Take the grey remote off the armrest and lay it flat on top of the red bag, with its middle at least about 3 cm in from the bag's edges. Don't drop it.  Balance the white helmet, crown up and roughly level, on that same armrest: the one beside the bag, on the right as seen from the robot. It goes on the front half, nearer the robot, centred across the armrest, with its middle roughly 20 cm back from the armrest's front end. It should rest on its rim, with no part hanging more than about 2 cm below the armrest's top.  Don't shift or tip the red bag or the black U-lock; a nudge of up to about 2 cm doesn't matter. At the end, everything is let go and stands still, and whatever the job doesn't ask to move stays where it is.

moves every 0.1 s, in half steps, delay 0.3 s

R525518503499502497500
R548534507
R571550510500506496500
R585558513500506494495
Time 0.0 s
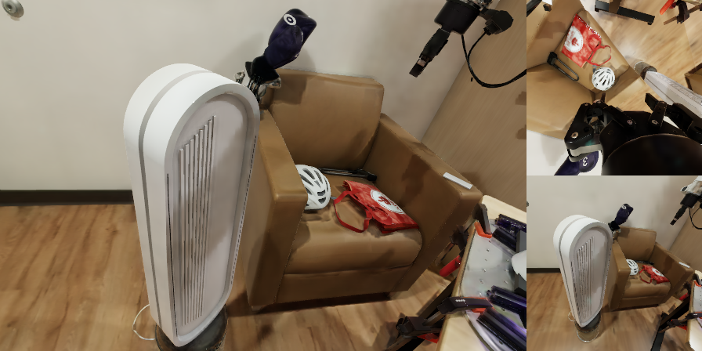C535 R606535429478598503445490417088e677434328

R589560514502504494495
R584560514502504494500
R584560514502504494500
R584560514502504494500
R584560516503502493500
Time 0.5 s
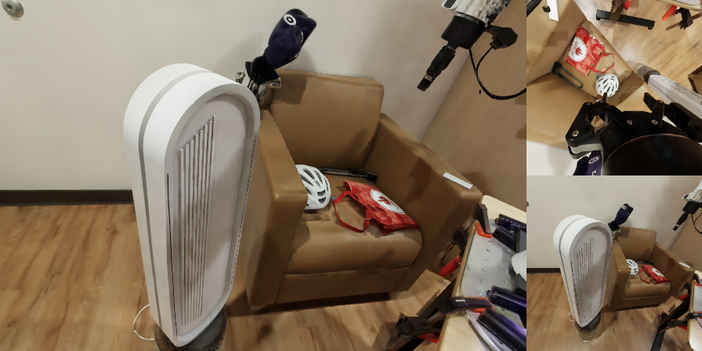C535 R618544430481598501441490420083e677434329

R584560514503502493494
R584560514503502493494
R584560514502504494500
R586560515502504494500
R586562515503504493500
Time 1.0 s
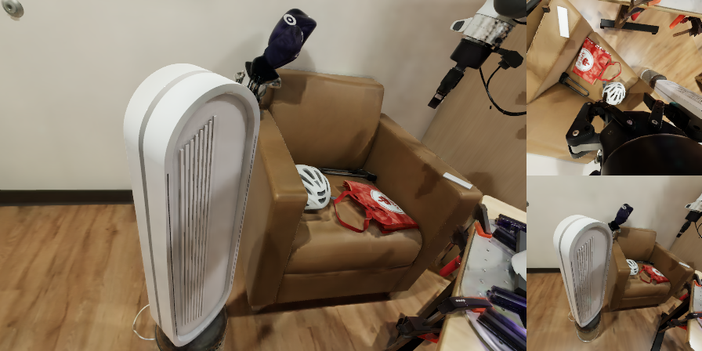C535 R633554433485599501438491422080e676434332

R584560516503502493500
R584562516503502493495
R585562517503502493495
R584562514500504494500
R584562514500504494500
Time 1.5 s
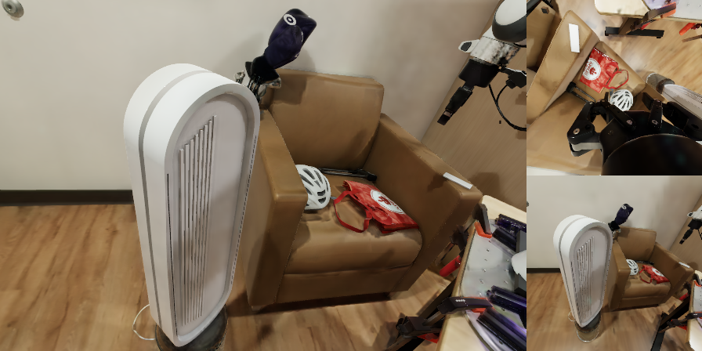C535 R648565435488599501435493424077e673434337

R584562516500504494500
R583562518502504494500
R584562521502504494495
R587560524501504492495
R589558525501504492500
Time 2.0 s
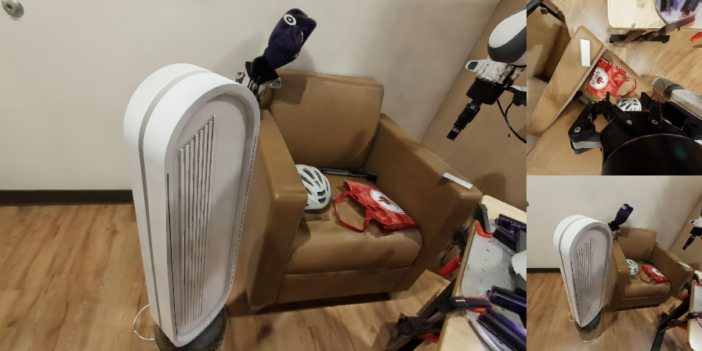C535 R663575436492600500432495427072e668435345

R590560527500504489500
R590564527502504490500
R586566528499504491500
R581572530501502492495
R575576532501502492495
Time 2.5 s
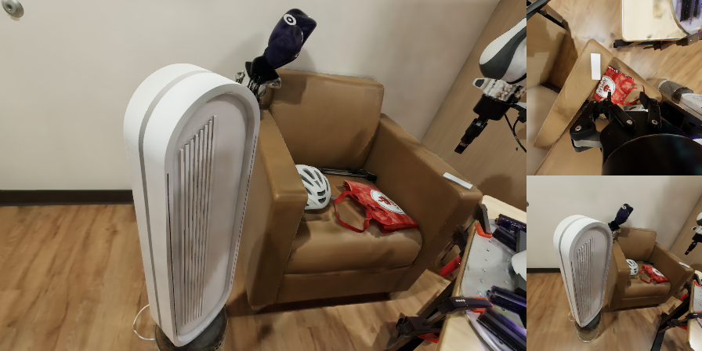C535 R677586437495600500429496430067e661439357

R567574532500502494500
R550558527
R539552527
R530546528
R526540527
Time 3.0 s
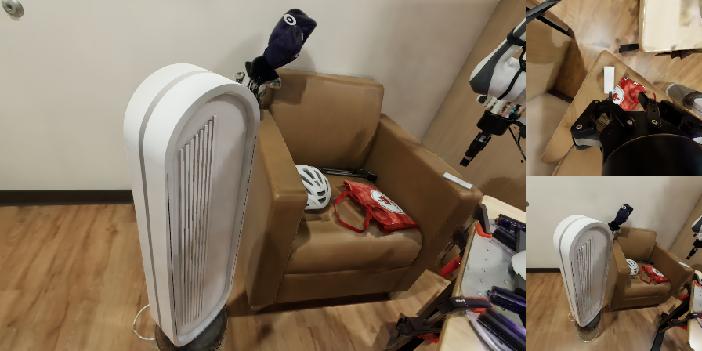C535 R690598440498600499427498432062e657446371

R523536524
R522530521
R518526520
R515522518
R513520518
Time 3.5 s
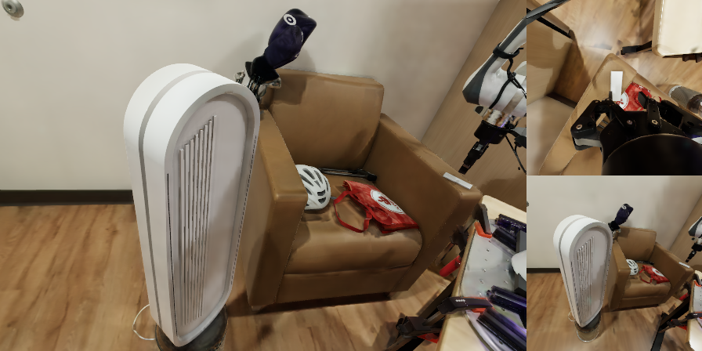C535 R695605442499600498427498432062e657452380

R513518518
R513518518
R511512517
R509508516
R506504513
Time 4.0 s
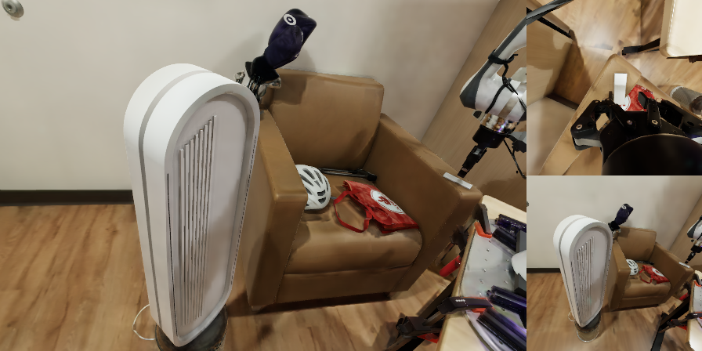C535 R697609443499600498427498432062e658455384

R504502512
R502500511
R504500512
R503500510
R502500505
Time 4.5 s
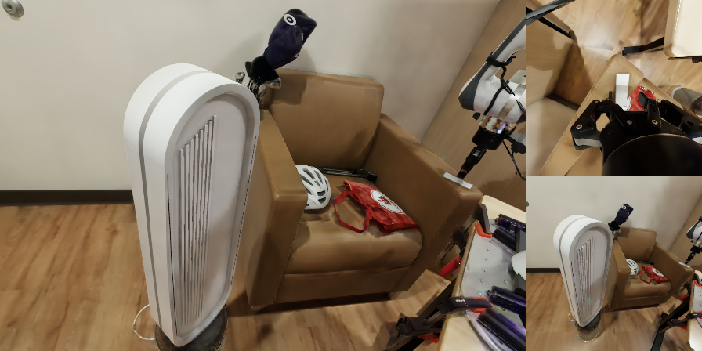C535 R698611444499600498427498432062e658456385

hold
hold
hold
hold
R499516502501502498500
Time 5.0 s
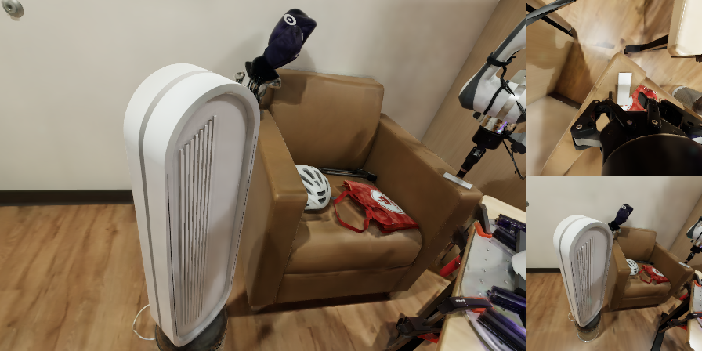C535 R698611445499600500427499432062e659456385

R499528502
R499532502499504497500
R502536501
R503532503
R503528503
R503518503
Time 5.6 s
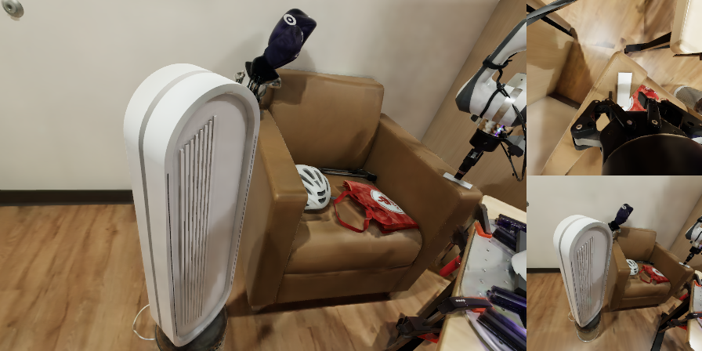C535 R698614445500600500426500432062e659458387

R503514503
R503514503
R501516503
R501516503
R502512501500500500460
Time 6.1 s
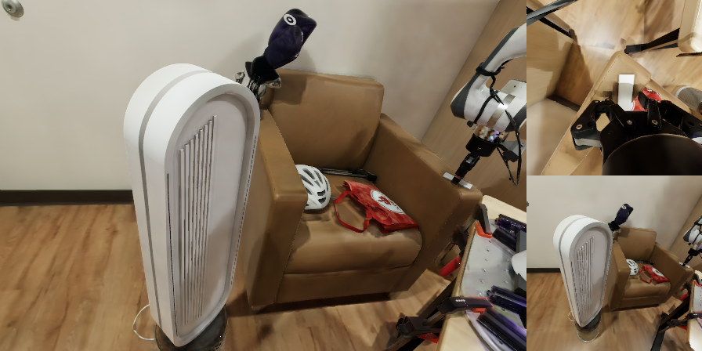C535 R698618445500600500426500433062e659461390

R502512501500500500460
R500514500499498502460
R492516493497498503460
R486520486494498504462
R481520482494500504469
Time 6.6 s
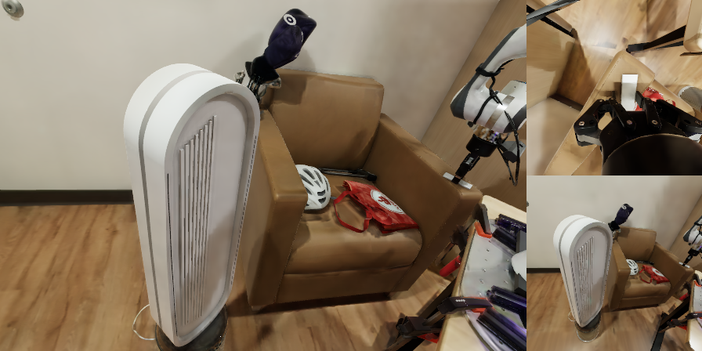C535 R700618447501600502425502433044e659462391

R481520482494500504469
R481520482492500504469
R481520482493498502490
R481520482493498502490
R481520482493498502490
R481520482493498502490
R481520482493498502490
R481520482493498502490
R481520482493498502490
R481520482493498502490
R481520482493498502490
R481520482493498502490
R481520482493498502490
R481520482493498502490
R481520482493498502490
R481520482493498502490
R481520482493498502490
R481520482493498502490
R481520482493498502490
R478486483492500504490
R477452483492500504490
R453438493492504505490
R432426504493510506490
R426426509496514505490
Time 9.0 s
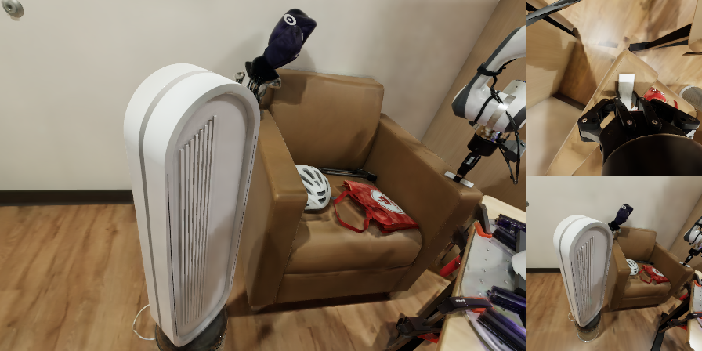C535 R700618448501600502426502433032e660461390

R417442512495516507490
R415460511495518507490
R412474512493520508490
R437480508494516504490
R434484516494518504490
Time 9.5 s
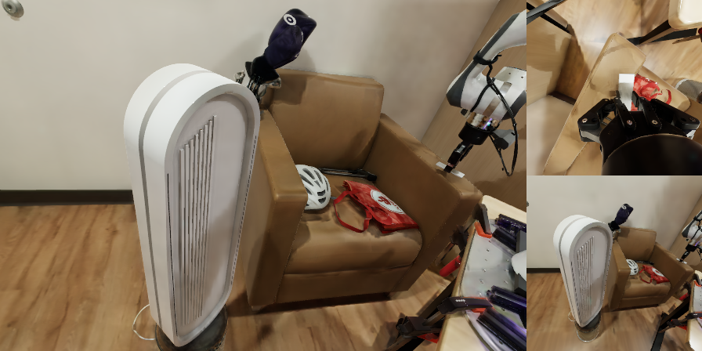C535 R689611452498600501423499436032e654458386

R430486523496518505490
R419490529495520507490
R435492525496518505490
R433498526494518504490
R429504529493520506490
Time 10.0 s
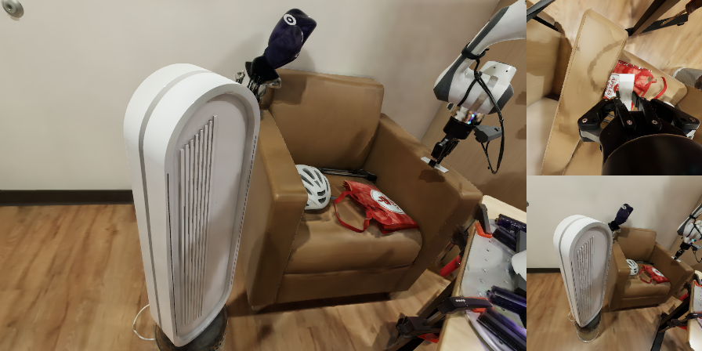C535 R675610455495600500417495444032e649458385

R419506534493522506490
R436504529494518504490
R436516527494516504490
R436528527494518504490
R431540532496520505490
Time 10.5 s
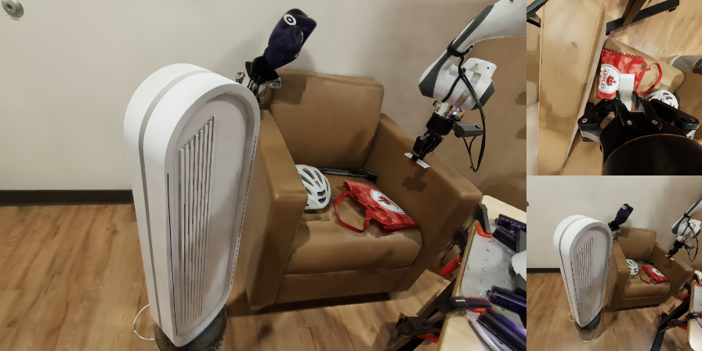C535 R661611460491600499413491452032e645460386

R448532525495516502490
R457546523496512500490
R466560522497512501490
R466574522497512501490
R478558519498510499490
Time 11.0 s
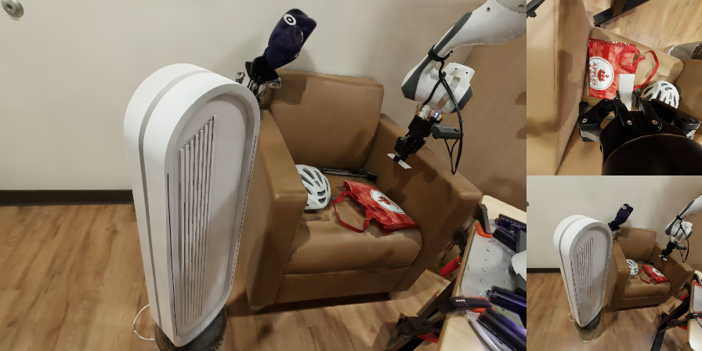C535 R649617464487599498410488459032e641466390

R490566520501508498490
R499572521501506498490
R501580520
R504564518
R506568519
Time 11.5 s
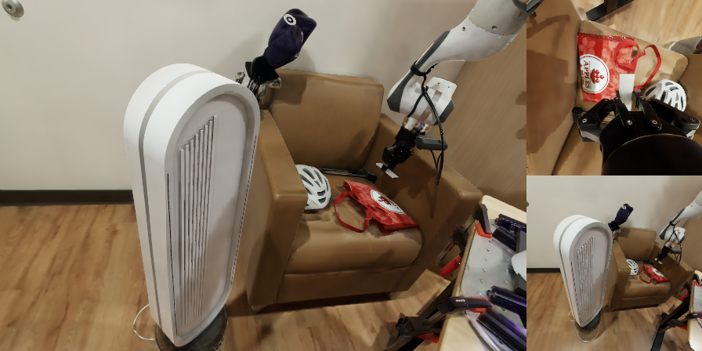C535 R643630465486599496408486462032e638476395

R506572519
R504580518
R504564518
R506564519
R505560521
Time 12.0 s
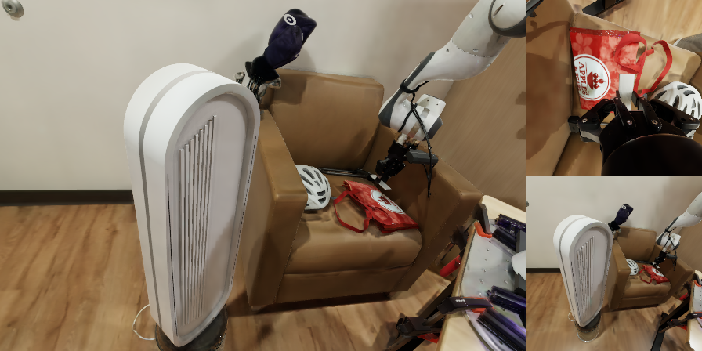C535 R643645465486599495408485464032e639487401

R503556520
R503550520
R504538518
R503528520
R503520520
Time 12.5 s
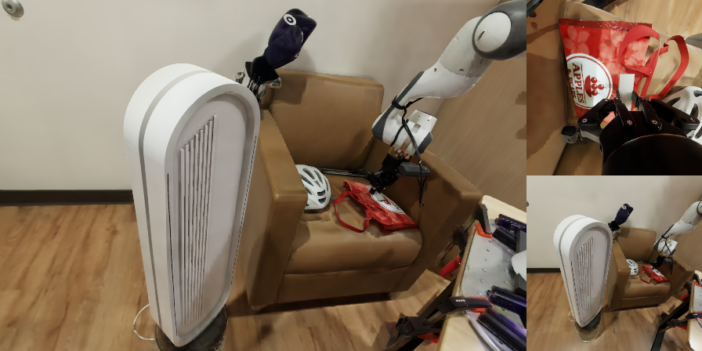C535 R643658465486599495408485465032e640498405

R501514520
R502506518
R503506516
R503506516
R503508516
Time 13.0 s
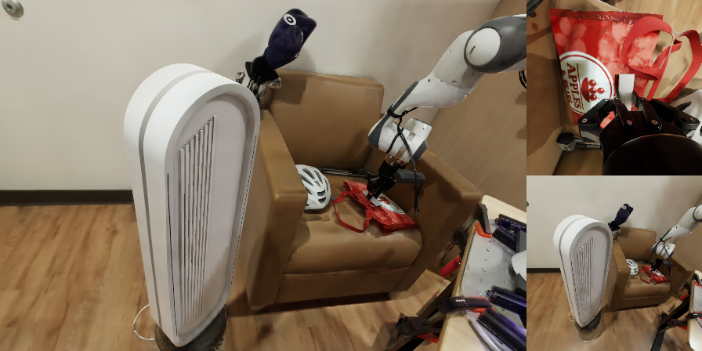C535 R642665465486599495408485465032e640505406

R503512514
R503510514
R503508514
R503506514
R503506514
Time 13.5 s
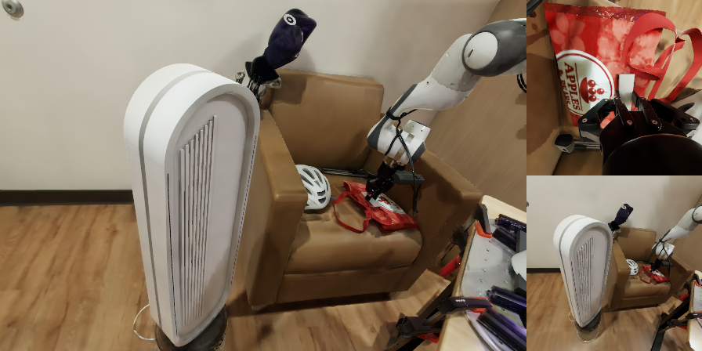C535 R642666465486599496408485465032e640507406

R504504512
R504504512
R504504512
R504504512
R504504512
R504504512
R504504512
R504504512
R505504510
R505504510
R505504510
R503504510
R503504510
R503504510
R503504510503500499526
R503504510503500499526
R503504510503500499526
R502504505503500499517
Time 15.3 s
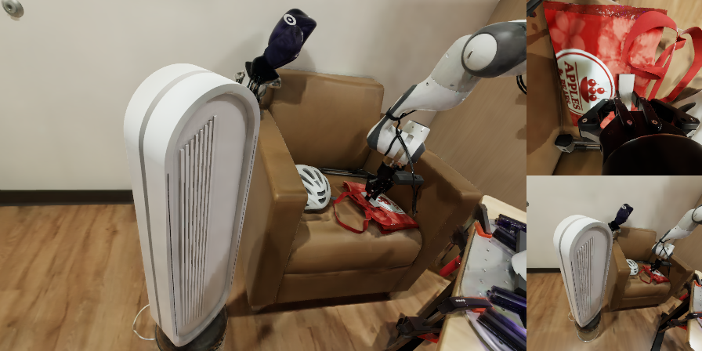C535 R642667466486599496408485465032e640508406

R499500502500498500508
R494496498
R494494498
R496494499
R496494499
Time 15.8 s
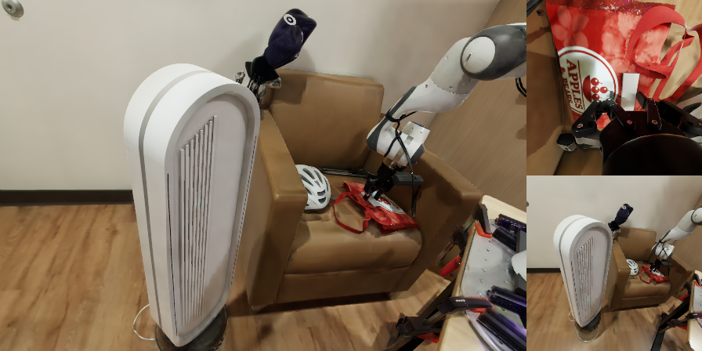C535 R643668467487599497407486465058e641509407

R496494499
R497494497
R497494497
R499468497499500497510
R501442498500500496510
R496410494503500482528
R494382487504502467520
R501398481503504469518
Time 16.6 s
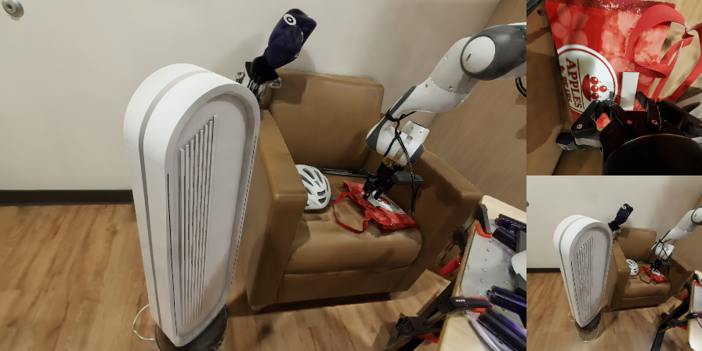C535 R642667468486599498408486464065e639508406

R504424478502504477509
R515454476499504485500
R535476481499506491500
R543482488499506491500
R539484493500506494500
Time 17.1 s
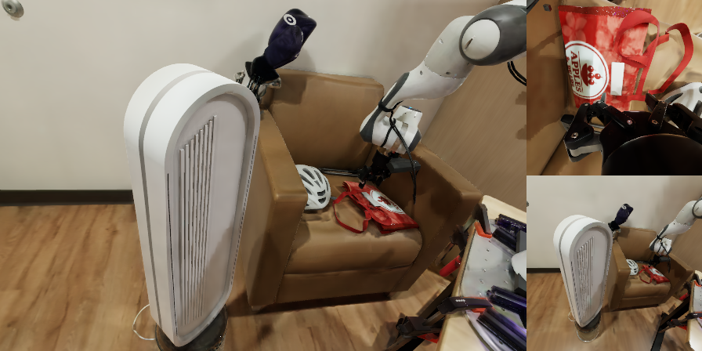C535 R636655469496600500408496462089e629499401

R525482496500504496500
R508486496
R499490497
R494494498
R494500498
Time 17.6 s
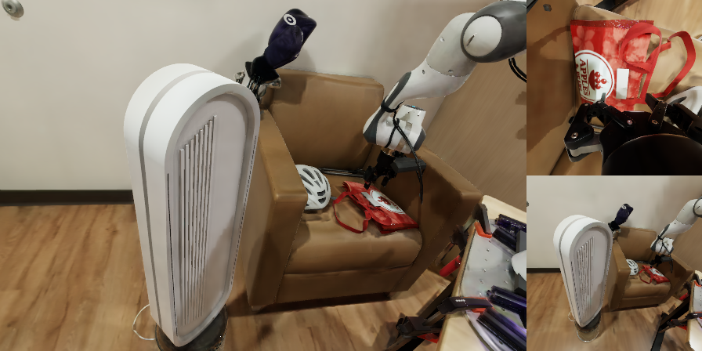C535 R642653467500600500407500464089e629497400

R494504498
R496506500
R496506500
R496506500
R497504501
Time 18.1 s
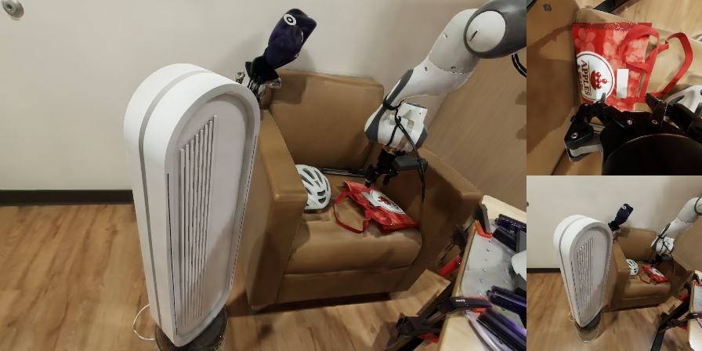C535 R642651467500600499407500464089e629495399

R499504502
R501504503
R501504503
R501504503
R499504502e499504502
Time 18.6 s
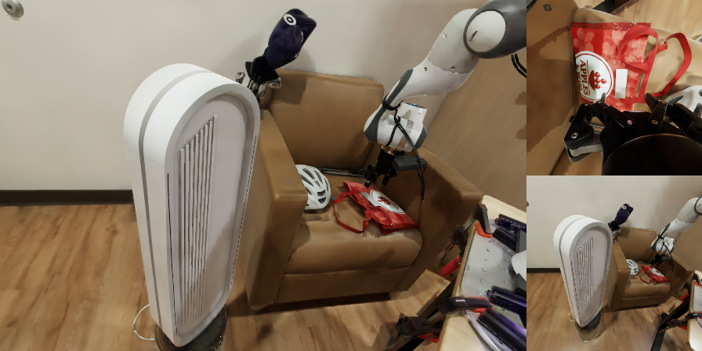C535 R641652466500600499407500464089e628496399

R495506496e498504499
R489508489496498499500e496504499
R479510482493496495500e493504497
R472512472491494495500e487504495
R465514461488494493500e484504492
R461516451484492492500e480502490
R460516440481492489500e479502488
R461514432480490486500e477500487
R464514425478490483500e476498485
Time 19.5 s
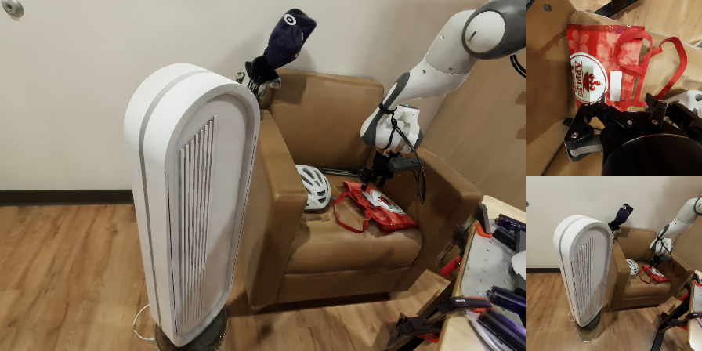C535 R636654463503600496408501461089e627496399

R468512420478488479500e476498485
R473510417479488475500e474498484
R478508415481486471500e473498481
R487504414484486468500e471498481
R495502417487486465500e470498478
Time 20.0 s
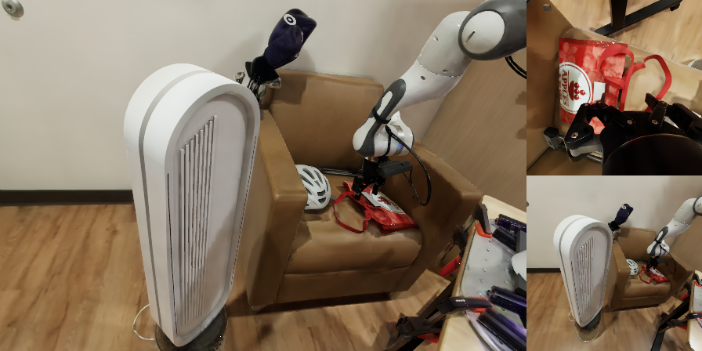C535 R628657451514598485411505454089e623497396

R503498422491484462500e468498477
R510494429496482460500e469498475
R515490437503480458500e469498475
R519484449508478456500e469498474
R521480461514476456500e469498474
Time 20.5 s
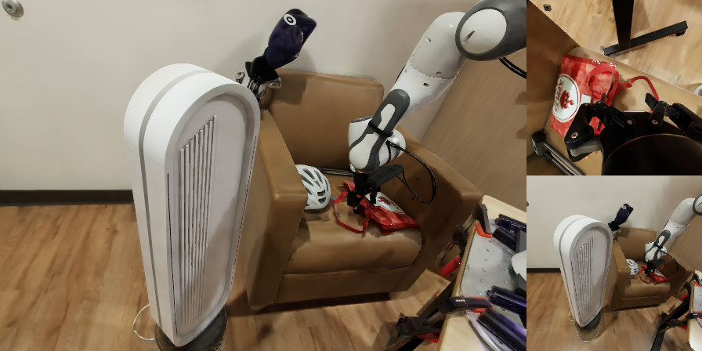C535 R625659436536591480420519443089e617497393

R522476474520474458500e470498472
R519472488525472460500e470498472
R515470501530470464500e471498470
R506468513535470468500e471498470
R498466523540468474500e471498470
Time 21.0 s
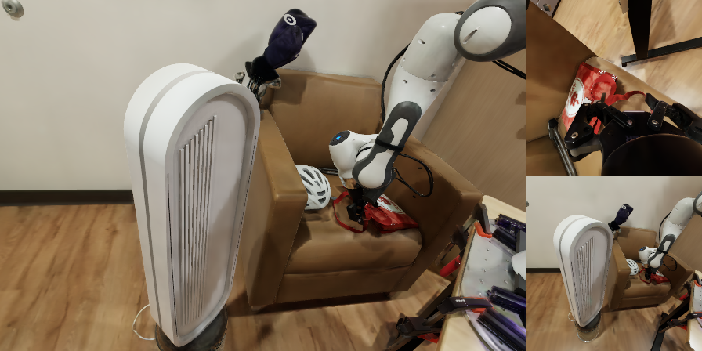C535 R626657428560580496439542433089e611497388

R489466530544466480500e473498471
R478464535544464486500e473496471
R466464539544464491500e475498469
R457464541544464497500e477498470
R449464541544464502500e478498473
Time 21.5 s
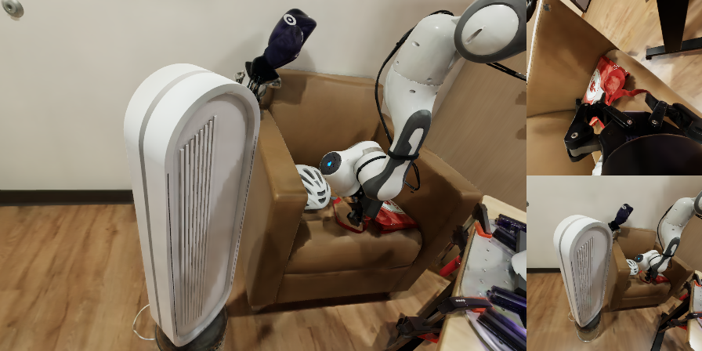C535 R624653431568568528462566435089e606497383

R441466538541464505500e480498473
R438466534540466508500e482498474
R435468531536468511500e482498474
R434470527531470514500e483498477
R436472523529472515500e486498480
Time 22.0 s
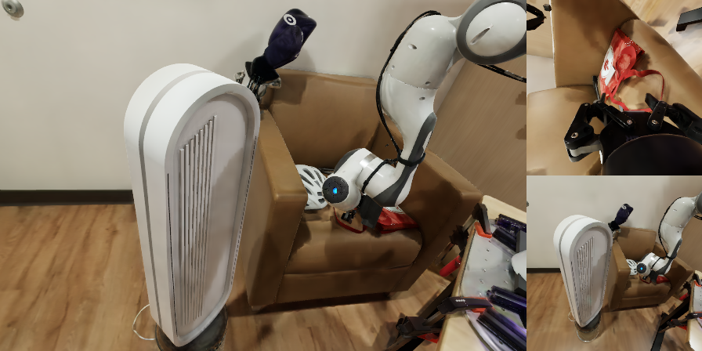C535 R613650437555558560475580446089e602497378

R442472519525474514500e487498482
R449474515521478512500e491498484
R459476512518482509500e492498486
R469478510517488506500e493498489
R482478508514492503500e496498492
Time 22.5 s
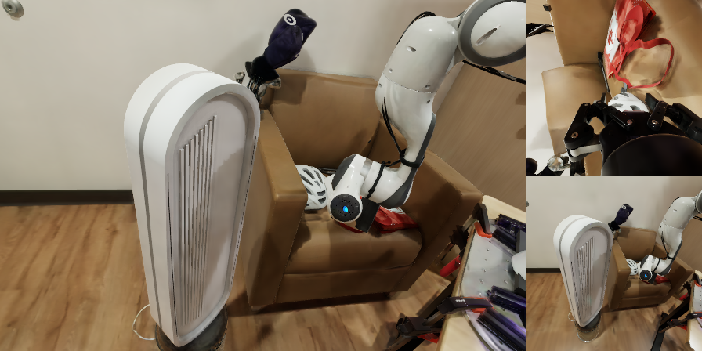C535 R599647440534552578475585454089e599497374

R493482508510496502500e498498495
R503484510509498499500
R507484509507500498500
R509484510508500496500
R509484510508500496500
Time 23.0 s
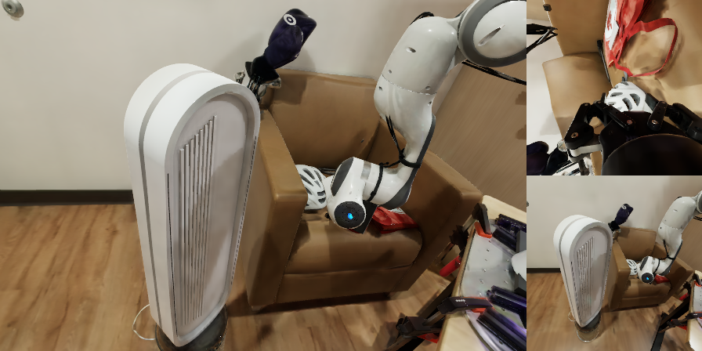C535 R593646440526550583473586456089e598497372

R507486509505500498500
R505490504
R501492503
R500494500
R500496500
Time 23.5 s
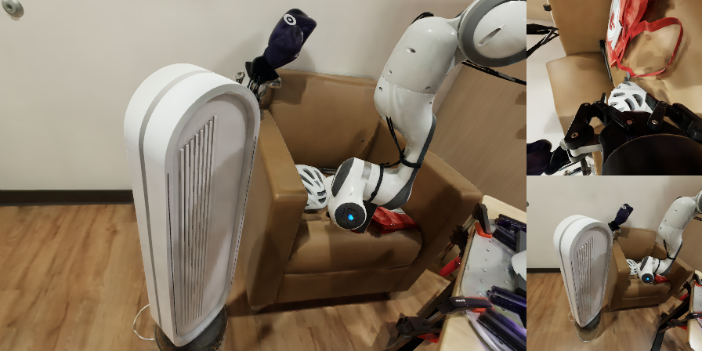C535 R594645442526548584474587458089e598497372

R498496499
R498496499
R500496500
hold
hold
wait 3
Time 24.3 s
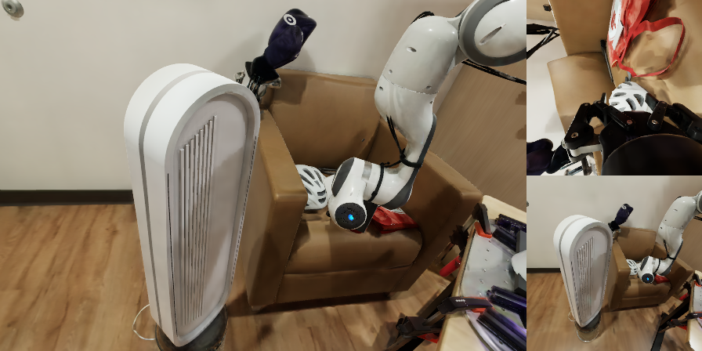C535 R594644442526547584474587459089e598497372

hold
R501530509
R502560518
R502578522
R503602531
R504618536
R502614535
R503602533
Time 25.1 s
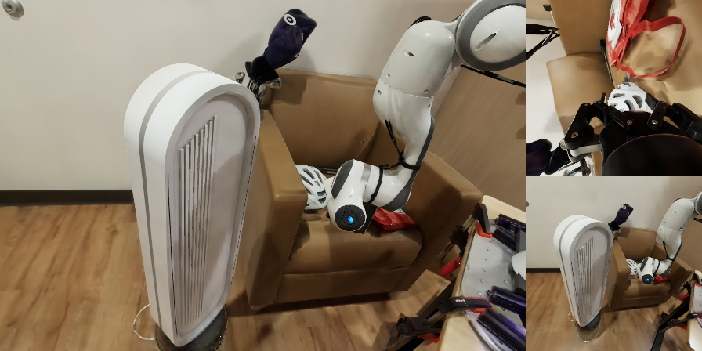C535 R594647442526547584475588459089e598500373

R500590530
R493572536
R485558539
R481546546
R478538547
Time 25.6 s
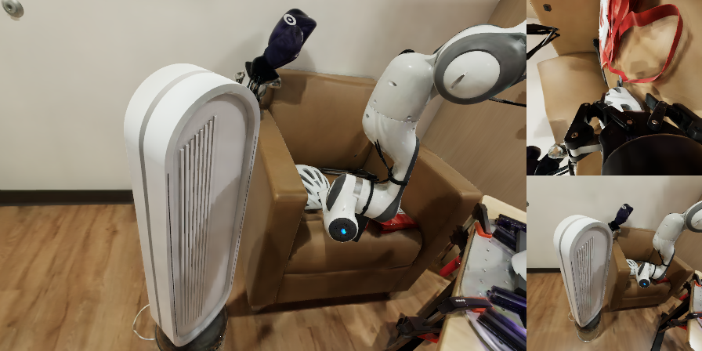C535 R596660446526546585475588460089e598513375

R480524542501498496500
R483514534507496494500
R483500522519492490500
R484486515529486485500
R478478509541480481500
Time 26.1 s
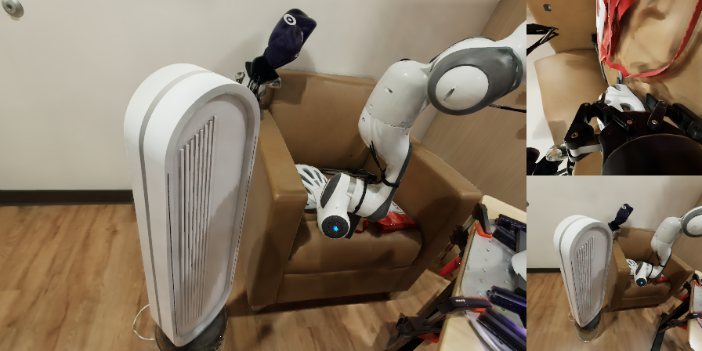C535 R593662453526545586474588462089e599518376

R473476505546478479500
R470482501548474480500
R472492500550472480500
R469502514540468483500
R464512529531464486500
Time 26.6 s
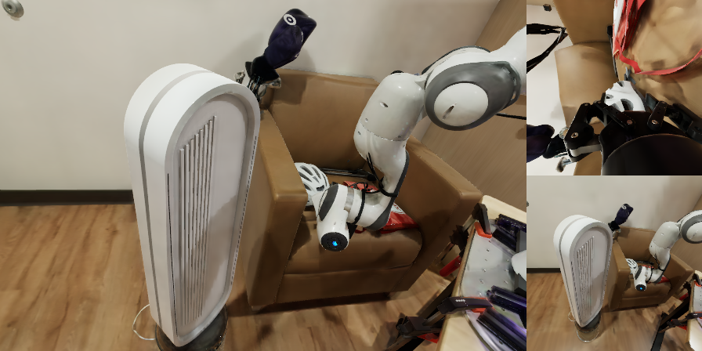C535 R591657454521526594485596477089e596523371

R469516531519470490500e512566492
R469516537508476495500e516542508
R471516538503482497500
R475514538499486497500
R481516533496488499500
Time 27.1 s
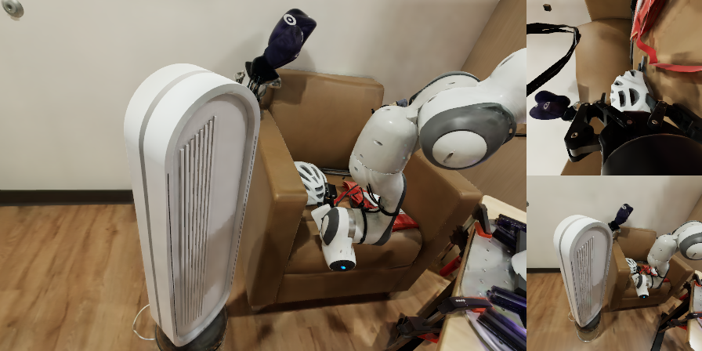C535 R585654455503505600498600495089e593534362

R485522529494490498500
R486524527494490500500
R486524525494490500500e517510528
R488524526494492500500e519508530
R493524523494494500500
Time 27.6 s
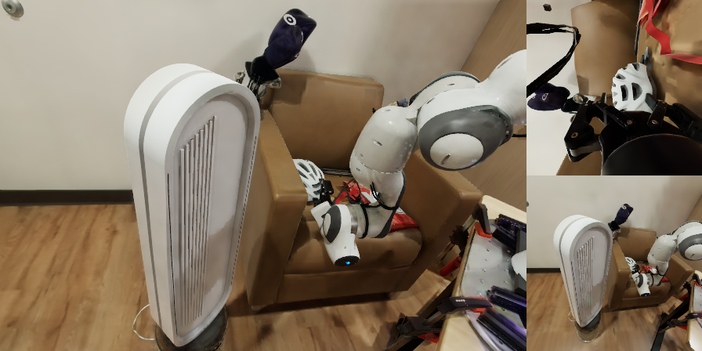C535 R581653460493504600500600496089e594535364

R500522517
R502522511494502500500
R504522508494504500500
R504522506494504500500
R504522506494504500500
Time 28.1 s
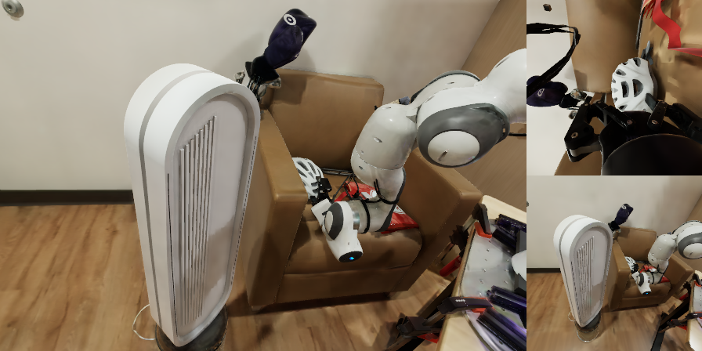C535 R578653463487505599501600495089e595535366

R505518504
R505516504
R504510501
R502508501
R501504498
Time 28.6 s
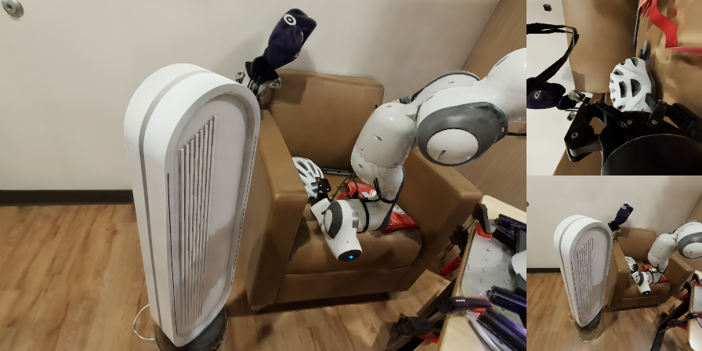C535 R578655463488507599500600493089e596535367

hold
hold
hold
hold
hold
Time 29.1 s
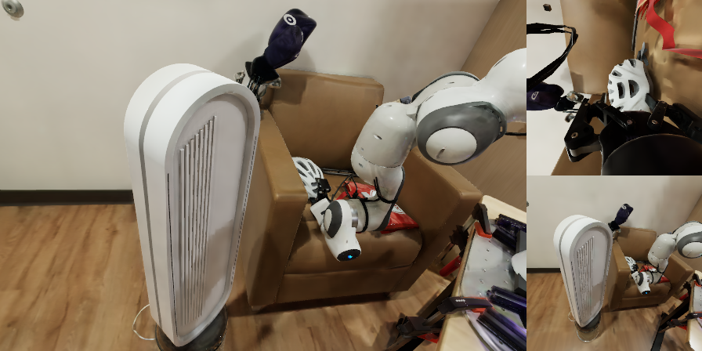C535 R579656464489508599501600492089e596535368

hold
R515502493491510507500
R530508488480520514500
R544512491468528522500
R552510498462536526500
R556506504457538529500
R559508503455540528500
R561508502455540528500
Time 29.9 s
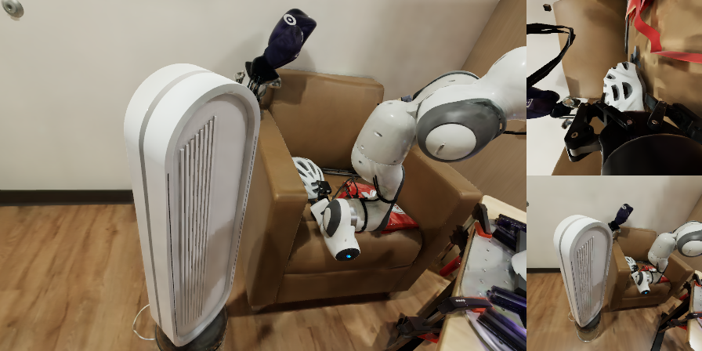C535 R581659463494515599496599485088e597533370

R560508499457540529500
R552514498466534523500
R541520498473528520500
R525518503484518513500
R505518508490512509500
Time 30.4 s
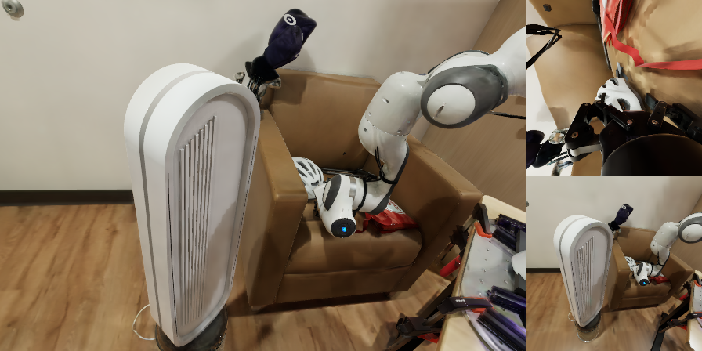C535 R589664466510540591476590464088e602525380

R493512514495508507500
R487510519497506503500
R489510517497506501500
R494512511
R496512509
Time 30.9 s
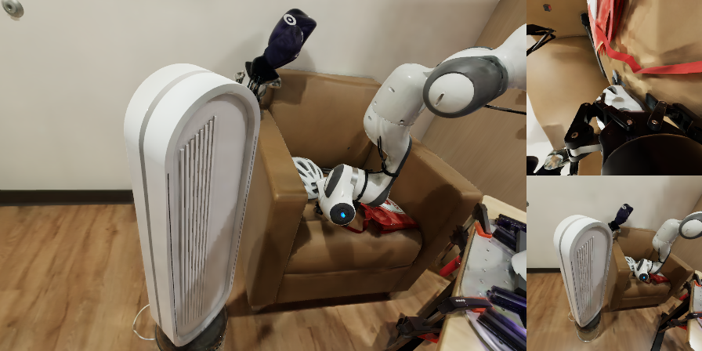C535 R591666469514548587468585459088e606523385

R496512511
R495510513
R494508517
R494506515e517512513
R496506511e515508512
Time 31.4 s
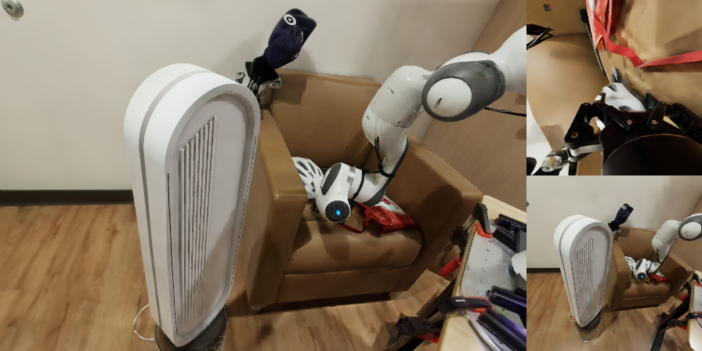C535 R589667472514548587467585459088e607525386

R499504508
R500504506
R498502506
R498502506
R498502506
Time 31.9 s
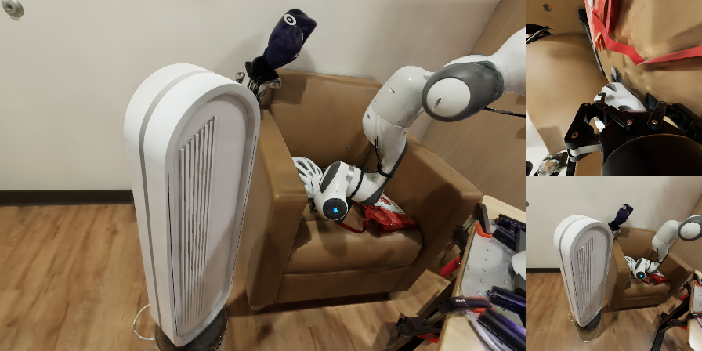C535 R589667473515549586467585458088e609526387

R499502504
hold
hold
hold
hold
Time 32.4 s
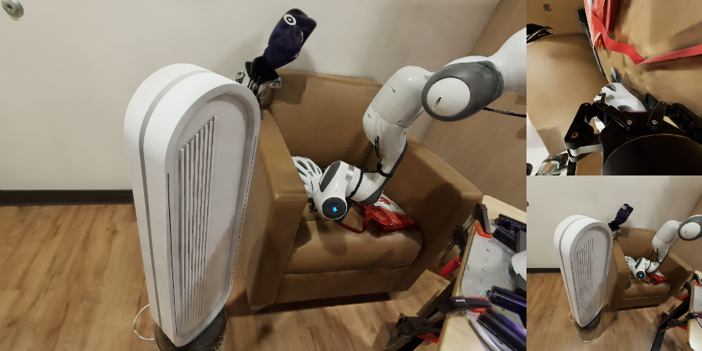C535 R589667473516549586466584458088e609526387

R496488500510498497500
R493474502517496496500
R489462502525490490500
R482454502531484486500
R474452501537478480500
R468450501539472476500
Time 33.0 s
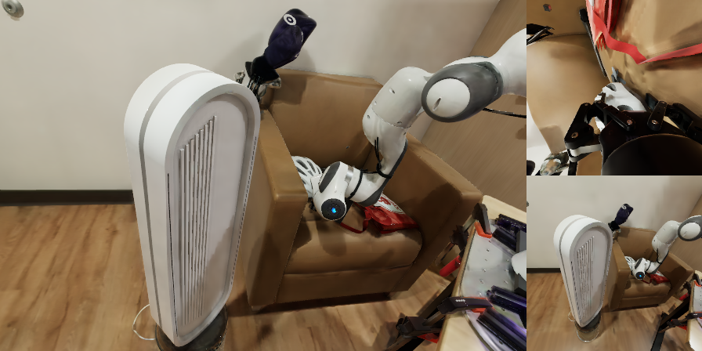C535 R589666474516546587467586461088e609527387

R463452501540466474500
R460456504540462474500
R456460509537458475500
R454464515531458480500
R460468515523466485500e492520480
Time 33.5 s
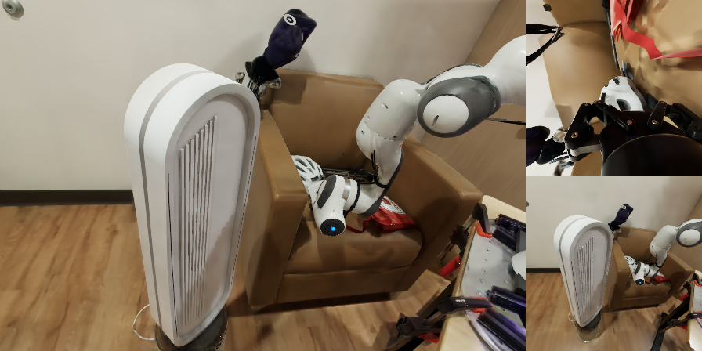C535 R586661474511526596482595476088e604531381

R464472516517470489500e496510492
R468474518514474492500
R471476519511476493500
R473478520508476495500
R472482517508476496500
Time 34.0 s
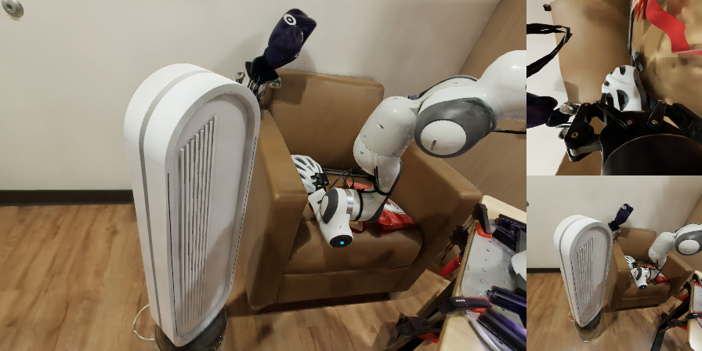C535 R581659476494512599497599488088e603537376

R474484514505478498500
R478486509504482500500e502494505
R480486503502486501500e500492504
R482486502501490503500
R484486498501492503500
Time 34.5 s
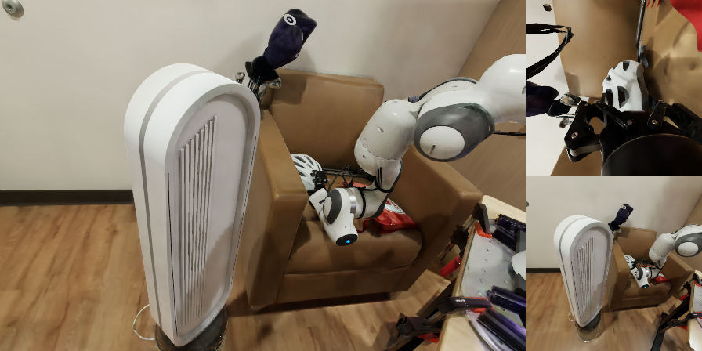C535 R578657479485508598502600492089e603539377

R484488496501494503500
R484488496500494504500
R486488497500494504500
R486488497
R491488496
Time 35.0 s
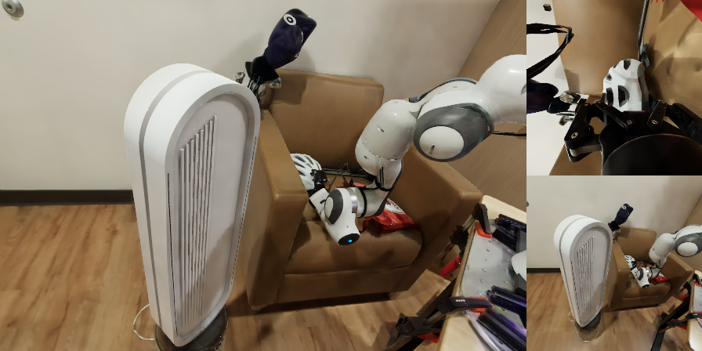C535 R578657479482508598503600493089e604539377

R491488496
R491488496
R491488496
R493488497
R493490497
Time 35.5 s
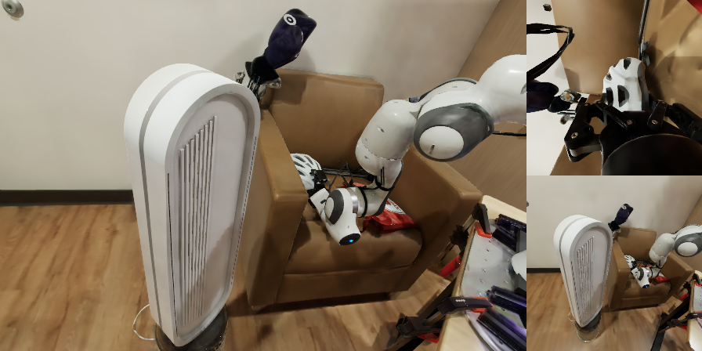C535 R577657479480507598502600493089e604539378

R494490498
R494490498
R494490498
R496492499
R499494497
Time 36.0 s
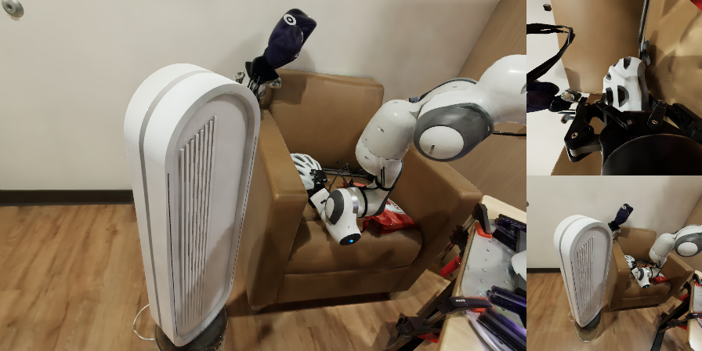C535 R577657479479507598501600493089e604539378

hold
R511504500
R517508500
R517510500
R517510500
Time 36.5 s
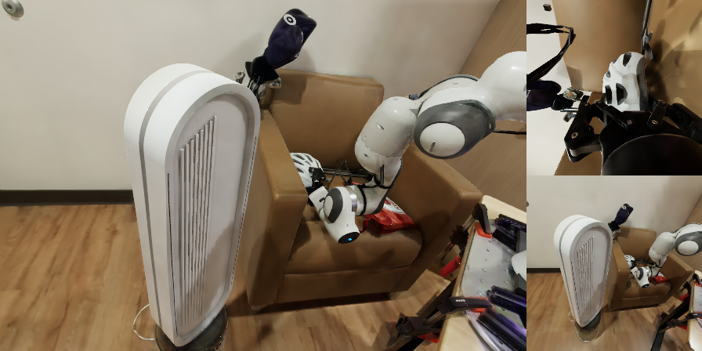C535 R574654479478506597500600494089e603537377

R516510502
R514508503
R509506504
R507504505
R504504506
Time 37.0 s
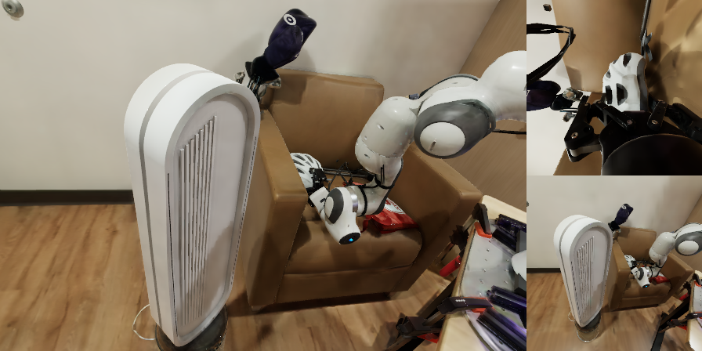C535 R575655478478507597501600493089e603537377

R504504506
R503504503
R501504503
hold
hold
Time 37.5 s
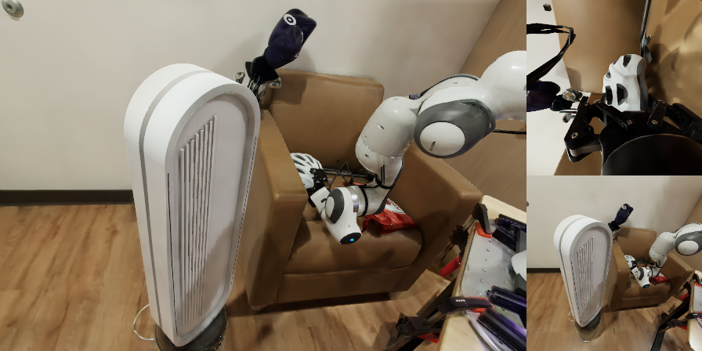C535 R576655479479507597501600493089e603537377

hold
R486476508508496501500
R474450512516490504500
R470422517528486506500
R467402513535486509500
R474394507537488510500
R480392501536490511500e493484497
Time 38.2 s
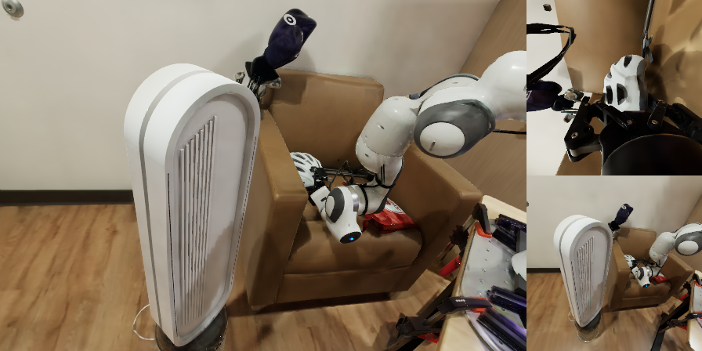C535 R576653480478504598501600496089e603537377

R477396511528492511484e494472504
R475404521521492508484
R478430518511494506472
R483450511507494505483
R487470500503494503464
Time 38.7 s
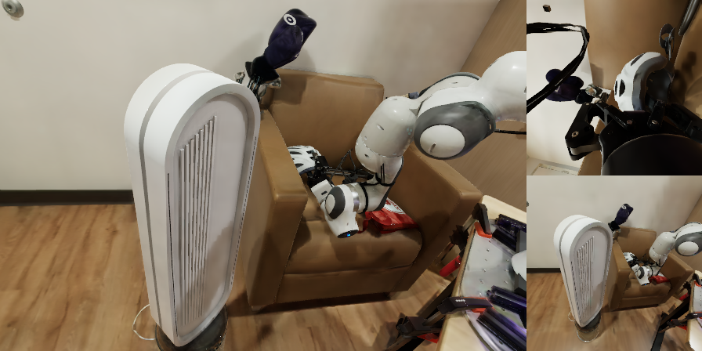C535 R573637485475484595497599516081e603537377

R492486493501494503471
R493490491501494503460e507484515
R495488492501496503460e507484515
R496490492501496503462
R495490490499498502462
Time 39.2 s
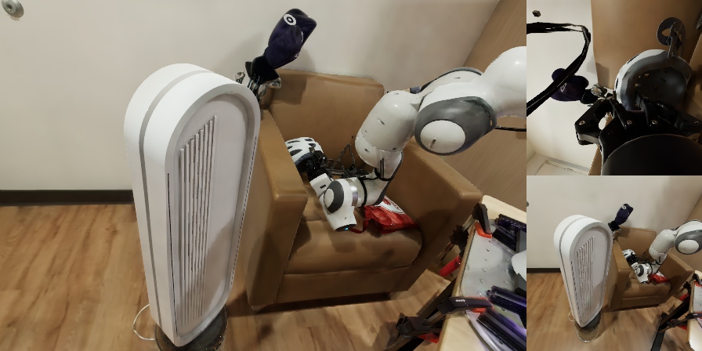C535 R571631488475480595495598519042e603535378

R493490489499498502463
R493490489
R493490491
R495492492
R494494493
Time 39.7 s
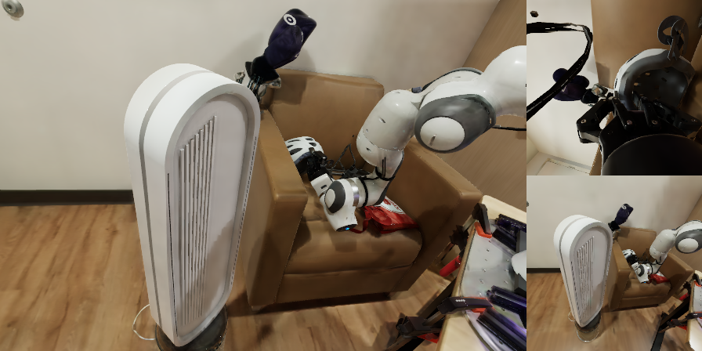C535 R571631488474479594494598520038e604535379

R495496496
R497498497
hold
hold
hold
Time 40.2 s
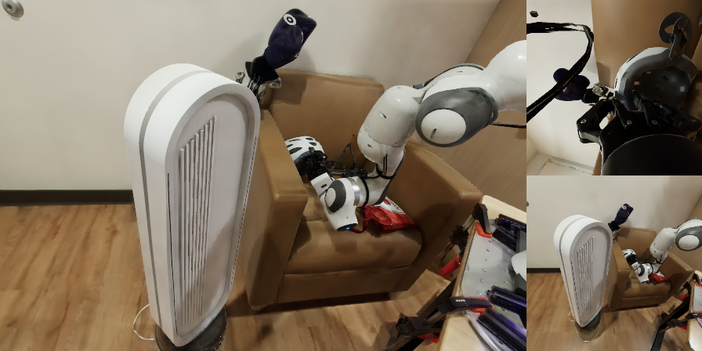C535 R571630487474480594494598519038e603532380

hold
R502504494506498500490
R502508488508498501490
R504510484510498502490
R506516483512500502490
R507518481512500502490
R508520484513500505490e517550500
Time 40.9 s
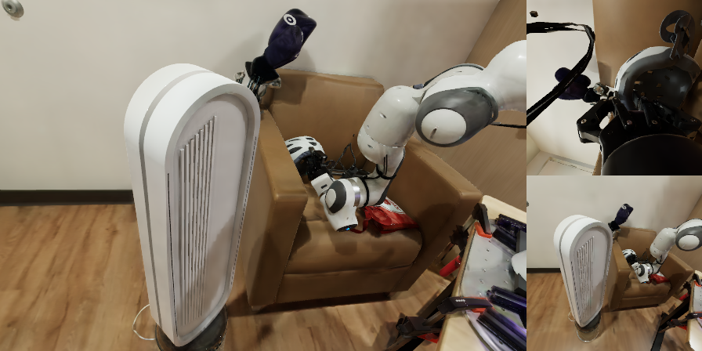C535 R570629486473478594494598521037e603533379

R508520490511502504490e520546503
R505520498507502503514
R504518506506502502508
R505516510504502501508
R508516514
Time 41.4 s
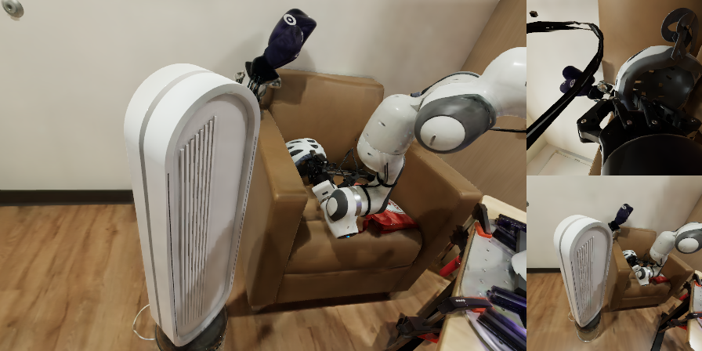C535 R571630481473473592492596526037e604536379

R510516514
R510514514
R506508513
R503510510
R500510506
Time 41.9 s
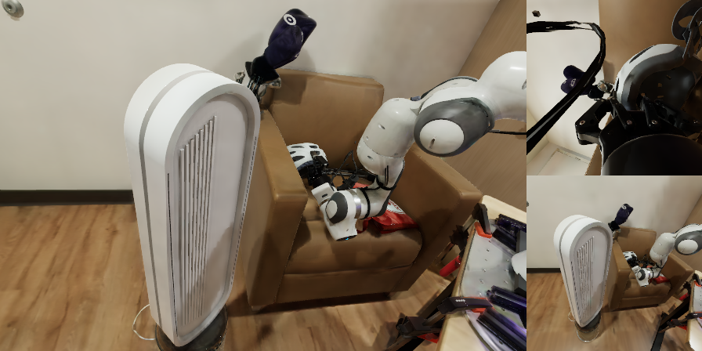C535 R571631481473471592492596528044e605538379

R499508502
R500508500496500500509
R500506500496500499509
R500502500496500499507
R497494501
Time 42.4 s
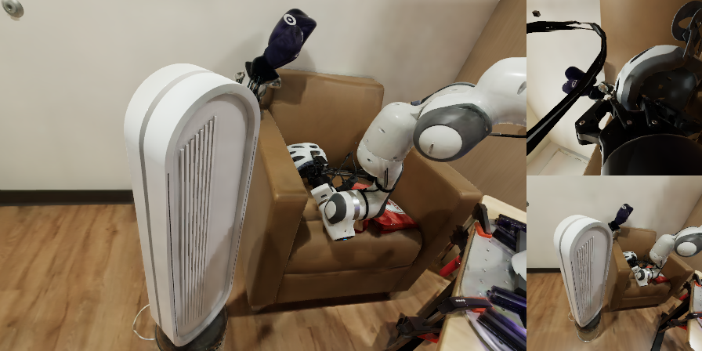C535 R572632482474469591492595530046e606541379

R495488502
R496488500
R496488500
R496488500
R497490501
R498492499
R501496498500500500509
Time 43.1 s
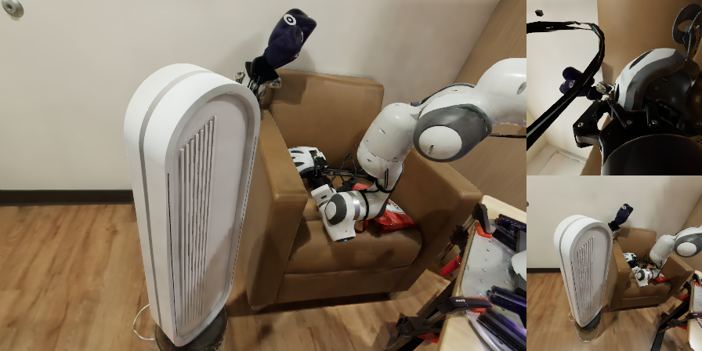C535 R572633482474471592492596528054e606541379

R501498498500500500509
R501500496500500500506
R504502495
R504502495
R501502496
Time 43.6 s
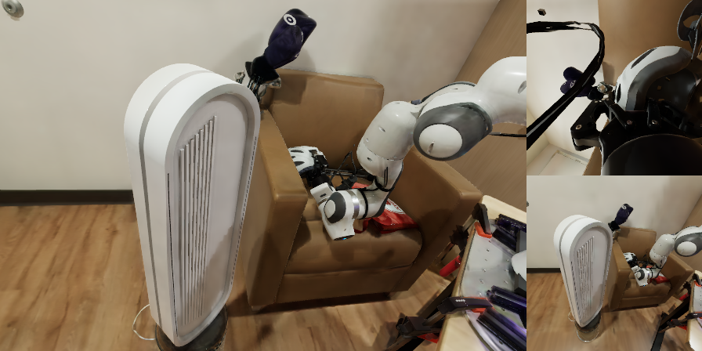C535 R571632483474471592492596528063e606540379

hold
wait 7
R499498502496500499496
R499500504491500496500
R498500506488500498489
R498502506486500497492
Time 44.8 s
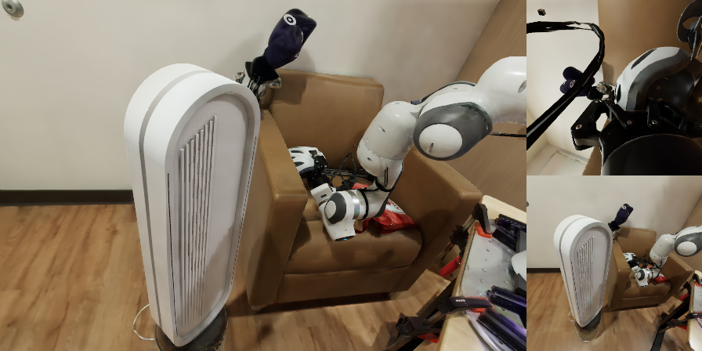C535 R572633482474471592492596528062e606540379

R496502505488498498460
R497504503491498496460
R498508499493498497460
R499516497493498497460
R498520495493496497460
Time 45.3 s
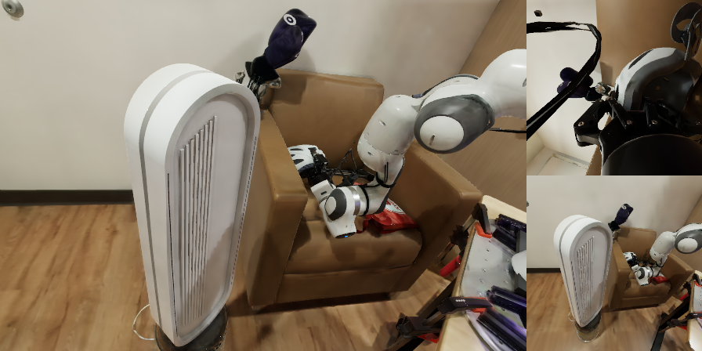C535 R571631483474474593493597525049e605537380

R498522493493496497460
R498522493493496497460
R498522493494498498490
R498522493494498500490
R499522491
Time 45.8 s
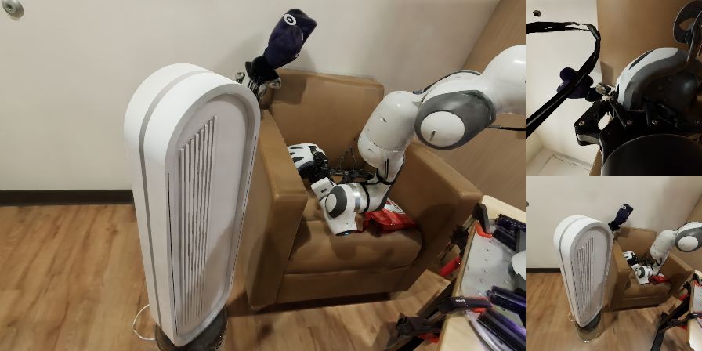C535 R571630484474475593494597524047e605535380

R498522493
R498522493
R498522493
R498522493
R498522493
R498522493
R498522493
R498522493
R498522493
R498522493
R498522493
R498522493
R498522493
R498522493
R501490498
R501458503
R507428503
R511400504
R527374495
R543354488502500501460
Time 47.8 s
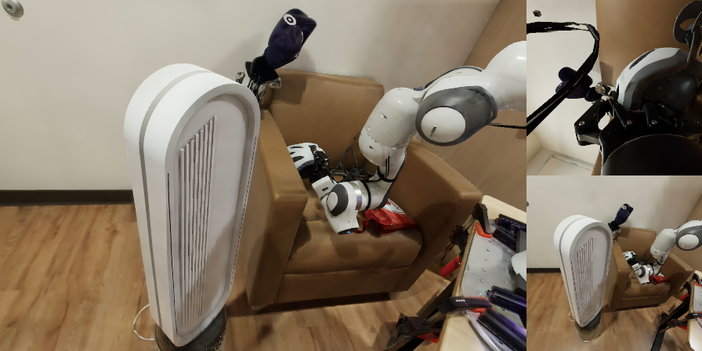C535 R571629484473477594494597522047e604531380

R560344476504502501463
R574338468506502502469
R554360475509502504469
R559358475509506504469
R563352474511508504490e509380469
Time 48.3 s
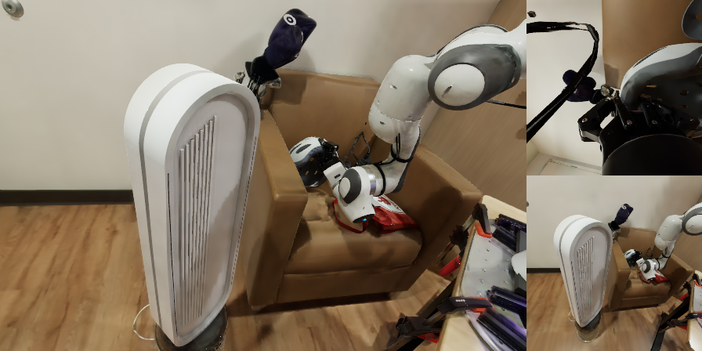C535 R578615482473483595496599516032e601513379

R578342474509514504490e518366464
R559362486511512504490
R565360486509518504490
R573358489505524504490
R590352489501530503490
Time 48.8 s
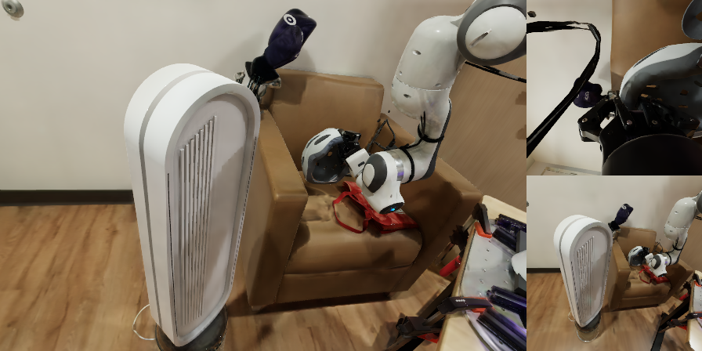C535 R591600475476488596498599512032e602493376

R567372497504524501490
R538394508508518501490
R511416515513510500490
R496434522515508499490
R491444529518506498490
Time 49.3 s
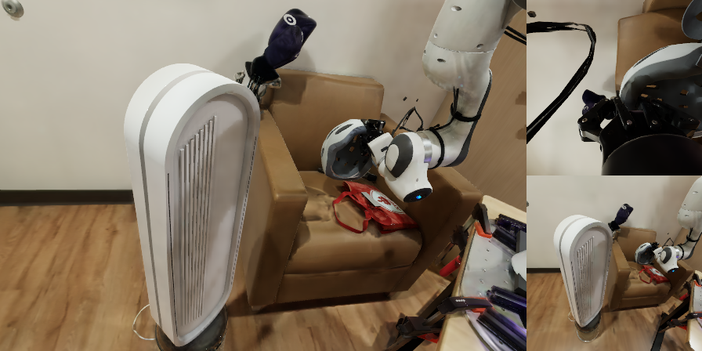C535 R605586469487494599499600506032e607475371

R489446530518506498490
R489450530517504500490
R489460524515502501490
R494478515508502501490
R497492507
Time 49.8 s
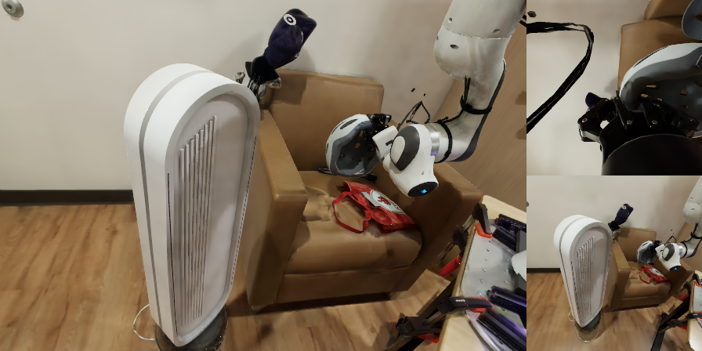C535 R607581469490493599499600507032e610470369

hold
R501504498
R501506498
R501506498
R501506498
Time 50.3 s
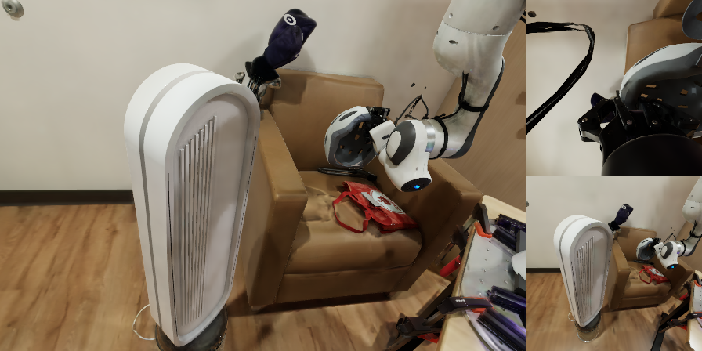C535 R606576472492488599499599512032e610469369

R501506498
R501506498
R501506498
R501504498
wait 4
R535474509504498501490
R572450518508496501490
R608430525510494502490
R628418529509494504490
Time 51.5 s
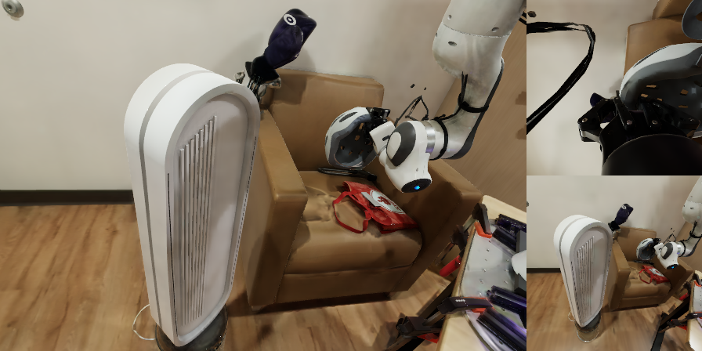C535 R606577472492488599499599512032e610470369

R633412526507494503490
R632408524507494505490
R619418519505494504490e534462496
R605432516505496504490e516476491
R591444513505494504490
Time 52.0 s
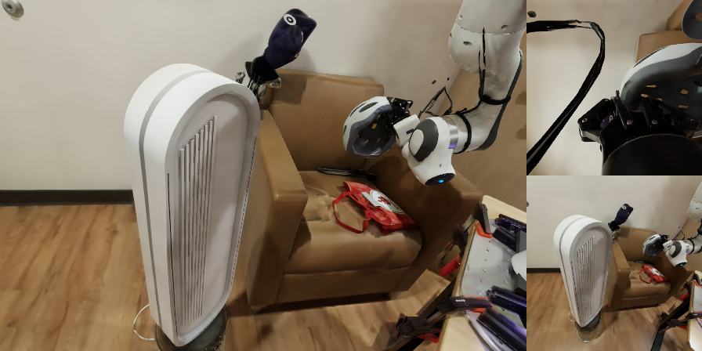C535 R625566478489480597500598520032e614468372

R552464504503494503490
R555474508502492501490e473520492
R563478513503492499490e462538499
R576478520503492497490
R556488517504492495490
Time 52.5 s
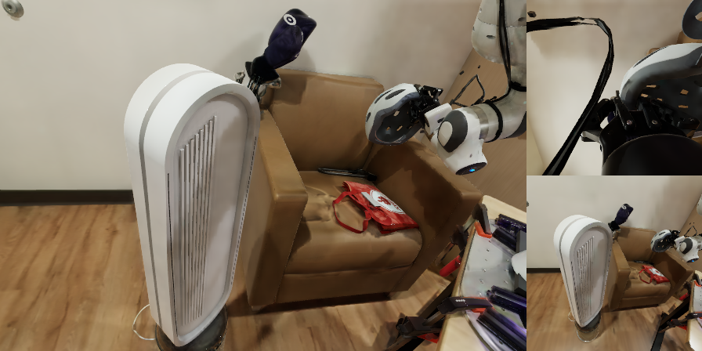C535 R643554482489475596498597525032e618465373

R563494521504492495490e454572515
R569496528504492495490e453586523
R582494537505490493490
R561496531504492495490
R566500535505492493490e463606531
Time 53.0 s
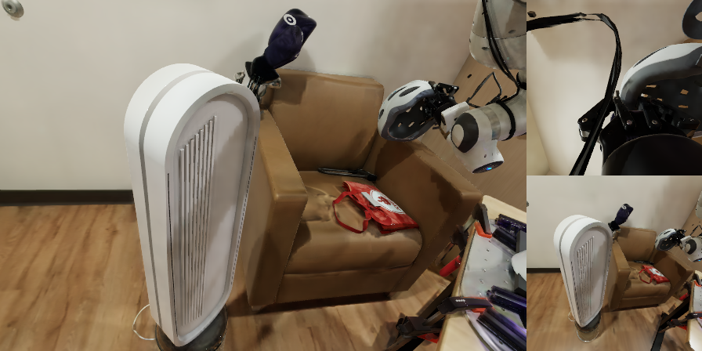C535 R656551484487472595498596528032e614471374

R573504538505494493490e471616538
R588504544507494494490
R568506536505494493490
R576508537505494493490e497618544
R586506539506494496490e507622545
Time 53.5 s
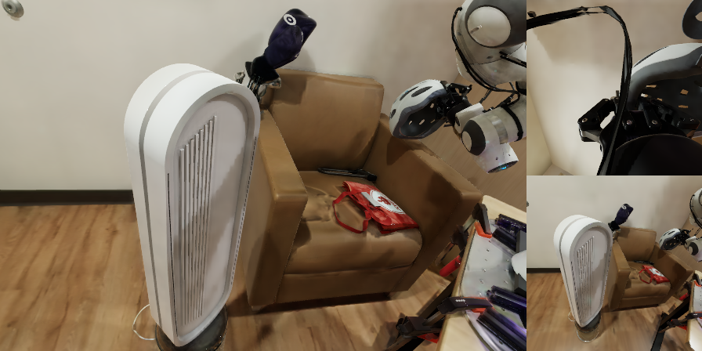C535 R668550488483469594500595531032e609484379

R593504541508494495490
R570506535506494496490
R576522524510494495490e537606548
R577528516514496497490e551598553
R567528510513496499490
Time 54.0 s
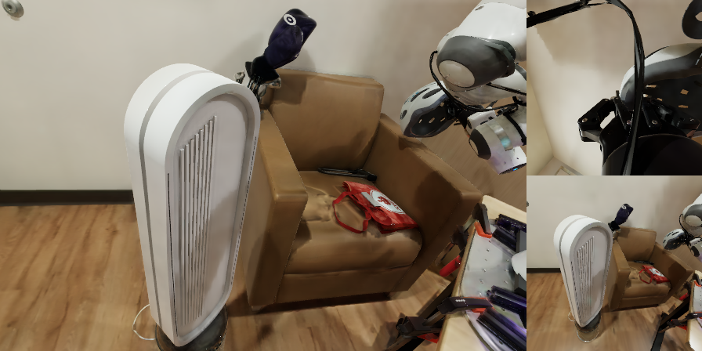C535 R681550493480466592503594535032e609501387

R550544497515498501490
R536544490514498503490
R525540486513500505490
R518534487513500505490e541518528
R517526494509502504490e540504525
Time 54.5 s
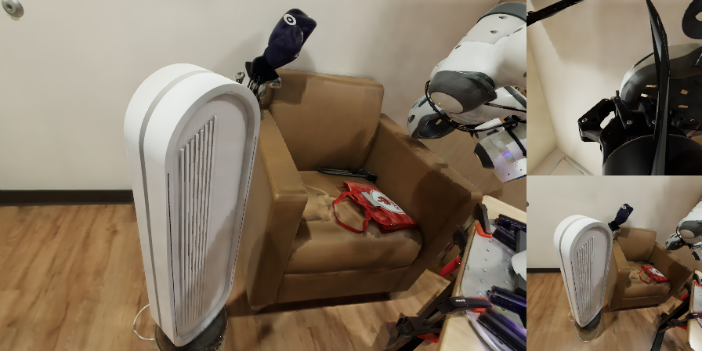C535 R691555493477460589505591542032e616515394

R519518501507504503490
R523512507506506502490
R521512508504506501490
R517514506504504501490
R517520506e532492518
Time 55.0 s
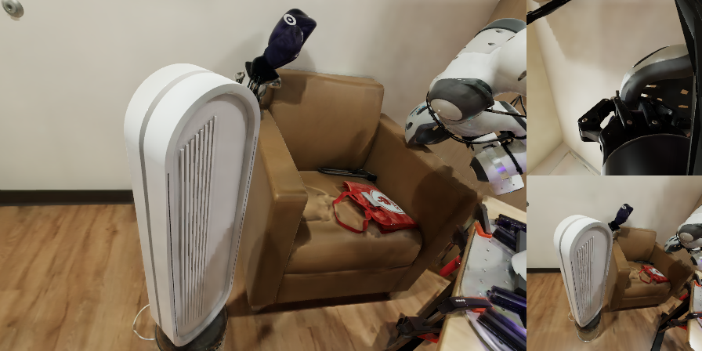C535 R691562490476455586502588547032e620520397

R517520506e532490518
R516518508
R517516511499506502490
R517516513497506501490
R514516514497506501490
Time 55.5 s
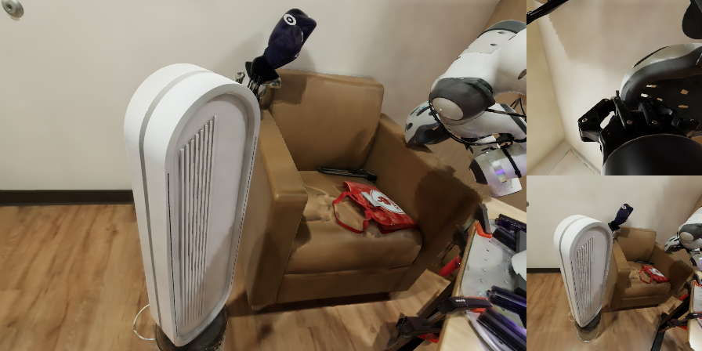C535 R692563489475453585502587549032e623520398

R515516512496506500490
R515516512496506500490
R515514510496506500490
R512516509496506500490
R509514505
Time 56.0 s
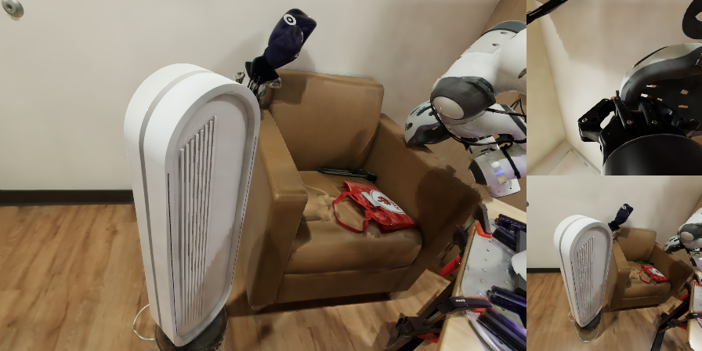C535 R692563490475452584502587550032e624520399

R503514503
R500514504
R500514504
R500514504
R500514504
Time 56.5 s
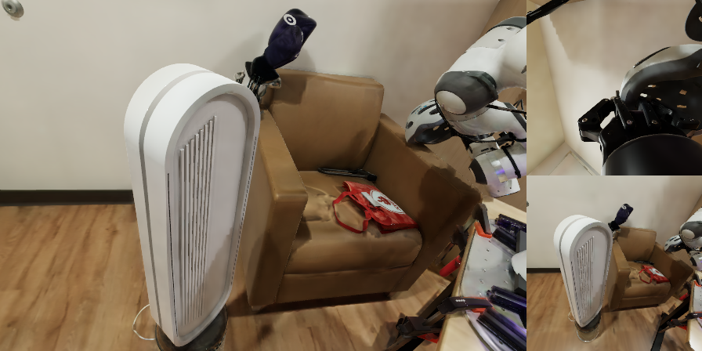C535 R694563490477452585502587550032e626518400

R500514504
R501512503
R501512503
R501512503
R501512503
R499510502496500500514
R499508502494500500505
R498506499494500498510
R497498497
R498498495487500500511
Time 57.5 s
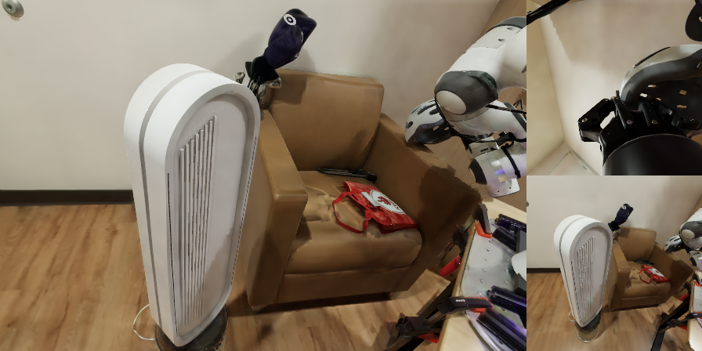C535 R693564491477453585503587549035e626518400

R496492492480502501507
R497492490472504500513
R497488486465506502508
R496492483460508504512e413472442
R496490477459508506506e404478432
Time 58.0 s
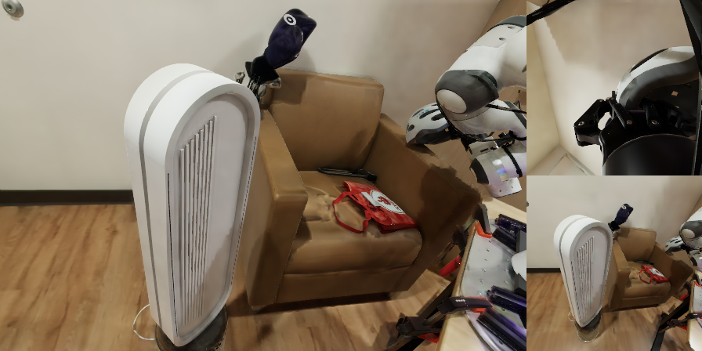C535 R694566492478457588504589545050e625517400

R495496474457508507509
R494498470456508509505
R500506466458510510508e421492432
R504510465464510510500e431500438
R502510467473508509500
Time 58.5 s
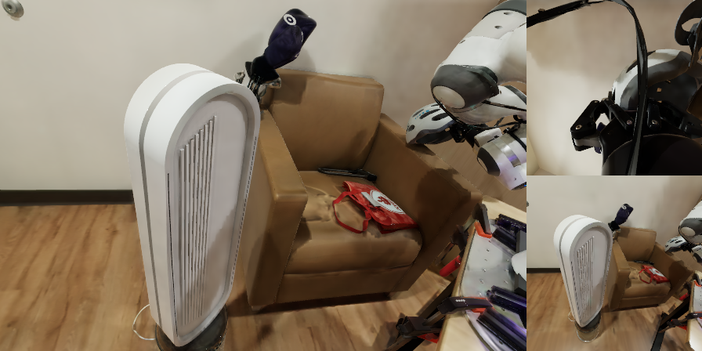C535 R695569491483479596506597522066e616512394

R499508470480504508500
R497508473485502507500
R498508478487502506500
R497508480487502506500e469522469
R492510482487502506500e469522469
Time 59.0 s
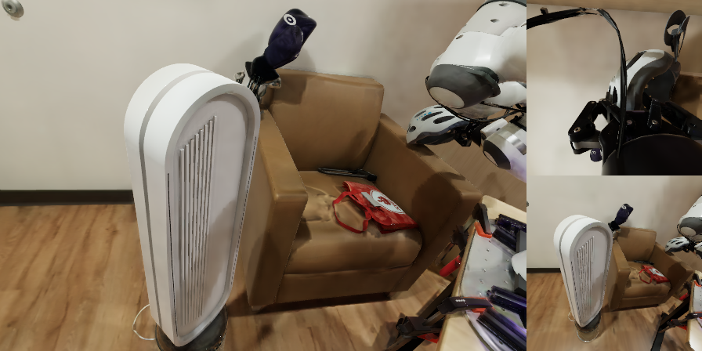C535 R697572487489496599504600504072e609510388

R489510483487502506500
R486510486490500505500
R484506492490498505500
R484504496492498504500
R485502499494498504500
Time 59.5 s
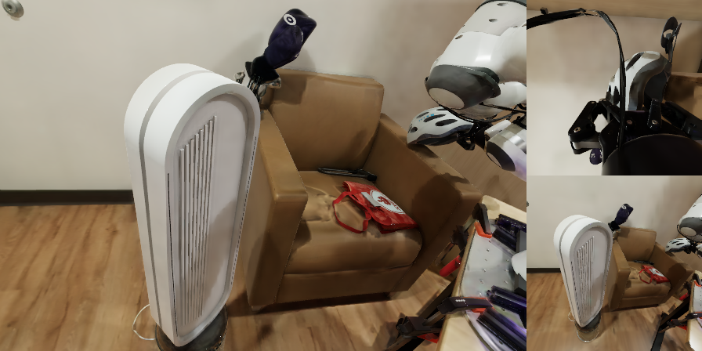C535 R699574484492500600502600500072e607510387

R485502501494498504500
R483502500494496504500
R483500500494496504500
R483500500495496502500
R483500500495496502500
R483500500495496502500
R483500500495496502500
R483500500495496502500
R483500500495496502500
R483500500495496502500
R491516484495500502505
R499530468495504502505
R500546453492508504505
R503552448493512502500
R497558452493512502500
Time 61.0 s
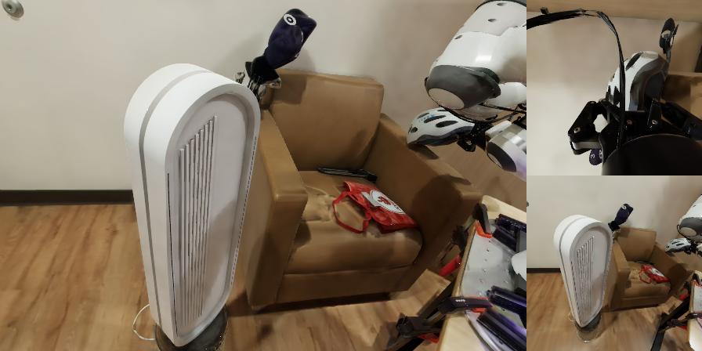C535 R699576482493502600501600498076e607510386

R496546458498512499500
R501522468500510500500
R506528468496510500500
R508532467492510499500
R507538464489512500500
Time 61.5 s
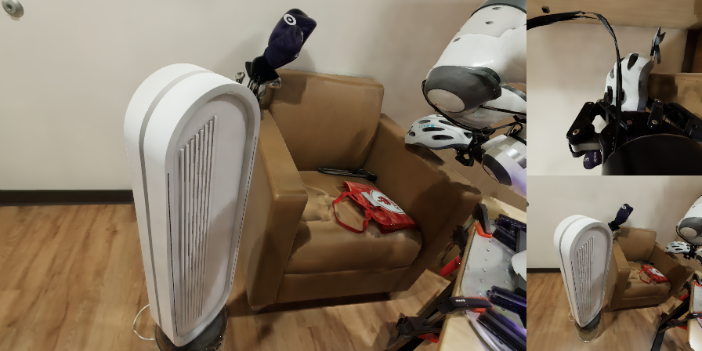C535 R699586475499506600500600494080e606511385

R507536464489510500500
R505538463489510500505
R504540461487508501505
R504538461487506500500
R506506472
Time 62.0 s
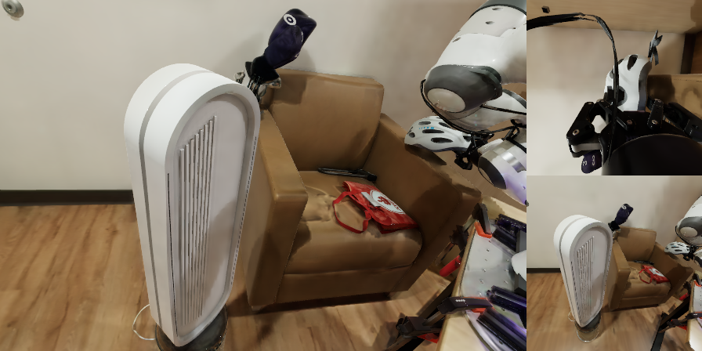C535 R700589473503505600500600495080e606511385

R511494476498504499500
R512496474
R512496474
R512496474
R512494474
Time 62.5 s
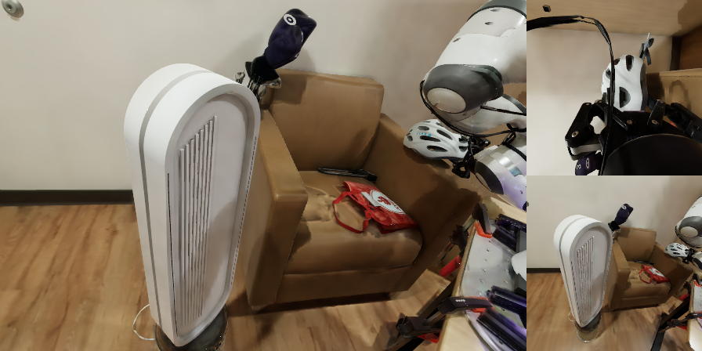C535 R699596470505511599499599489085e605512384

R512494474
R510494478
R506494483
R501494492
R499494497
R497494501
R498496506
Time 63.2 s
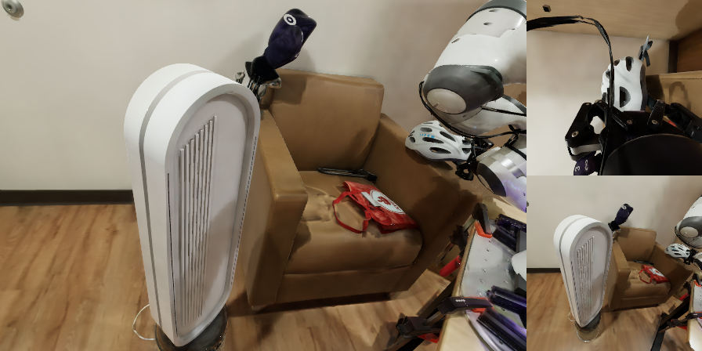C535 R701596466507512599500599488085e604512383

R500494506
R502494507
R502494507
R502494507
R499494508
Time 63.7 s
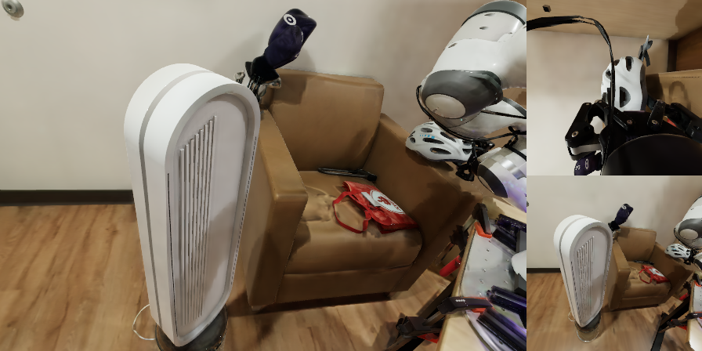C535 R700596465507513599499599487085e603514382

R499494508
R499506502504502500500
R500518496507502498500
R500526494504504500500
R504532491503506499500
R505534487494508500500
R506538483487510500500
R508544478478514500500
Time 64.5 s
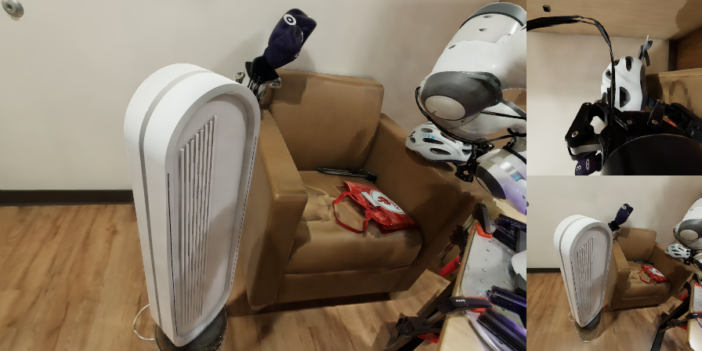C535 R700597465508511599498599489085e603514382

R506546472470516501500
R502548467464514504500
R495548462464512504500
R490552458466510504500
R488556451469508503500e493466489
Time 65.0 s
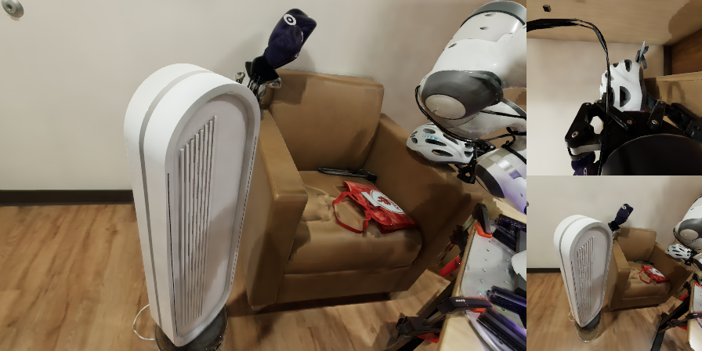C535 R703598464514515598497599485086e602513381

R488556446471508504500e494474487
R489554443473506503500
R488554440473506503500
R489550443476504502500
R487550448478502502500
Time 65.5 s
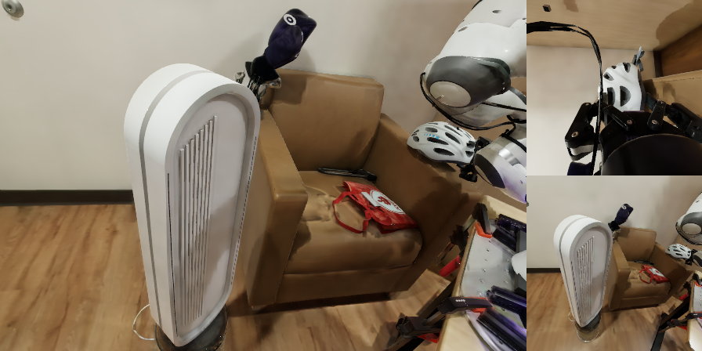C535 R705598463519524595494597477086e602507380

R485546454480502501500
R486546458480500501500
R482546461480500501500
R482544461482500502500
R484544462482500502500
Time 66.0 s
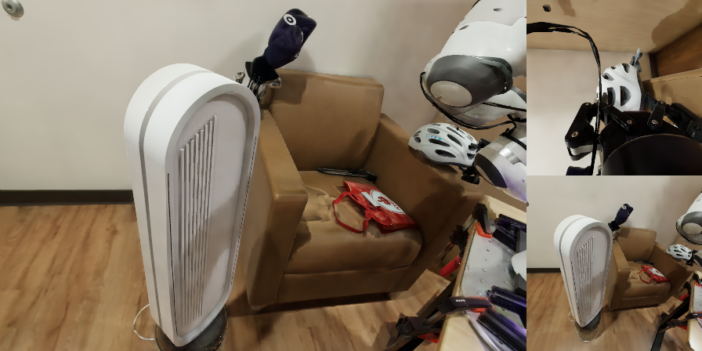C535 R705599461521527594493596474086e601507378

R483532472489500502500
R490498498
R496486511506500500500
R497486514506500500500
R501484515507500498500
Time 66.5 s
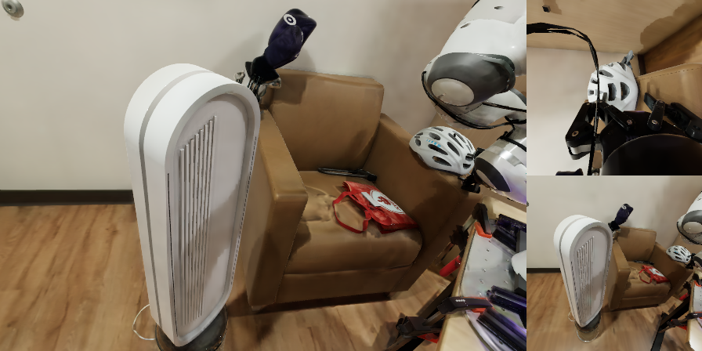C535 R704607454521537591492593464084e600506378

R504486512507500498500
R508486512505500498500
R511488511
R512488509
R508492507
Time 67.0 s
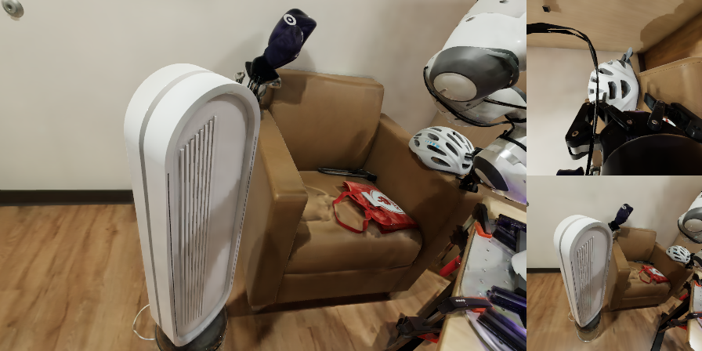C535 R702606455520537591492593464085e600504378

R506496507
R501500503
R499502504
hold
hold
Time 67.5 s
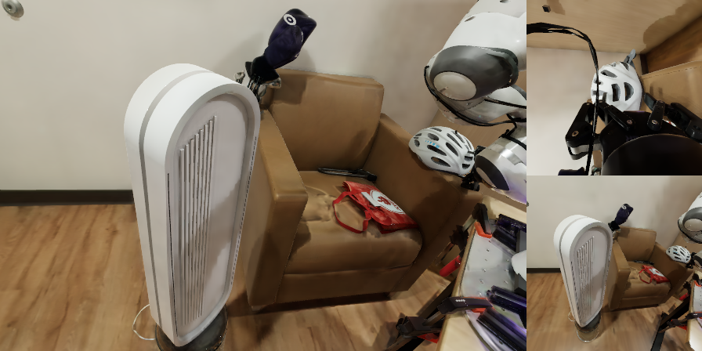C535 R703605455521535591492594466085e601504378

hold
hold
hold
hold
R530496499503506499500
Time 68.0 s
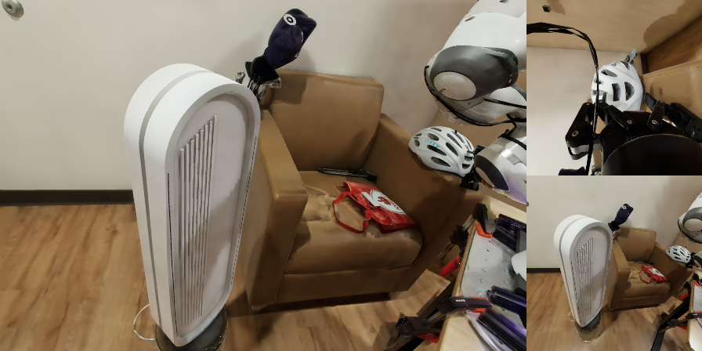C535 R703605456521534592492594467085e601504379

R560492499508510496500
R586490504510514495500
R600490512512514496500
R598496528512510496500
R593498541511508498500
R583502552510508497500e554538554
R571504556509506499500e552532549
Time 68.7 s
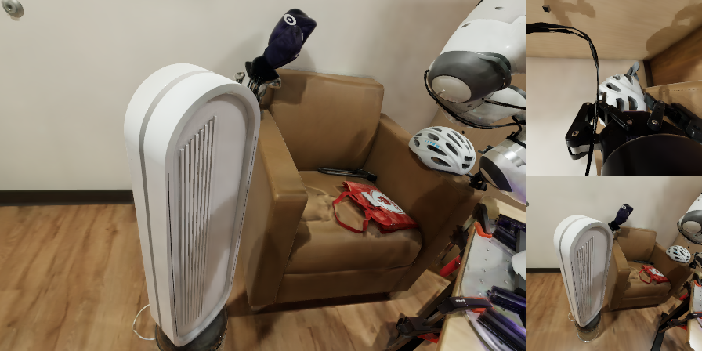C535 R714603456528529591492596472085e605507383

R547506545507504498500
R526508546
R509510544
R499508538
R491508529
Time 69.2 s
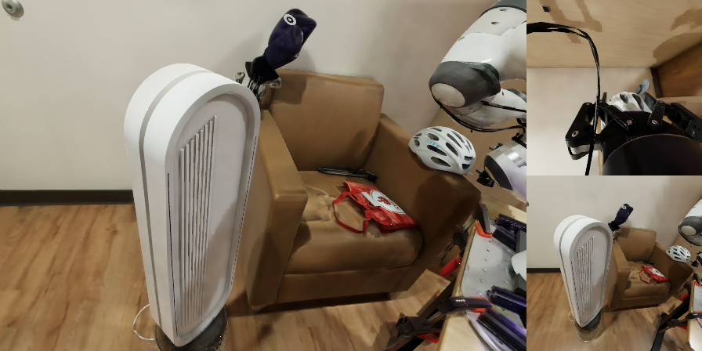C535 R728602464533523592492597479085e614511392

R487508519
R488508508
R487506501
R482504497
R478504496
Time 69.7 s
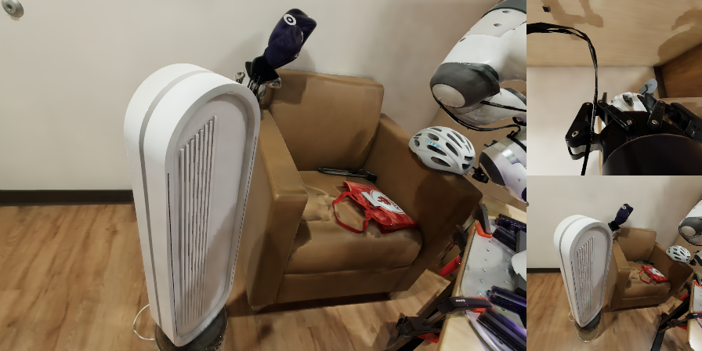C535 R727602470532521592493598480085e615512394

R474502497
R468502494
R468502494
R471502493
R476502491
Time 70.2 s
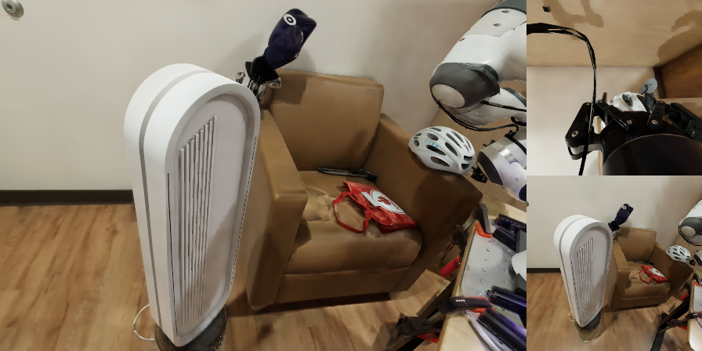C535 R726602470533521592493598480085e615512393

R480502490
R482502491
R484500492
R488500493
R493500495
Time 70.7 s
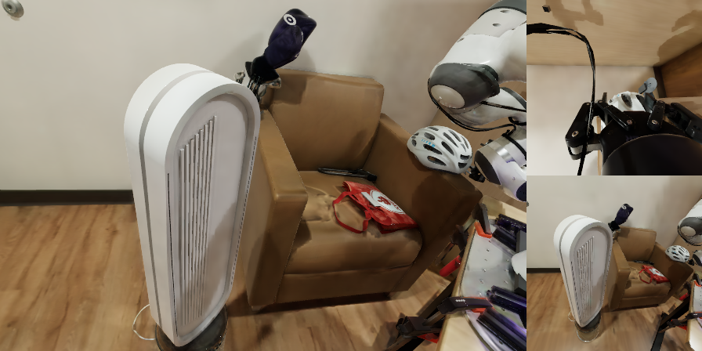C535 R724602471533522592494598479085e613512392

hold
hold
R504500500
R504502500
R504502500
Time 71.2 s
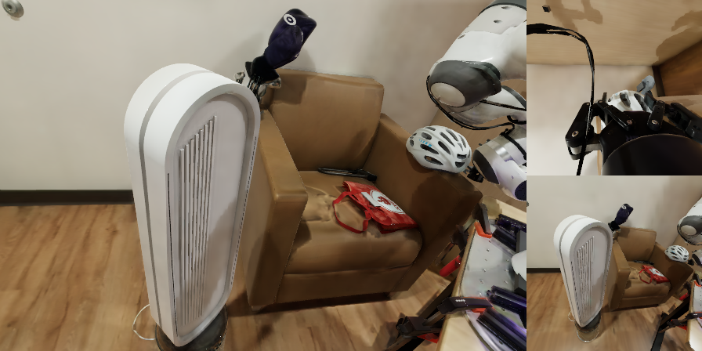C535 R722602470533523592493597479085e612510391

R504502500
R504502500
R504502500
R504502500
R504500501
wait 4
R496498500
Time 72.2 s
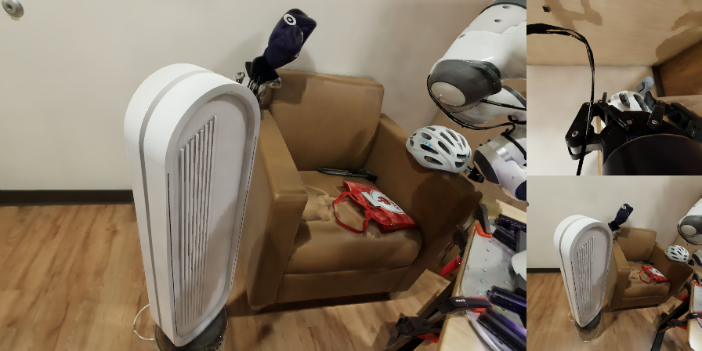C535 R723602469533523591492597479085e612510391

R491498496
R491498496
R491498496
R493496495
R493496495
R494496493
R496496494
R495496496
R496498499
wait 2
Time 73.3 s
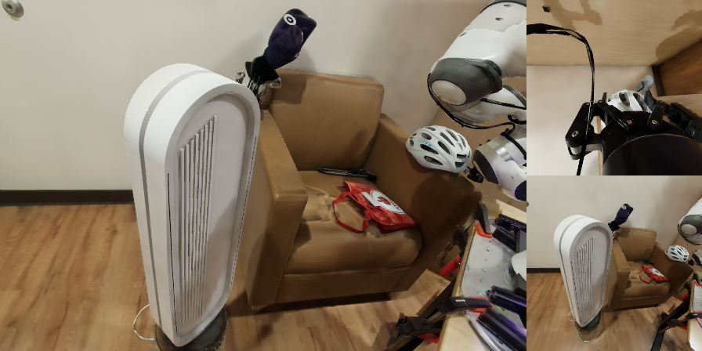C535 R722602469533523591492597479085e612510390

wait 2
R498498499
R494498498
R491496496
R489496496
R489498496
R491498496
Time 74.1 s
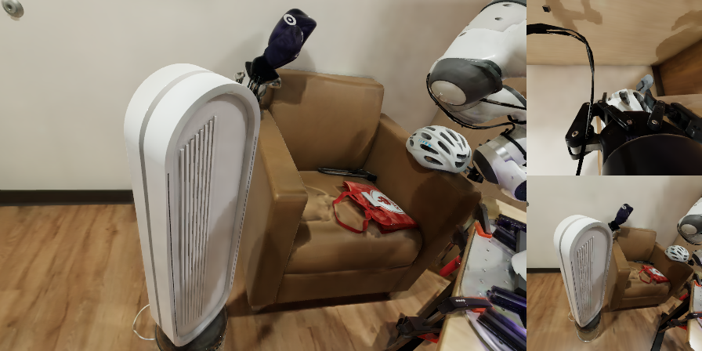C535 R721602469533523592492597479085e611509390

R494500498
R496500500
hold
hold
hold
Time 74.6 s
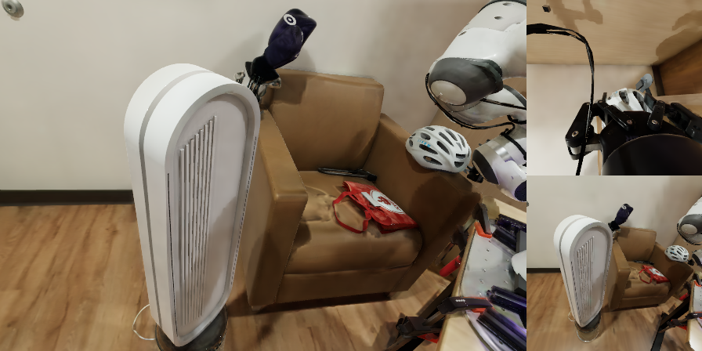C535 R720601468533523592493597479085e610509389

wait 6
R512496492
R524490481
R531466452497506501500
R534442427497510503500
R529422411496514505500
R517410402493514506500
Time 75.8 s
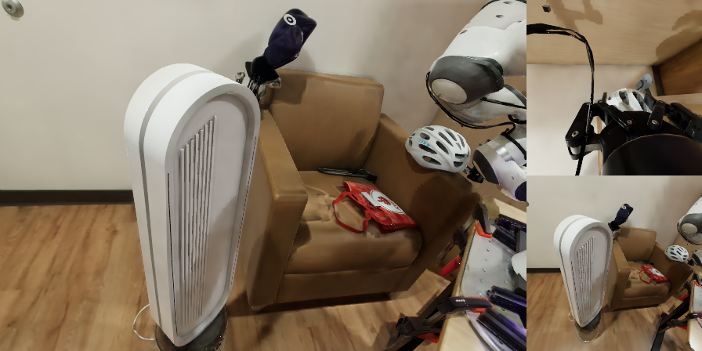C535 R721601467534523591493597479085e610508388

R505432425495510507500
R499456451495508507500e487442472
R498480476497504507500e497464486
R504492491498504506500
R509494499
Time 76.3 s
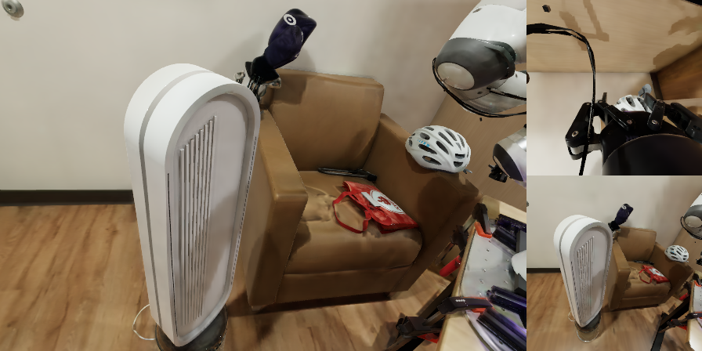C535 R725589453540524589492597478085e607500384

R510494502
R510494502
R507496503
hold
hold
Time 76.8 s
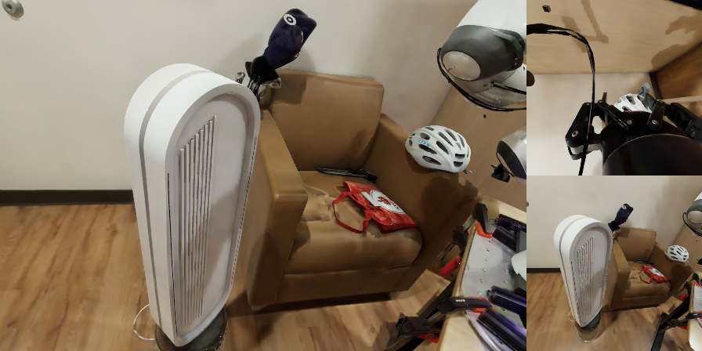C535 R725588451541525588490597477085e607496383

hold
hold
hold
hold
hold
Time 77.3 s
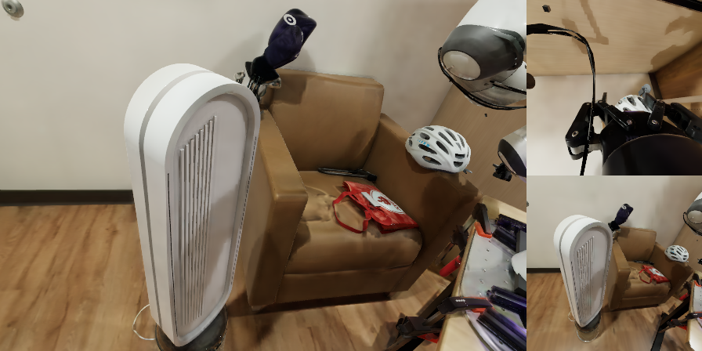C535 R725587451541526587489597477085e607496383

hold
hold
hold
hold
hold
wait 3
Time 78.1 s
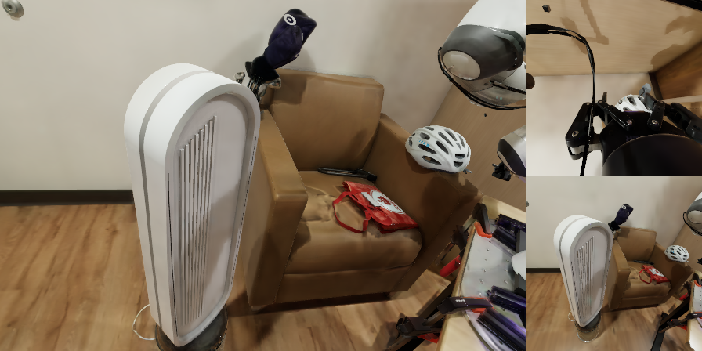C535 R725587451541526587489597477085e607496383

hold
hold
hold
hold
hold
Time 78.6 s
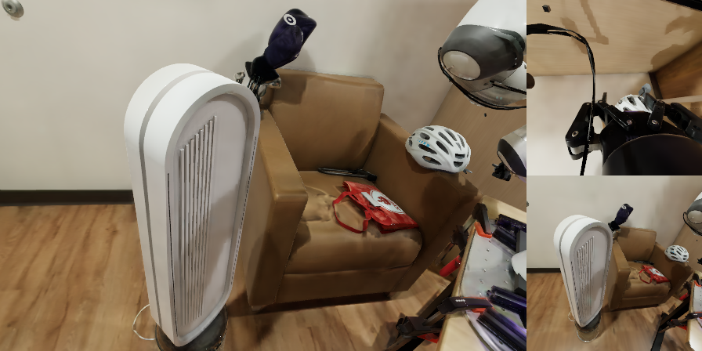C535 R725587451541526587489597477085e607496383

hold
hold
hold
hold
hold
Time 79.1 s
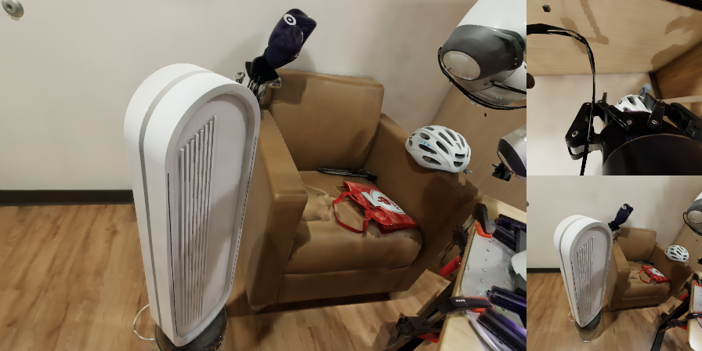C535 R725587451541526587489597477085e607496383

done
